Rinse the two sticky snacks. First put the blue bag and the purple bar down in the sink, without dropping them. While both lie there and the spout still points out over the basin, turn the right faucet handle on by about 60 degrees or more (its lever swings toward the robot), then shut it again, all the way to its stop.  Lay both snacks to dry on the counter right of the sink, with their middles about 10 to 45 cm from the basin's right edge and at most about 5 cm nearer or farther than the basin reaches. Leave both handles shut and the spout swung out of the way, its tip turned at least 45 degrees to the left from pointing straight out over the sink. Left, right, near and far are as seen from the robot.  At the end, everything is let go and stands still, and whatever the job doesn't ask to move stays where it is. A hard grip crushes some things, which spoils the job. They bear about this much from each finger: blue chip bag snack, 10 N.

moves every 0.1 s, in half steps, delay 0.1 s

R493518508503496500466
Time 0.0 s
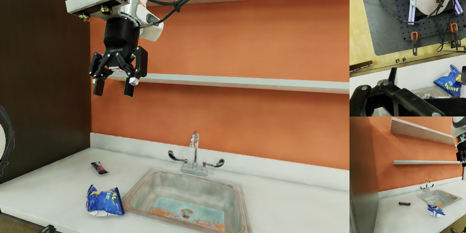C509 R467510342493596474410506544088e414446257

R487534516503492500466
R473568534507486499468
R460596550513480500477
R447622562516474500486
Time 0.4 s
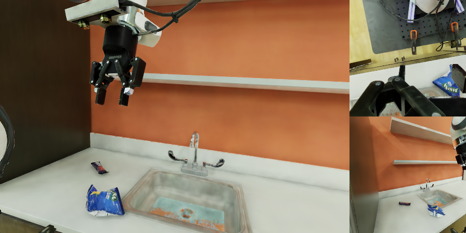C509 R466515345494596474409506541063e414446257

R438638567517470502495
R435646569517468502500
R435648569518466504500
R436648571518466504500
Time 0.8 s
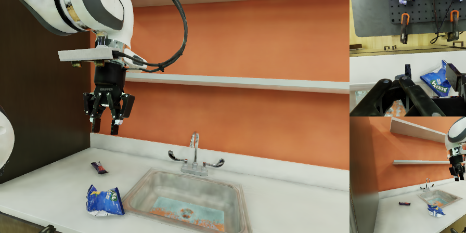C509 R458535354498598481404504528053e417445257

R436648571518466504500
R436650571518464504500
R438650570518462504500
R443654566515464503500
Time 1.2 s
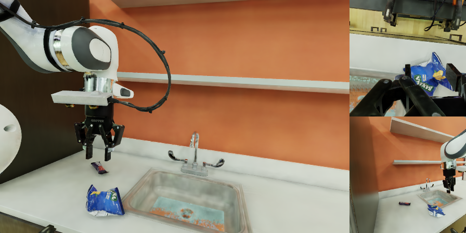C509 R449557365501600490401502512053e422441265

R446658564514464504500
R459652551511470504500
R470646539508476504500
R483618526505484503500
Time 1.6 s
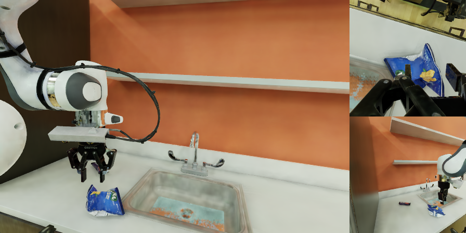C509 R442578372502600499400502496053e427437284

R491594517502490503500
R496558514500494503500
R498530514
R501510517
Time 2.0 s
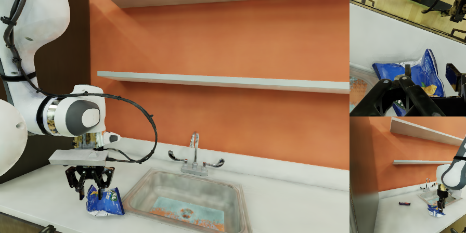C509 R440592373501600499400501491053e429436303

R499500518
R500496516
R499498511
R499500506
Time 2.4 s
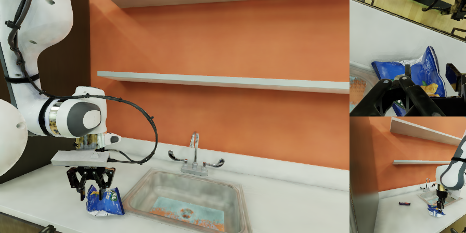C509 R440593375501600499400501490053e430437306

hold
hold
hold
hold
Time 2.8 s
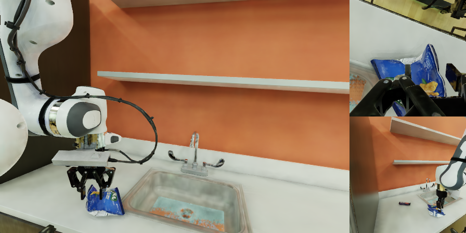C509 R440593375500600500401500490053e430437306

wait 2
R496510498503500500500
R492522496504498499500
R492534493
R494540489
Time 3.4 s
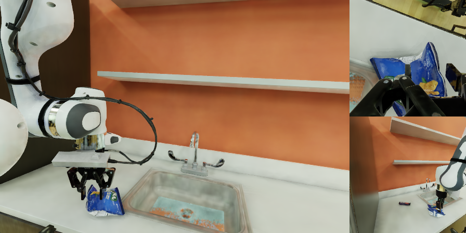C509 R440594376500600501401501489053e430437308

R496532488
R497520490
R498510494
R498502497
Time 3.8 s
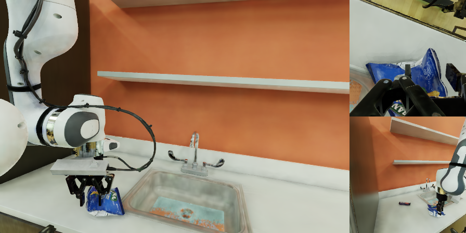C509 R440598375501600501401501489053e430438313

hold
R498498497
R498498497
R498498497
R498498497
R498498497
R498498497
R498498497
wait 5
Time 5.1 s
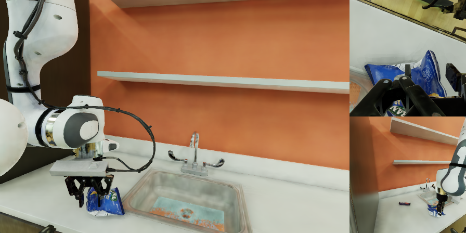C509 R439599374501600501401501488053e430438314

hold
hold
hold
hold
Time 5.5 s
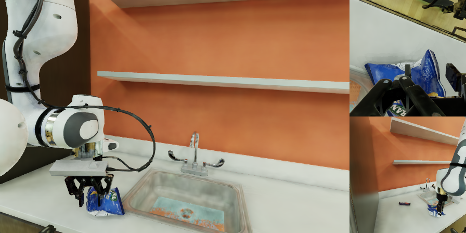C509 R439598375501600502401501488053e430438313

hold
hold
hold
R502500499500500500474
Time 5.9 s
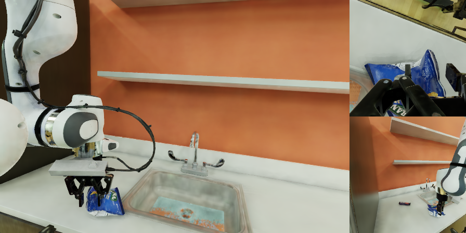C509 R439598375501600502401501489053e430438313

R502500499500500500474
R502500499500500500477
R501500502500500500486
R501500502500500500495
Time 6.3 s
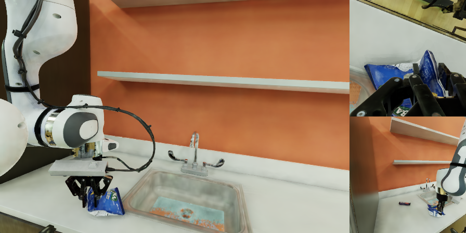C509 R439598374501600502401501489030e430438313

hold
R501488502
R501476502499502498500
R502452499
R500434497
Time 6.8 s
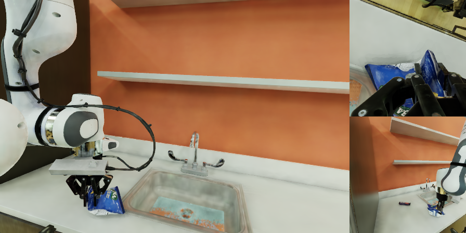C509 R439597375501600502401501489028e430438311

R500428497
R500430497
R499450493
R498472491
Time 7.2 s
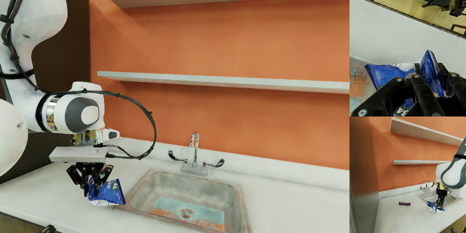C509 R440588376501600502401502490028e429436300

R498488491
R498496491
R499500493
R498500494
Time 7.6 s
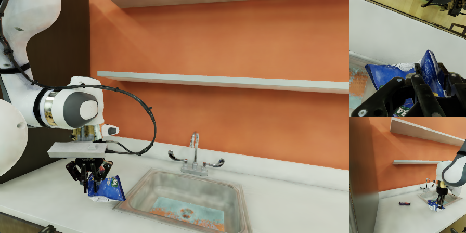C509 R439586375502600503401502490028e428436295

hold
hold
hold
hold
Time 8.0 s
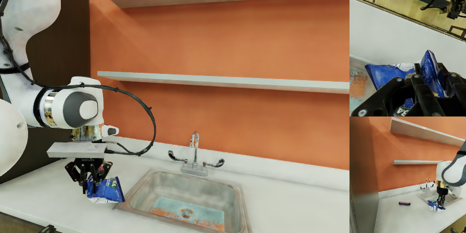C509 R439586374501600501401502490027e428436295

hold
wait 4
R520504515500502503500
R538508526500504503500
R574518548498508501500
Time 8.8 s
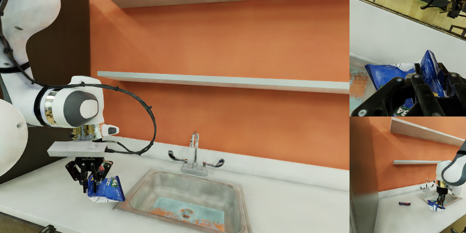C509 R440585375502600502400502490027e429436296

R602530564497508502500
R626540579497508502500
R638550587495510504500
R642560592495510504500
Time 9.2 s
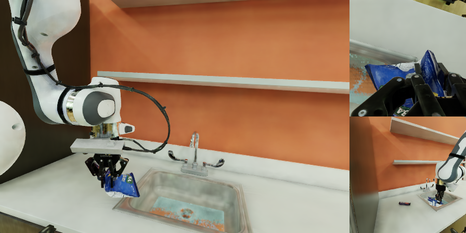C509 R453585383501600503400501497027e431437304

R643568593494510502500
R638586590494512502500
R632600586494512502500
R612628574494512502500
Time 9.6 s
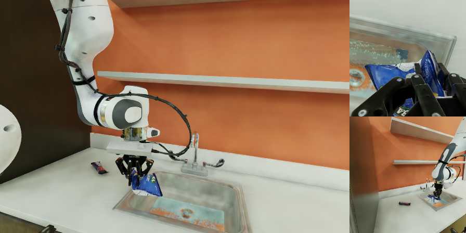C509 R472591396500600502400500505027e437442322

R595650562496512501500
R563666544496508501500
R540674532500506500500
R523652520
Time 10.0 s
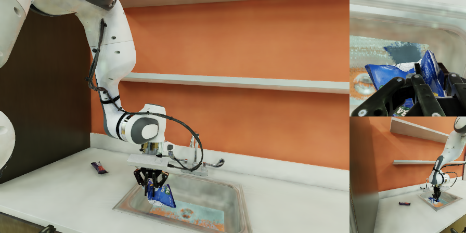C509 R484608403499600499401499513027e445453340

R517626515
R516590510
R516564510503496498500
R516548508505496496500
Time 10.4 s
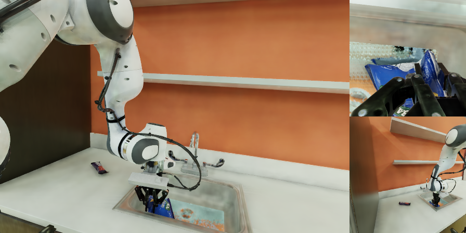C509 R485624404498600498401498515027e450464351

R515542506505496496500
R514534502505496496500
R513530500503496498500
R512530498503496498526
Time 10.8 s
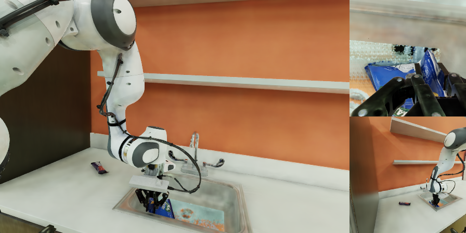C509 R485626405498600498401499514027e451467353

R510528497503496498526
R510528497503496498524
R512526496503496498515
R510520497503496498507
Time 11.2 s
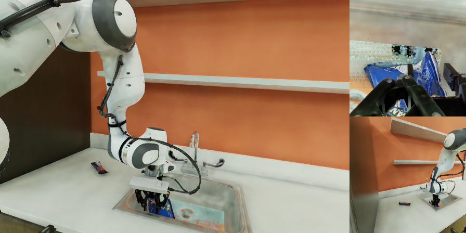C509 R485628405499600499401499514050e452468354

R509514498
R504504502
hold
R498494501
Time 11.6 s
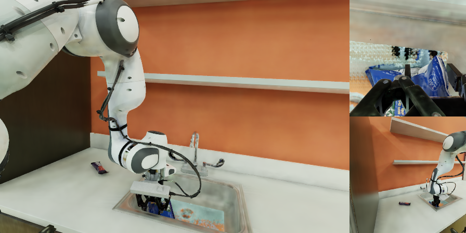C509 R487631405500600500401500513054e452470355

R498494501
R499496498
R499496498
R499496498
R498496497
R498496497
R498496497
R498496497
R498496497
R498496497
R498496497
R498496497
R498498497
R498498497
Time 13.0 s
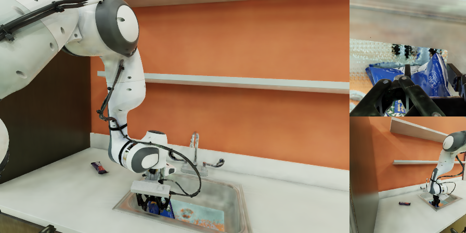C509 R487630405500600500401500512054e452470355

hold
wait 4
R500476500
R500450500
R488408507498490501500
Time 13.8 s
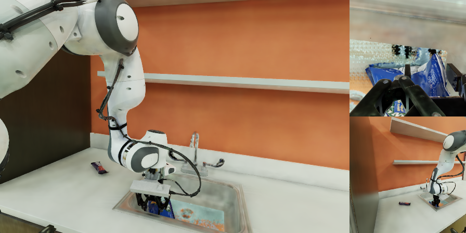C509 R487629405500600500401500512054e452468354

R474376513498480501500
R438370534497462500500
R407380551496450498500
R379410566495446497515
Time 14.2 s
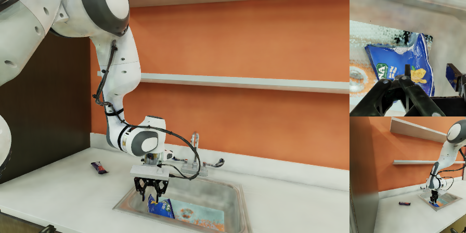C509 R481614411499600502400498503054e447460348

R368436574495444497515
R363460581495448497512
R367474590495450497500
R373480598495452497500
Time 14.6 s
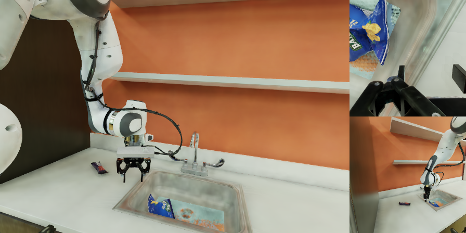C509 R459603422498600502403499476069e438454344

R376484604495454497500
R378488610496454495500
R377496613495452494500
R377504615495448494500
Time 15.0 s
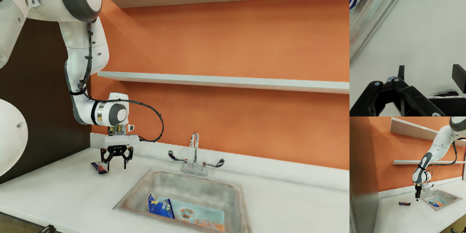C509 R437597436497600502411498455068e431455346

R377510618495444494500
R387522612495448494500
R399534608495452494500
R435552585497464492500
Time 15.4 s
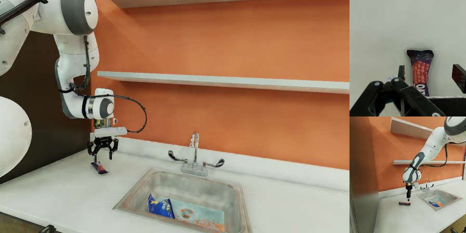C509 R415594450497600501425499433068e426461352

R463564565498472494500
R492558545498482494500
R506544531498490494500
R513528523498494494500
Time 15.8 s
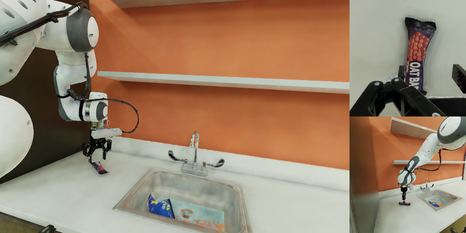C509 R407599457497600500434498425068e424468358

R513518520498496494500
R514514517498496494500
R514516514498496494500
R512516511498496494500
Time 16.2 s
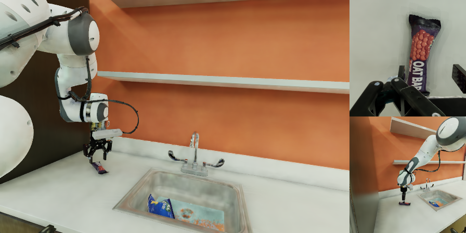C509 R407600458498600500435499424068e424469360

R509514508
R507510505
R504502502
hold
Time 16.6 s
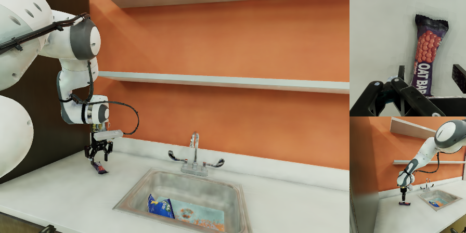C509 R408603459500600499437499423068e424472361

R500496497
R500496497
R499496496
R499496496
R499496496
R499496496
R499496496
R499496496
R499496496
R499496496
R500496497
R502498496
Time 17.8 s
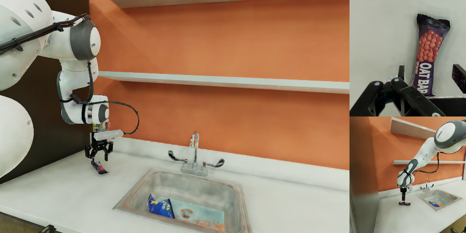C509 R408603460500600499437500423068e423472362

R502500496
R501500494
hold
hold
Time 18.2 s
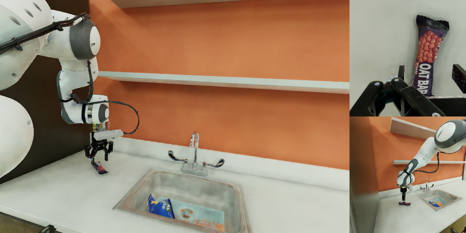C509 R409602459500600499436500423068e423472361

hold
hold
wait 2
R496518501501512502500
R493534498501522502500
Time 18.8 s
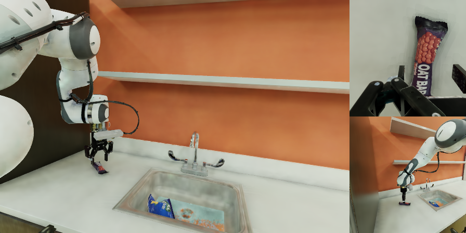C509 R409602459500600499436499423068e423471361

R492552499501520502500
R491568505501512502500
R492570509502506503500
R494566515
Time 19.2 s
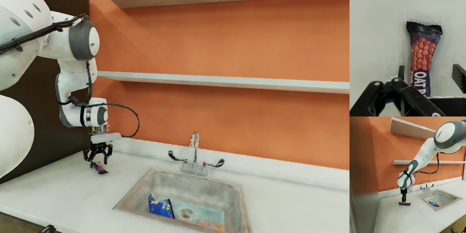C509 R408607457501600498430499429068e423473362

R495548519
R496532521
R496520524
R494516525
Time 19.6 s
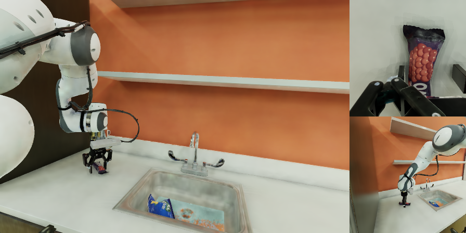C509 R408612456501600497430499429068e422475364

R494516525504502502460
R494516525504502502460
R495516519504502502460
R493520511501500502460
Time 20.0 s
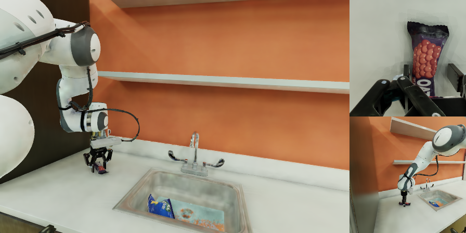C509 R409611458501600499429500429052e422476364

R491524505500500503460
R493526501500500503462
R494524499500500503466e499516508
R494524499500500503467
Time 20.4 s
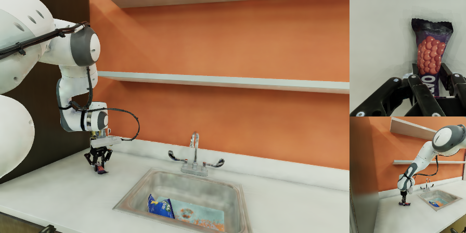C509 R408611459501600500429500429034e422475364

R494524499500500503467
R494524499
R494524499
R494524499
R494524499
R494524499
R494524499
R494524499
R494500499500502503490
R497476500
R527444489500510503490
R557414475500518503490
R607416451497526502490
R642430425495530504490
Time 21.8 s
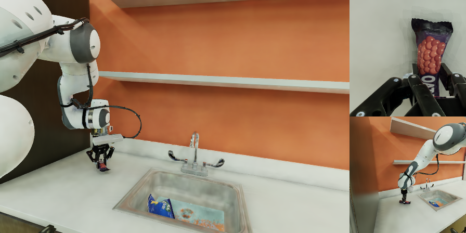C509 R412606460501600501426502433034e424473362

R664460408495530504490
R669484401495528504490
R663500403498526504490
R657508408499522506490
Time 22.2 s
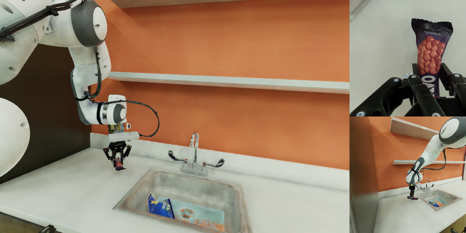C509 R438601451503600499416502446034e432465356

R654510414501520507490
R653508417502518506490
R654508421502518506490
R654508424504518505490
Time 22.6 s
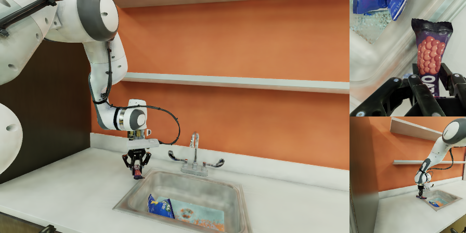C509 R465604439502600498409501458034e440463353

R654508427504518505490
R652510428504518505490
R653512432504518505490
R654518434504518505490
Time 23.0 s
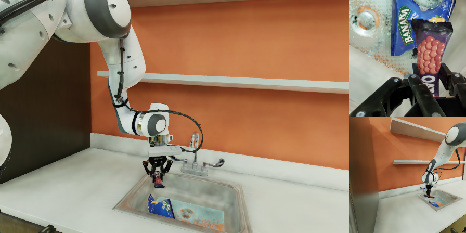C509 R491606428502600498405501469034e450463350

R656522440504518505490
R660526444504518505490
R662534450504520505490
R664540452504522505490
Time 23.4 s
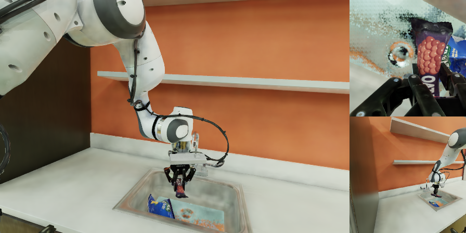C509 R516608417502600498402502481034e459466348

R658562454502522506490e593578498
R650580457502524506490e595594501
R611612473502520509490
R575636489502516509490
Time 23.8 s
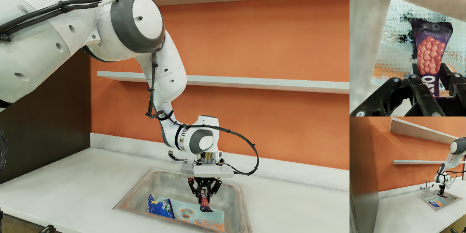C509 R540615407503600498400503495034e470474347

R533632507502510509490
R512616521503504508490
R504582528507502505490
R503554526508502504490
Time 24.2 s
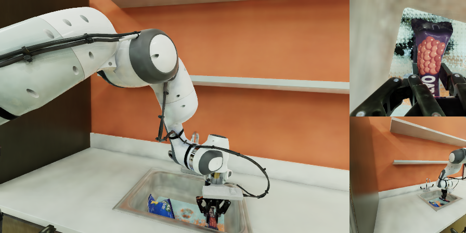C509 R547632403501600496400501500034e478488350

R505536522508502504490
R504528518508502504490
R502520516508502504490
R501516514507502505490
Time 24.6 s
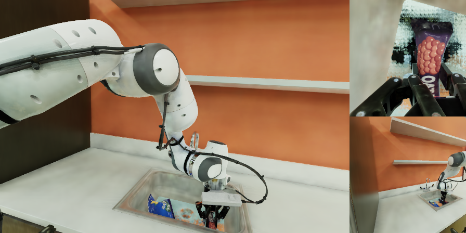C509 R547638405501600496400501500034e479493351

R500512513507502505535
R500508513507502505535
R499506511507502505535
R497506510507502505527
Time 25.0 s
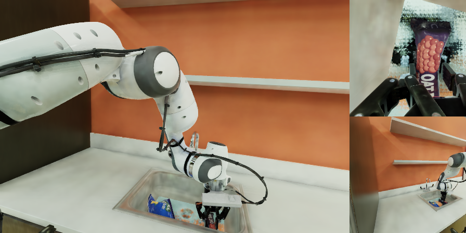C509 R547639405501600497400501500046e479494351

R498506507505502503518
R498506504502500503510
R500504503
hold
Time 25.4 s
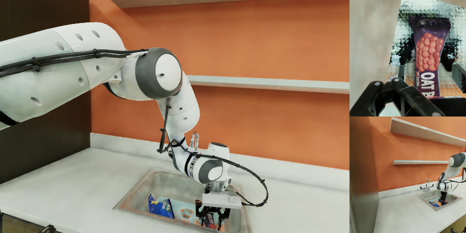C509 R547639406500600499400500502068e481495351

hold
hold
hold
hold
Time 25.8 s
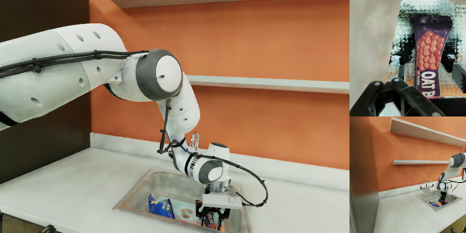C509 R547640407500600500400500501068e481495351

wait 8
R499474498502498499500
R500450500502494496500
R502406503504478486500
R504370505508464478500
R510342515509454470500
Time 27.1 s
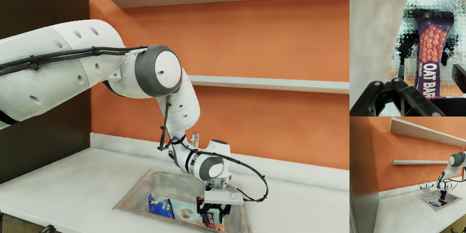C509 R549634409502600502400502496068e480492350

R515330522510448464500
R523342548508452468476
R530362570508458471476
R535392589508458471479
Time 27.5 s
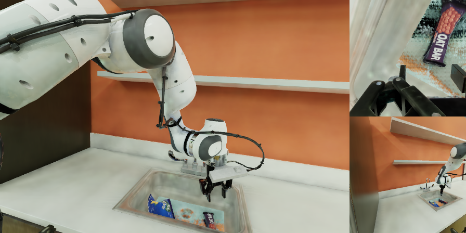C509 R553611416514598510405517474061e475479347

R541416603508454468488
R545432615511446463500
R550440624513440459500
R556446635515438458500
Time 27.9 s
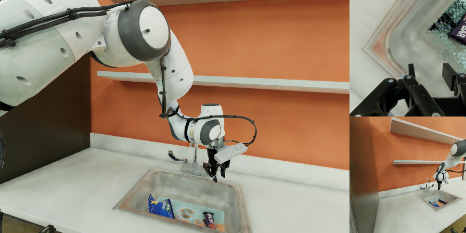C509 R558596431525595519417531454044e473477347

R560450644515438458500
R559456635516444462500
R558462625514452466500
R550474595512464473500
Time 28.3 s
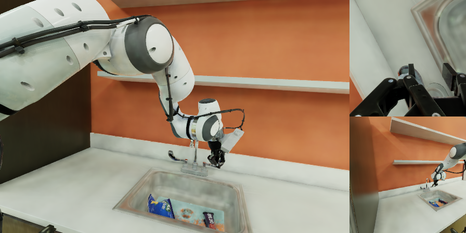C509 R564588449533588533440547435044e475482349

R543482583513474477500
R529498562510484484500
R518504539507490489500
R513502526507494492500
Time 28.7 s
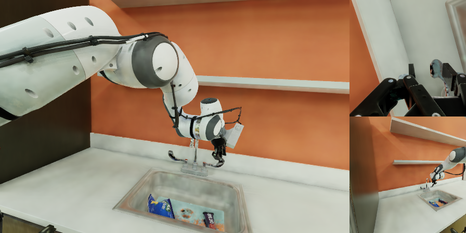C509 R568585458536585539452553430044e478488350

R509498518505496493500
R507496515506496495500
R506496513506496495500
R506498513505496496500
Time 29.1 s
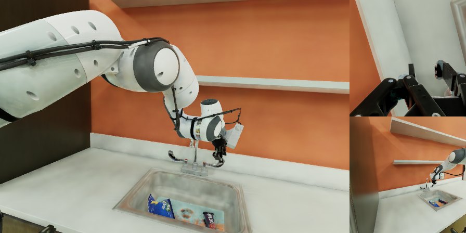C509 R569585459536584540454554429044e478489350

R507498512505498496500
R506498511505498496500
R506498511505500496500
R506498511505500496500
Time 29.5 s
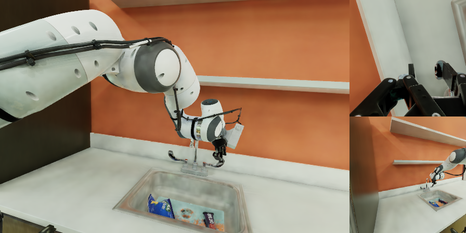C509 R569585459536584541454554429044e479490350

R513508523508498491500
R519520533513498487500
R520538535513498487500
R521556537513498487500
R523568535514498489500
R523580535514498489500
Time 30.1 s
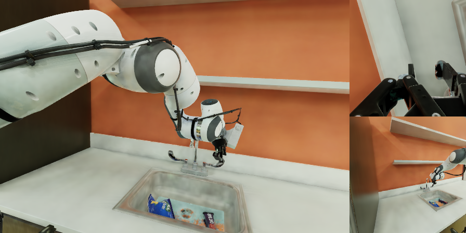C509 R569585459536584541455554429045e479490350

R500500500500500500500
hold
R499498498
hold
R498496497
R496496495
R495496494
R492494493
R491494492
R490492490
R490492490
R489496483500502503500
R489498476499506506500
R489506476498506504500
R485516478498504504500
R484522482
R486526486
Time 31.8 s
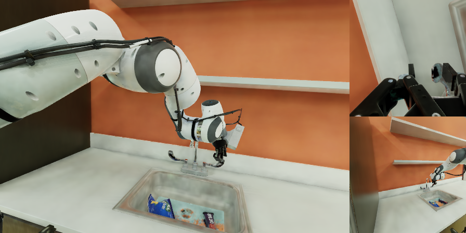C509 R569586458536584540454553429044e479490349

R488520489
R490512490
R491506492
R494502492
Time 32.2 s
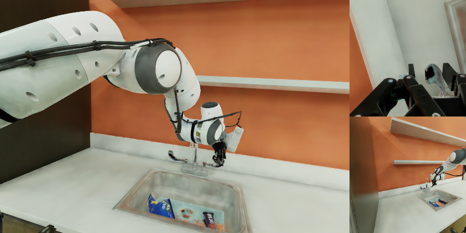C509 R569589457535585539454552428044e480490349

R494502492
R494502492
R494502492
R494500492
R495498494
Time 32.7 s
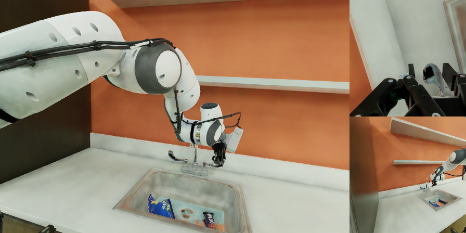C509 R568590457535585540454553429044e480490349

R498494494
R498494494
R498492497
R496496498
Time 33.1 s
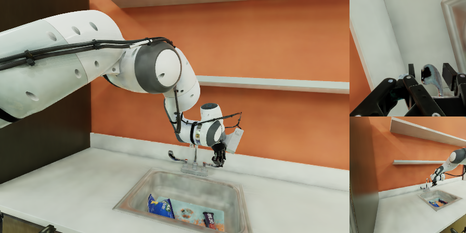C509 R568590456535585540453553429044e480490349

R497498500
hold
hold
hold
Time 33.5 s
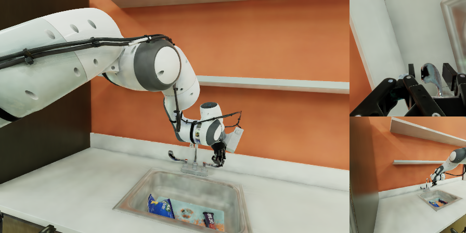C509 R568589456536585539453553429044e479489349

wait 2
R496506498502506503500
R493510495503514508500
R486510486507518509500
R481506479509522511500
R474500470513526513500
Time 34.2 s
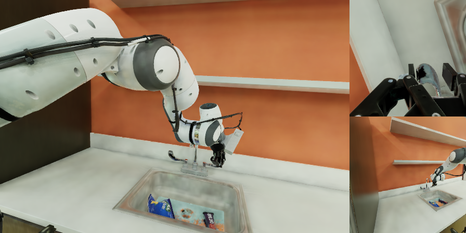C509 R567591455535585539447552433044e478488350

R465496462514532514500
R455498456514536517500
R446498454515538519500
R438498457515538519500
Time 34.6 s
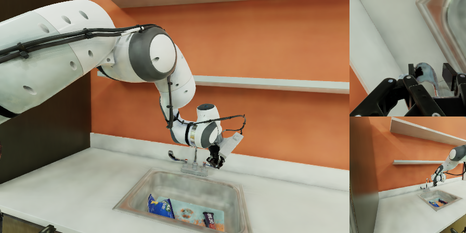C509 R564591451536585539433552447044e476484349

R432498462515538519500
R428498470516536520500
R425500476516536520500
R424500484518536519500
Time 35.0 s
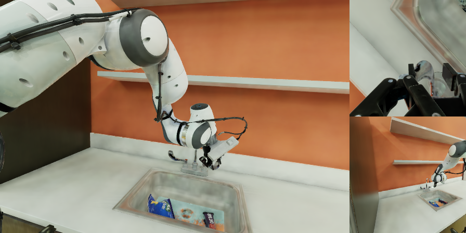C509 R556590446535585539419549466044e471477349

R423500490516538518500
R429500498514532517500
R436502503511528514500
R455502505507516509500
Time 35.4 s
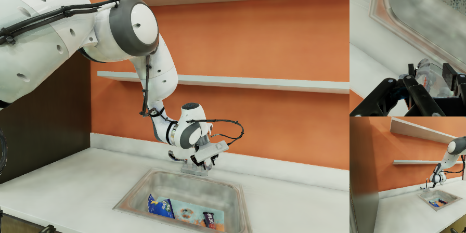C509 R547590444535585539411543487044e465473350

R472502504504508505500
R485502504
R491502505
R492502503
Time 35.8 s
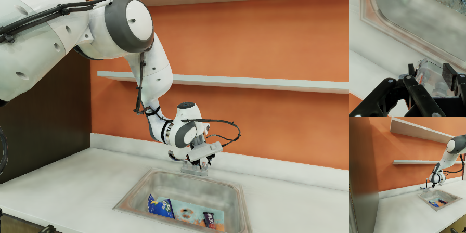C509 R544590444535585538409540493044e463471351

R492500506
R492500506
R492500506
R494500505
R497500505
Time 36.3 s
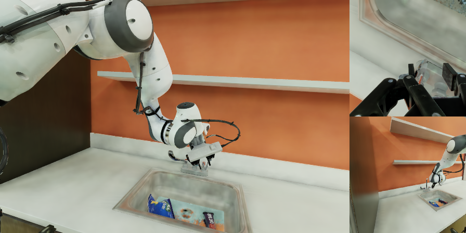C509 R543590444535585538409540493044e462471351

R498500504
hold
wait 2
R511500501498492497500
R522500498495484494500
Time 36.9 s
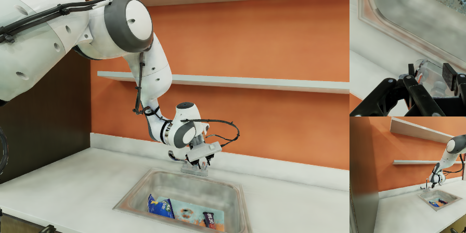C509 R543590445535585539409541493044e462471351

R533500499493478491500
R546500500491476489500
R559500504489470486500
R567502508486466483500
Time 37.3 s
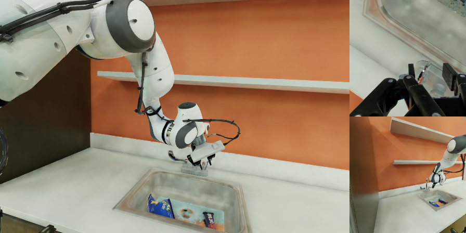C509 R545590444535585539411544484044e464471350

R572508514484462482500
R575514520481460482500
R576516529481458482500
R577514536482458481500
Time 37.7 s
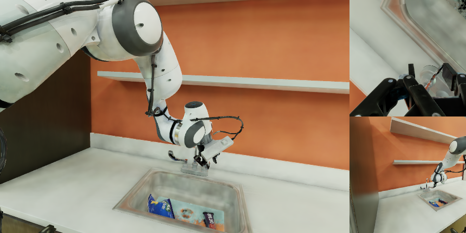C509 R552588444535585540420549466044e469473348

R576514544482458481500
R576514547482460481500
R570514549482462481500
R564516549484464482500
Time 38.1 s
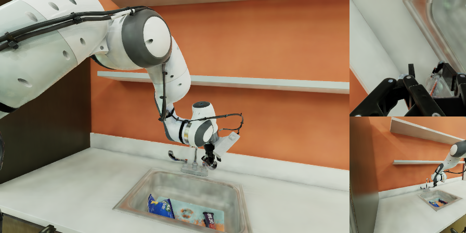C509 R559588449534585540433552447044e474479348

R558516544485470484500
R551516539489474486500
R547516534490478487500
R543516532488480489500
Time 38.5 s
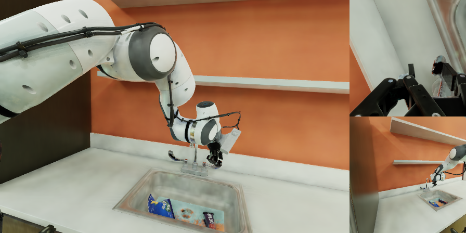C509 R563588455535585540446553435044e476484349

R538516526490484490500
R536514520492486493500
R532514515493490495500
R530514512493490495500
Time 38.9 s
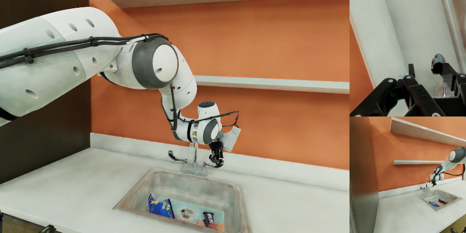C509 R565589458535585540453552429044e478488350

R529514510493492495500
R529514508493492495500
R528514506493494495500
R528514506493494495500
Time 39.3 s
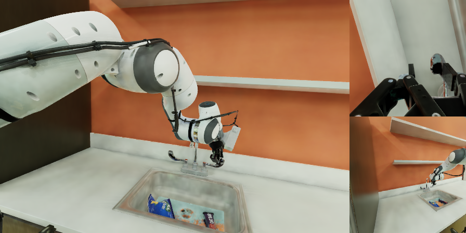C509 R566589460534585540456552427044e478490351

R528514506495494494500
R528514506495494494500
R527514504496494495500
R527514504496496495500
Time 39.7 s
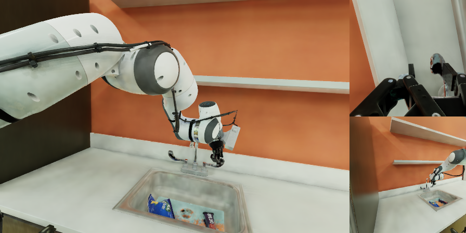C509 R566589460535585540458552425044e478491351

R527514504
R527514504
R527514504
R527514504
R527514504
R527514504
R525512496
R521510488
R514490479
R505470468
R497450454499500496500
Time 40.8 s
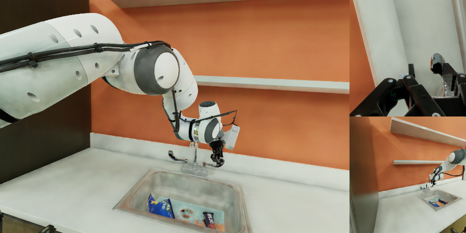C509 R566588460535585540459552425044e478490350

R486436440500502497500
R472430413506516495500
R459430390514528492500
R424438394521542488500
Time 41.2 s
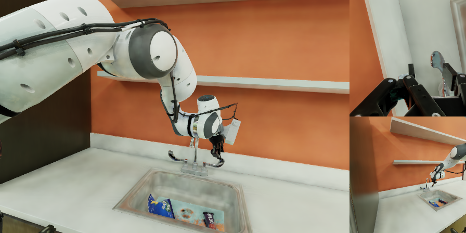C509 R565579456538582542459556428044e475481348

R399450409521546488500
R401460436519538492500
R394462459521538494460
R404466472523540494460
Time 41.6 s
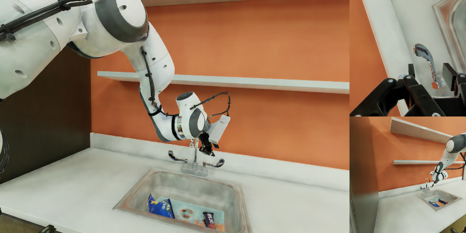C509 R553572447551575542451566443043e457468351

R434474478519534495460
R446480489515526493468
R465486495512520493477
R491490495509514493486
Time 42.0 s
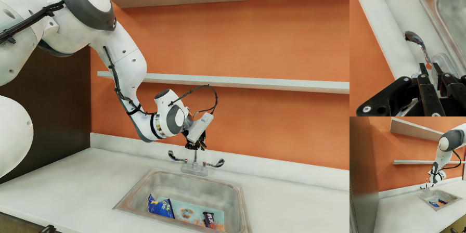C509 R539568445558571540444571457009e438465356

R503496498507510492495
R513498500503506495500
R517498502503504495500
R517498505
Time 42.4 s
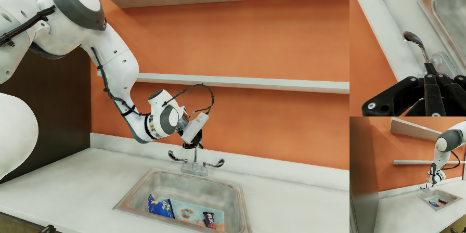C509 R537567444561569539443573461000e432466357

R513498507
R511502507
R506502508
R503500510
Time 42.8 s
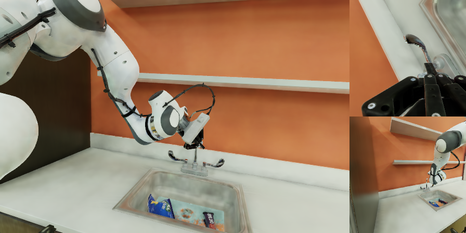C509 R539567443562568540444574463000e432467358

R502498509
R502498506
hold
hold
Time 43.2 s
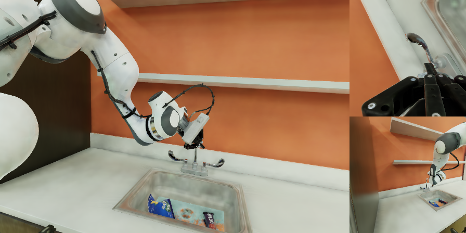C509 R539567445563567540445574463000e431468359

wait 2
R483496511
R469492522500500503500
R451490531
R442492536
R437496537
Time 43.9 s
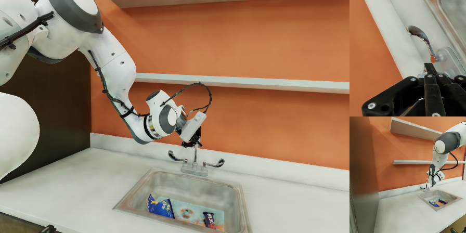C509 R535565448562566541445575463000e429468359

R439500536
R442500546
R445502554
R455502559
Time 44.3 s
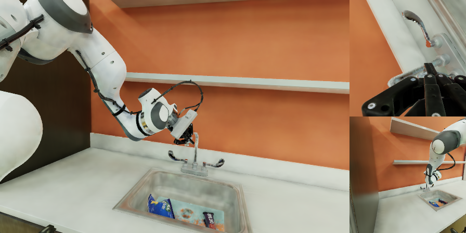C509 R526565454562567541444574463000e422469359

R463502565
R474502564
R481502563
R492502545
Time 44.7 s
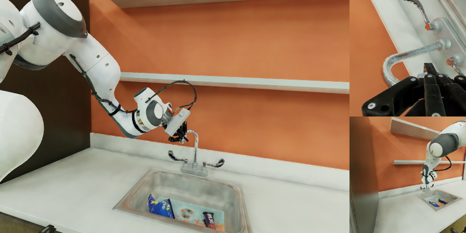C509 R520565462562567541444574463000e418472361

R497502528
R498502514
R501502507
R500502503
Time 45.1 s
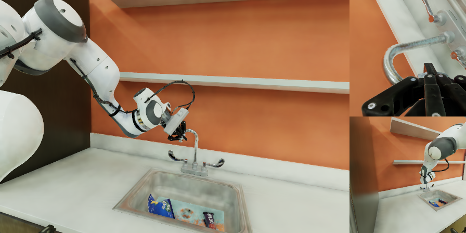C509 R520565466562567541445575463000e417475363

hold
hold
hold
hold
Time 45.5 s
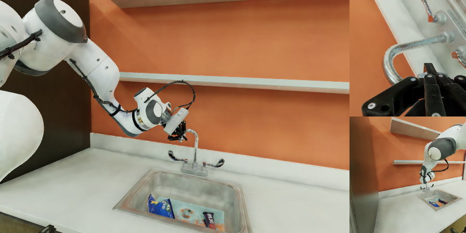C509 R520565467562567540444574463000e417475363

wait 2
R507502477498500504500
R515502455498502507500
R532516411495508517500
R544526376493514526500
R548548352488522540500
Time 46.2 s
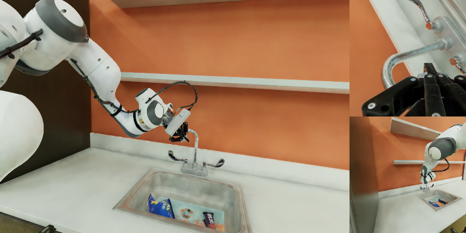C509 R523567462563569537441573465000e419474362

R543564346487526551500
R537576353489528557540
R531582363490528559540
R530590371491526556540
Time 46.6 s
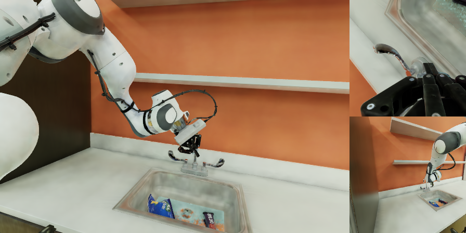C509 R534579440551583521422555471007e432468358

R532594380491526553540
R533598390491526553540
R537602399491528553540
R540610409491528550531
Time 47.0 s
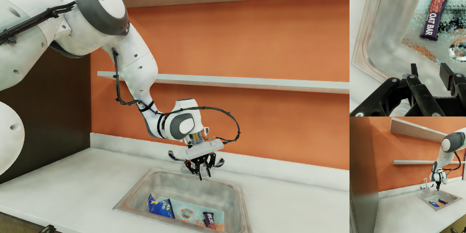C509 R541595420529595508406530483041e449468354

R547620417490528549522
R540628440491524540514
R533630461495520532505
R521610488498512520500e572586507
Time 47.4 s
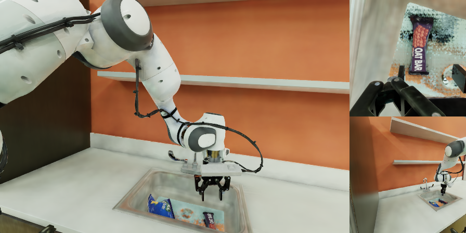C509 R546612405505600500400505498068e463475353

R512590503500504510500
R509552511
R507522512
R509500508
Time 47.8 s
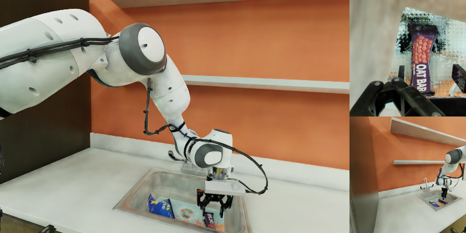C509 R547626404499600498400499501068e471486355

R509492505
R508492501
R506494498
R505496496
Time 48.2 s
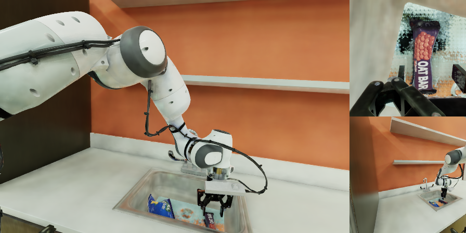C509 R547626405499600499400499500068e471487355

R502496496
R500496497
R499494498
R497494500
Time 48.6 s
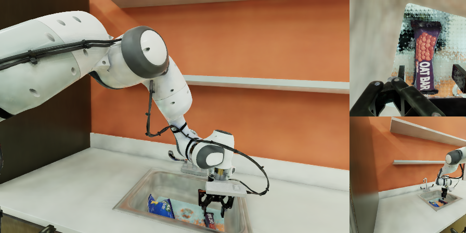C509 R548626405498600500400498501068e472487354

R499494498
R499496498
R499496496
R498498497
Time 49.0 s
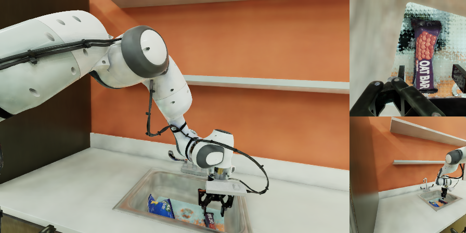C509 R548626405499600500400499500068e472487354

R498500497
R496500495
R496500495
R498500497
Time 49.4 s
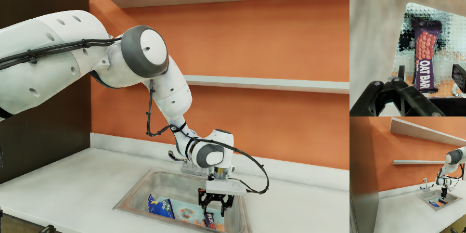C509 R548626405499600500400499501068e472486354

hold
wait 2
R500520500500498500500
R500542503500496497500
R502558503
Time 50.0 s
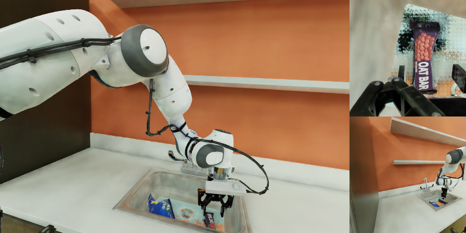C509 R547626404498600499400498501068e472486354

R505570503
R510570503
R515564506
R520546509
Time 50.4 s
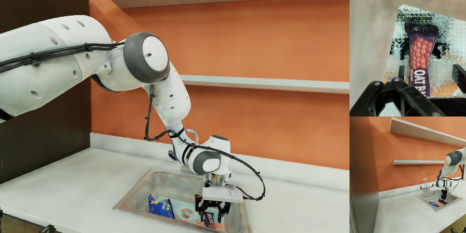C509 R545632403499600499400499500068e473489355

R523532513
R521522514
R521518514
R517516512502496499460
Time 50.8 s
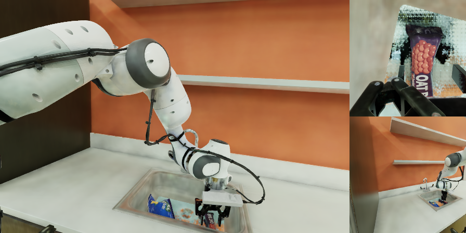C509 R546635403499600499400499500068e473492356

R512514508502496499460
R505508506501498502460
R500504503501498502460
R498498501501498502460
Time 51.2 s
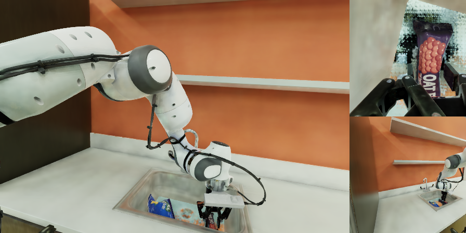C509 R548638405500600499400500499043e474495356

R497496500501500502462
R496494498501500502467
R494494499501500502467
R494496499501500502467
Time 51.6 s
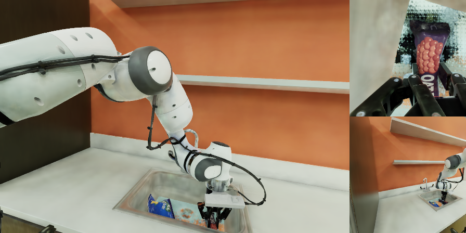C509 R548638405500600499400500498033e475496356

R494496499
R496494498
R496494498
R496494498
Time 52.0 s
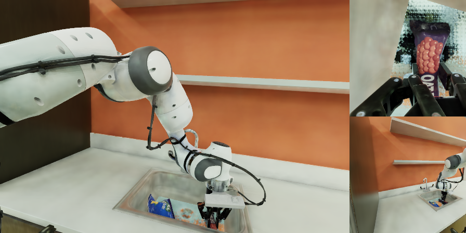C509 R548638405500600500400500498033e475495356

R496494498
R496496498
R496496498
R496496495
R496498495
R496498495
R498498497
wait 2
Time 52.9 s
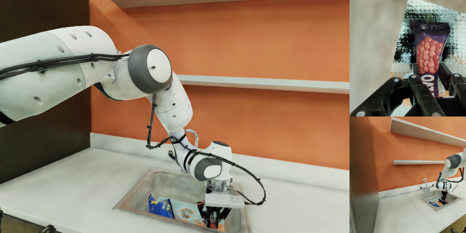C509 R548637405499600500400499499033e475495356

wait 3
R500476500500506500490
R500452500500512500490
R502406499498532501490
R500368497497552500490
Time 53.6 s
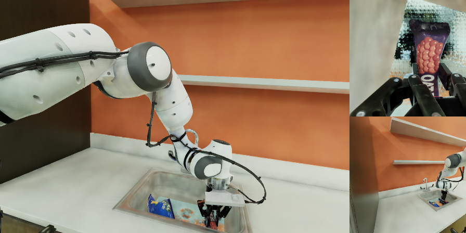C509 R548634405499600501400499501033e474492355

R509344485496570501490
R513334477494580499490
R527352463494584499490
R543372451496588498490
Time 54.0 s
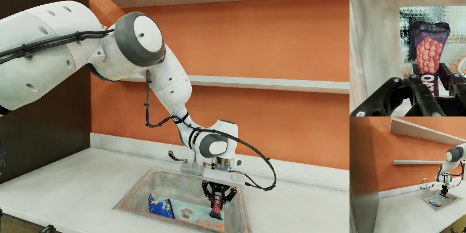C509 R551613405499600501405498531033e469480353

R566406435496590498490
R584430423496590498490
R608458411494590499490
R627478406496588501490e556538484
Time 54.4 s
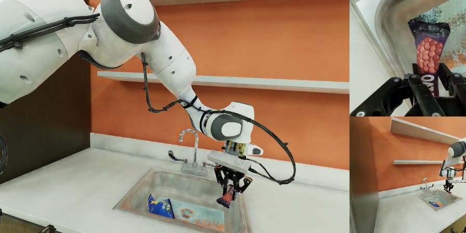C509 R561597394499600501427498568033e468473348

R646494407497588500490e575560482
R660510406496586498490
R657524414493586498490
R650532425492586499490
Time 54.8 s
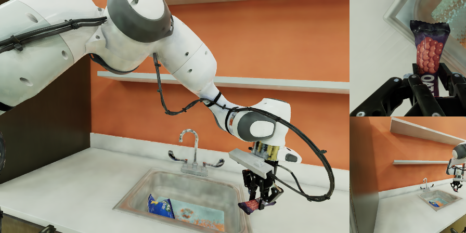C509 R579593377498600503462496592033e477476343

R635542441492578499490
R624550450490570497490
R598560469490554497490
R576568483490542497490
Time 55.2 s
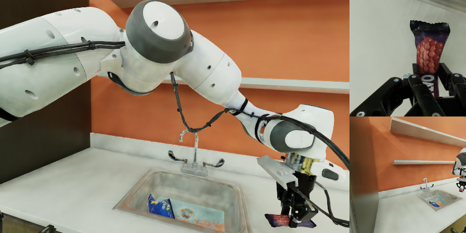C509 R596597364498600504499496600033e487487339

R550564501490528497490
R533554512493516498490
R521546517493508498490
R515538516493506498490
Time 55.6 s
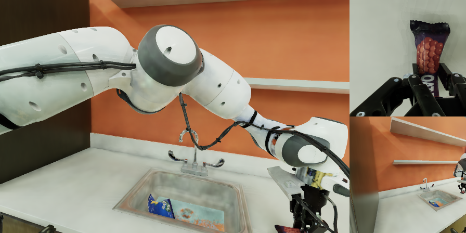C509 R602604361498600503512497599033e492496337

R516528513493506498490
R514520512493504498490
R516514510495504497535
R515512509495504497535
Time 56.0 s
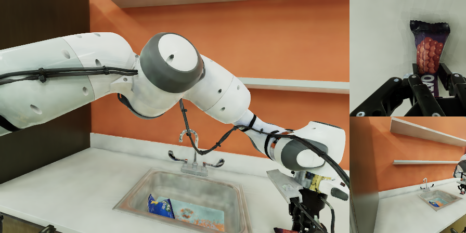C509 R602607362498600503513497599033e493499338

R513512507495504497535
R512512508493504498527
R512512508493504498519
R511508507496502498510
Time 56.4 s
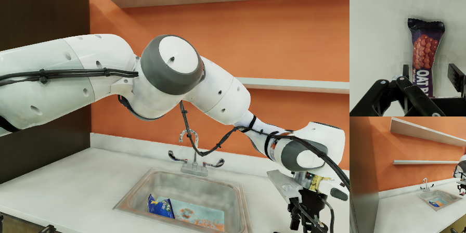C509 R603607362499600502514498599062e493500338

R507504505
hold
R500496500
R497494500
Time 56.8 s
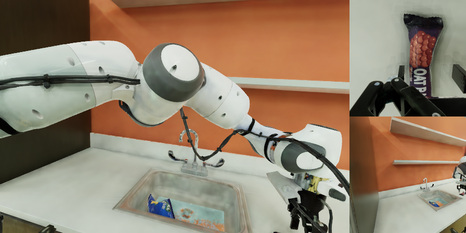C509 R604609363500600501515499599068e494503338

R496496498
R494498499
R494498499
R494498499
R494498499
R496498498
R496498498
R496498498
R496498498
R497496500
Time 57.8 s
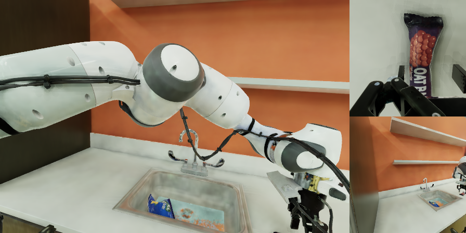C509 R604609363499600500515500599068e494503338

R496496501
R498496501
R498496501
hold
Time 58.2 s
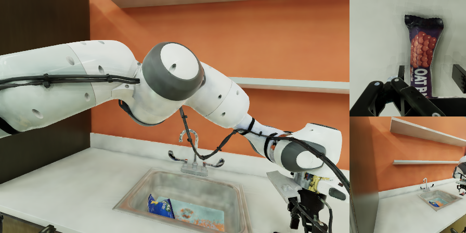C509 R604608363499600501515500599068e493503338

hold
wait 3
R498476504500494500500
R495452504500490500500
R455444518500476500500
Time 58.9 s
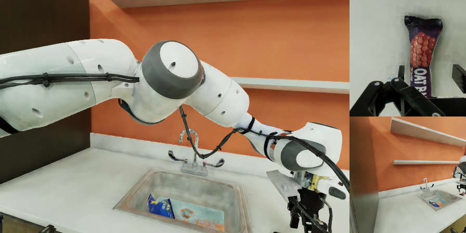C509 R604607363499600501515499599068e492501339

R413446526498462501500
R368468536497444500485
R340486543496432498485
R320504541496428498488
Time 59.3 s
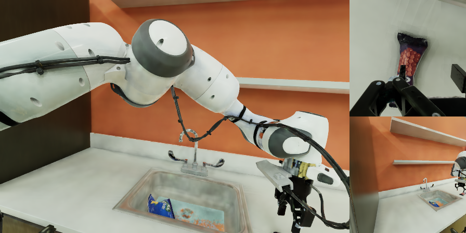C509 R594601369499600503496497600061e486491343

R312514540496428498500
R312516540496430498500
R316514539498430497500
R322512539499432496500e428410480
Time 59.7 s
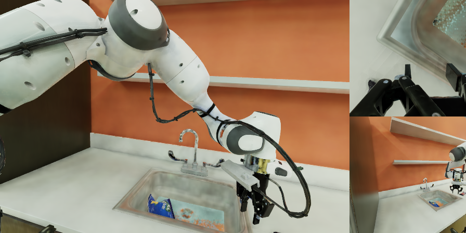C509 R567605378498600501463499593053e472477348

R327510543500432497500e434418475
R333506543500432497500
R338504547502432496500
R342504549502432493500
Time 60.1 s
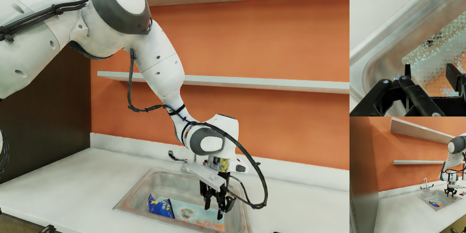C509 R539609386497600499435498576053e461467348

R345506552502432493500
R346508553502432493500
R350508555503432495500
R358508556503436495500
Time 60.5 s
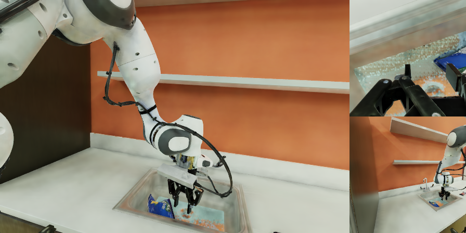C509 R512612394497600499414498551053e451462348

R368508556503438495500
R396504549503448495500
R422502544503456495500
R459498532503470495500
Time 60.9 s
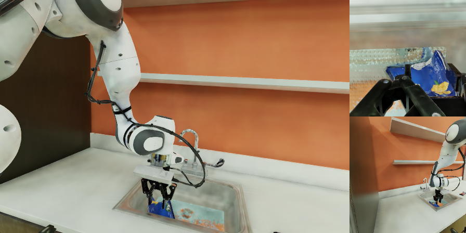C509 R489615401497600498403498525053e444460349

R486494527505478493500
R506492521505486493500
R515490519503490495500
R519490518503494495500
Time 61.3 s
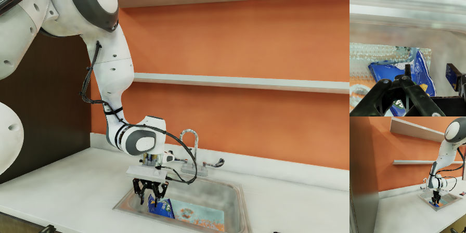C509 R483616403498600498401498516053e442459349

R518490519505494496500e515498493
R518490519505496496500e515498493
R519490518505496496500
R517492515
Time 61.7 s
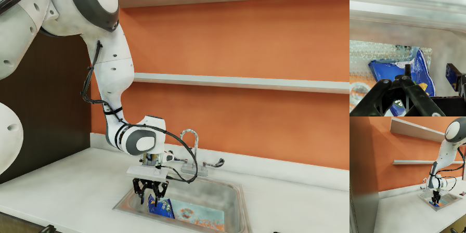C509 R483616403499600498401499513053e442459349

R513496513
R506498511
R502502509
R499504506
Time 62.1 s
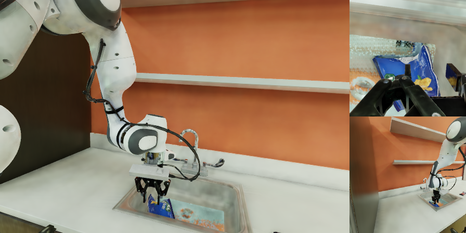C509 R485614404499600500401500513053e444459348

R500504503
R501504502
R503504500
R503504500
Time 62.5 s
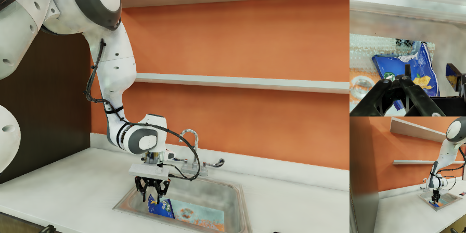C509 R485614405499600500401499513053e444459348

R502504499
R502504499
R502504499
R502504499
R502504499
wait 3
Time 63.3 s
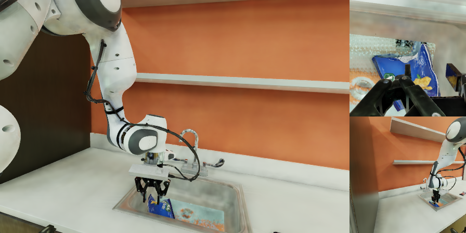C509 R485615405499600500401499513053e444459348

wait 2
R501520502
R501540504
R501556504
R501564507
R499558508
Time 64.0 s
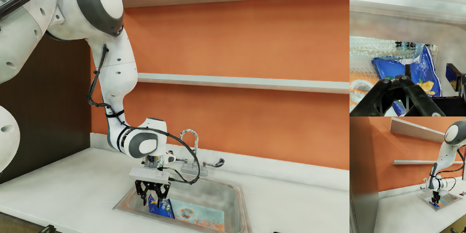C509 R486619405500600499401500513053e445462351

R499550508
R497532510
R497516510
R497506510
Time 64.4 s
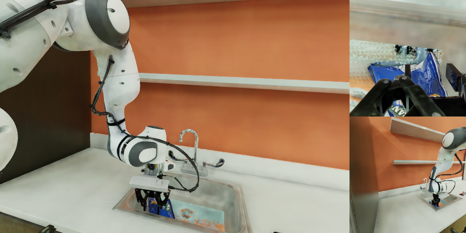C509 R486626405500600498401501513053e447467355

R496500508
R495498507
R494500505
R494500505
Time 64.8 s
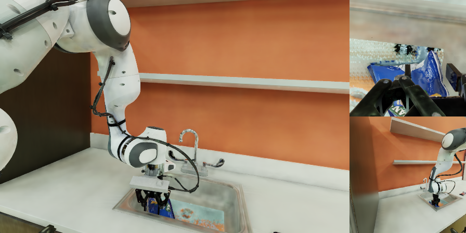C509 R486627405500600499401500514053e447468355

R497500502
hold
hold
hold
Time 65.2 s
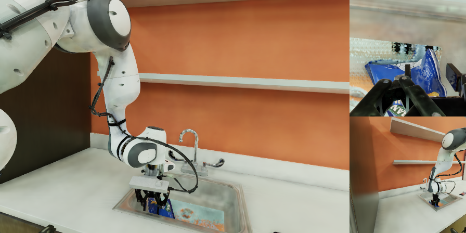C509 R485627406500600500401500514053e447468355

hold
hold
hold
R499500498500500497474
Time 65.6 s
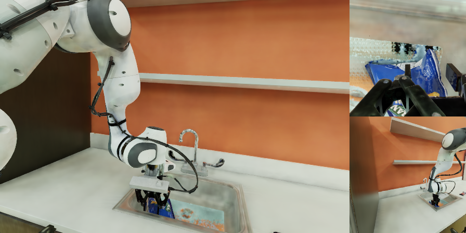C509 R486627406499600500401499513053e447468355

R499498498500500497474
R499500498499500498477
R498500497499502498486
R496500495499502498495
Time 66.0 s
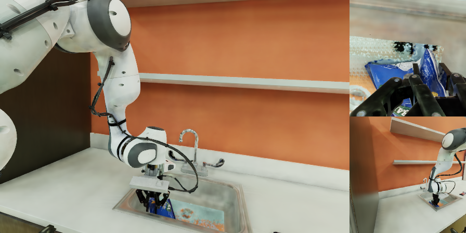C509 R486627406500600500401500513030e447468355

R496500495
R498488497
R498474497
R499452496
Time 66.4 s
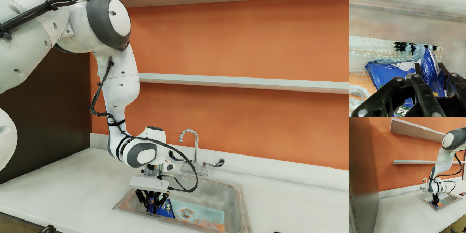C509 R485627406500600500401500513028e447467355

R499428496
R498418494
R495418491
R494436489
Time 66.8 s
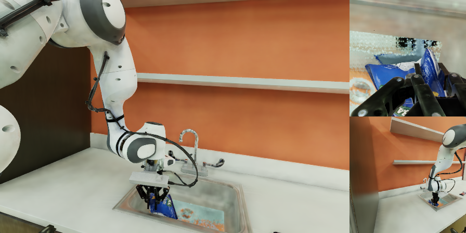C509 R486621407502600501401502513028e444464353

R494456487
R496472485
R498482484
R499484486
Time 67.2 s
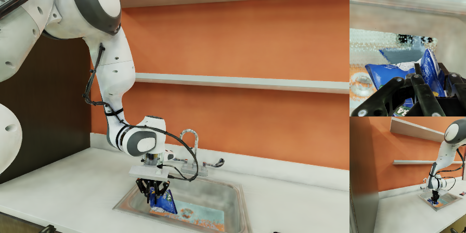C509 R486616407501600502401501514028e443460350

R500484490
R499486496
R499490498
R497496500
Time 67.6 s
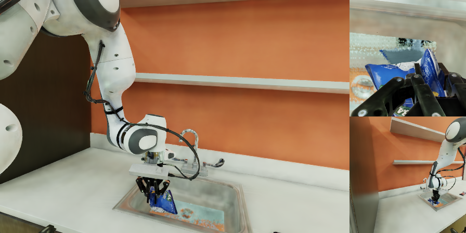C509 R486614406501600500401501514028e443459349

hold
hold
R501504502
R502504503
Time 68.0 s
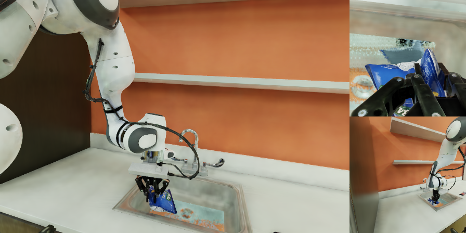C509 R485614405500600499401500514028e443459348

R504504502
R504504502
R504504502
R502504503
R502504503
R502504503
R502504503
R502504503
R502504503
R502504503
R502502503
R502502503
R502502503
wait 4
R514478499
R528458496503502500500
R564438487503506500500
R595422478501508502500
R620420468498510504500
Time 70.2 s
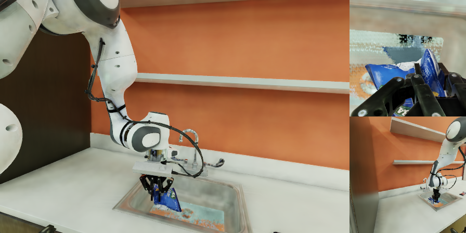C509 R492611406503600501401502517028e444458347

R634422463499510506500
R638432462498510507500
R638440462498508507500
R638446467498508507500
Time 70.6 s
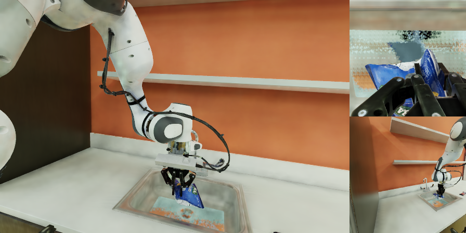C509 R513601401503600501403502525028e449456343

R637450470498508504500
R640458473498506504500
R643464474497506505500
R645466477497506505500
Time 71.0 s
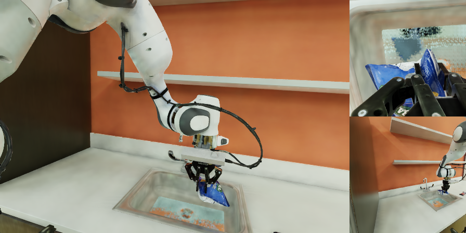C509 R535593396503600502405502531028e457457340

R648466477497506505500
R649466479497506505500
R650468480498508507500
R652468482499508506500
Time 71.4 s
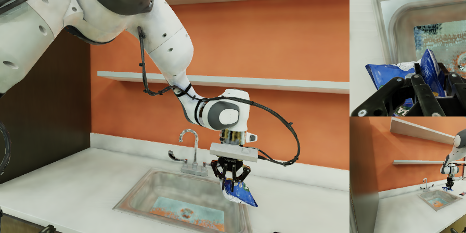C509 R558587391503600500407502537028e465463340

R654470485499508506500
R654478488502510506500
R656486491502512506500e608622491
R638522497502510506500
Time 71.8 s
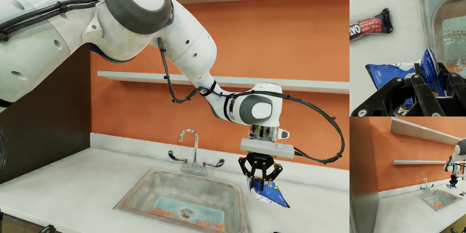C509 R581581385503600499410503543028e477472339

R619556502502510506500
R576576512502508506500
R542582520504504505500
R515562529505502506500
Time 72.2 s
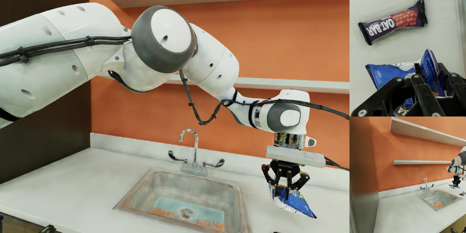C509 R598587381502600498412503547028e488488338

R502538529507502505500
R500520526507502505500
R499514521507504505500
R498506517508504504500
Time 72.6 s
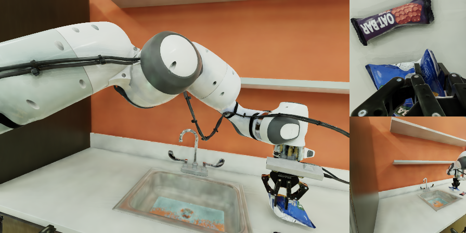C509 R599596383502600497411503546028e491496339

R497502515507504505500
R497498515508504504526
R497496515508502504526
R496496514508502504523
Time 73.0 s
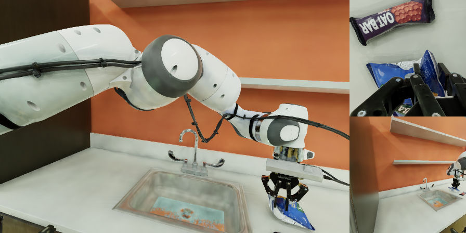C509 R599597383502600497412503547034e491497339

R496496514507502505515
R496496511507502505506
R496498508
R495500504
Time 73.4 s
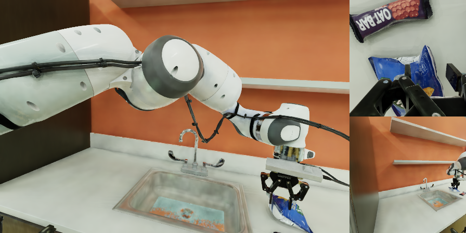C509 R599596384501600500412501548053e492497338

R496502501
hold
hold
hold
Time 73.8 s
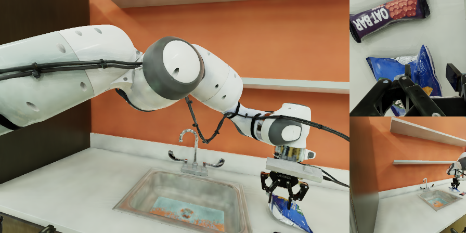C509 R599596385500600501412499548053e492498338

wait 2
R500476497
R500452497
R489414493
R478382485
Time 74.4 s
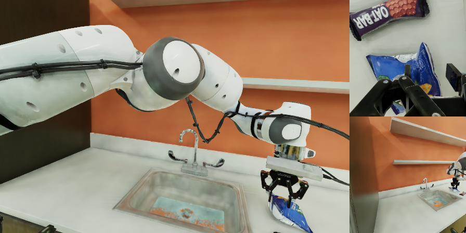C509 R599594386500600501412499548053e492496338

R451358467
R423350451
R406364442494500502535
R393384437494498502535
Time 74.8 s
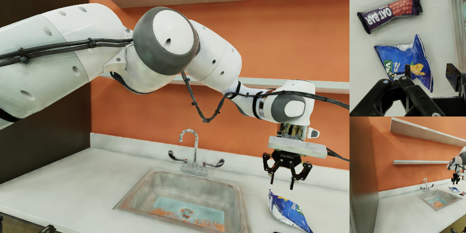C509 R598575385501600503413499549055e488485336

R402416440494496502532
R414444446494496502524
R437472456493496501515
R457490462494496499507
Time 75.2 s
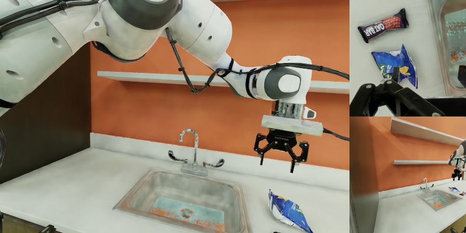C509 R588562381499600503413498549085e479470334

R471500470493496498500
R482502474495496497500
R487500477493496495500
R488498479495496494500
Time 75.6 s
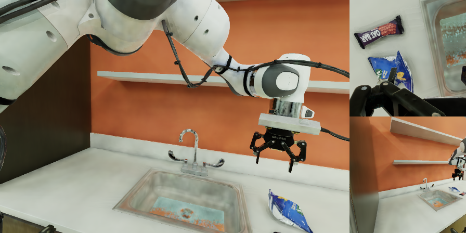C509 R585561379498600502413497549088e477467333

R488498482496498495500
R485504484
R486510486
R491514489
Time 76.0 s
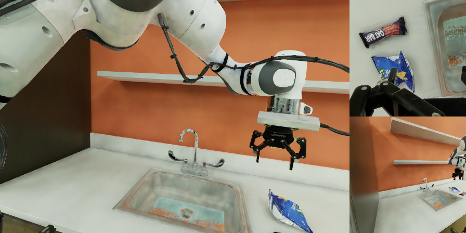C509 R584559378501600501412500548088e475465333

R498512494
R502506499
R504502502
R505498503
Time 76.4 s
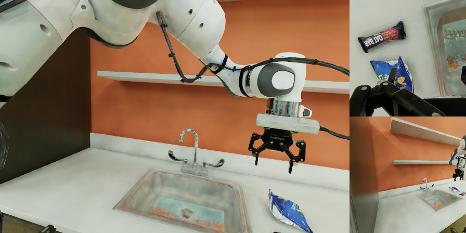C509 R583561376500600500412500548088e474464332

R505498503
R505498503
R505498503
R505498503
R505498503
R504500502
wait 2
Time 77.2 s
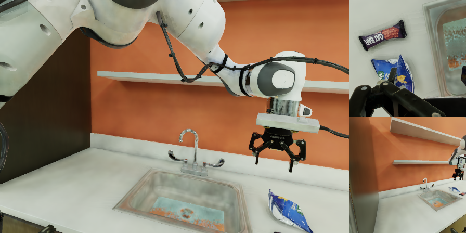C509 R583560377501600501412500548088e474464332

R500504500
R500504500
R500504500
hold
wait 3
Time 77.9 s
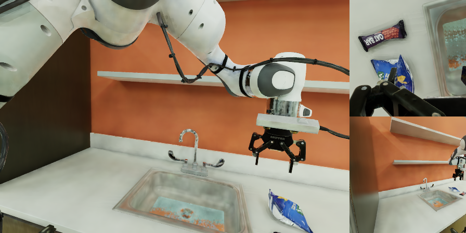C509 R583561377501600500412500548088e475464332

hold
hold
hold
hold
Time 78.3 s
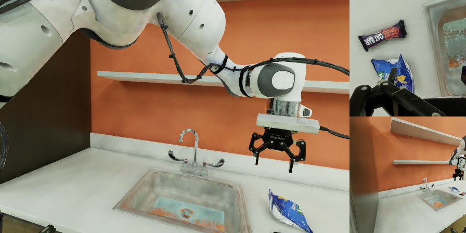C509 R583561377501600500412500548088e475464333

hold
hold
hold
hold
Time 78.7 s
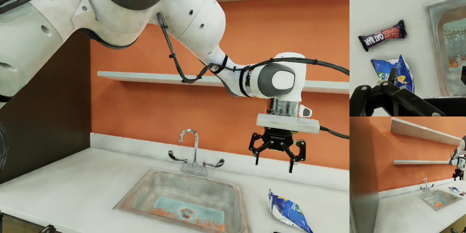C509 R583561377501600500412500548088e475464332

done
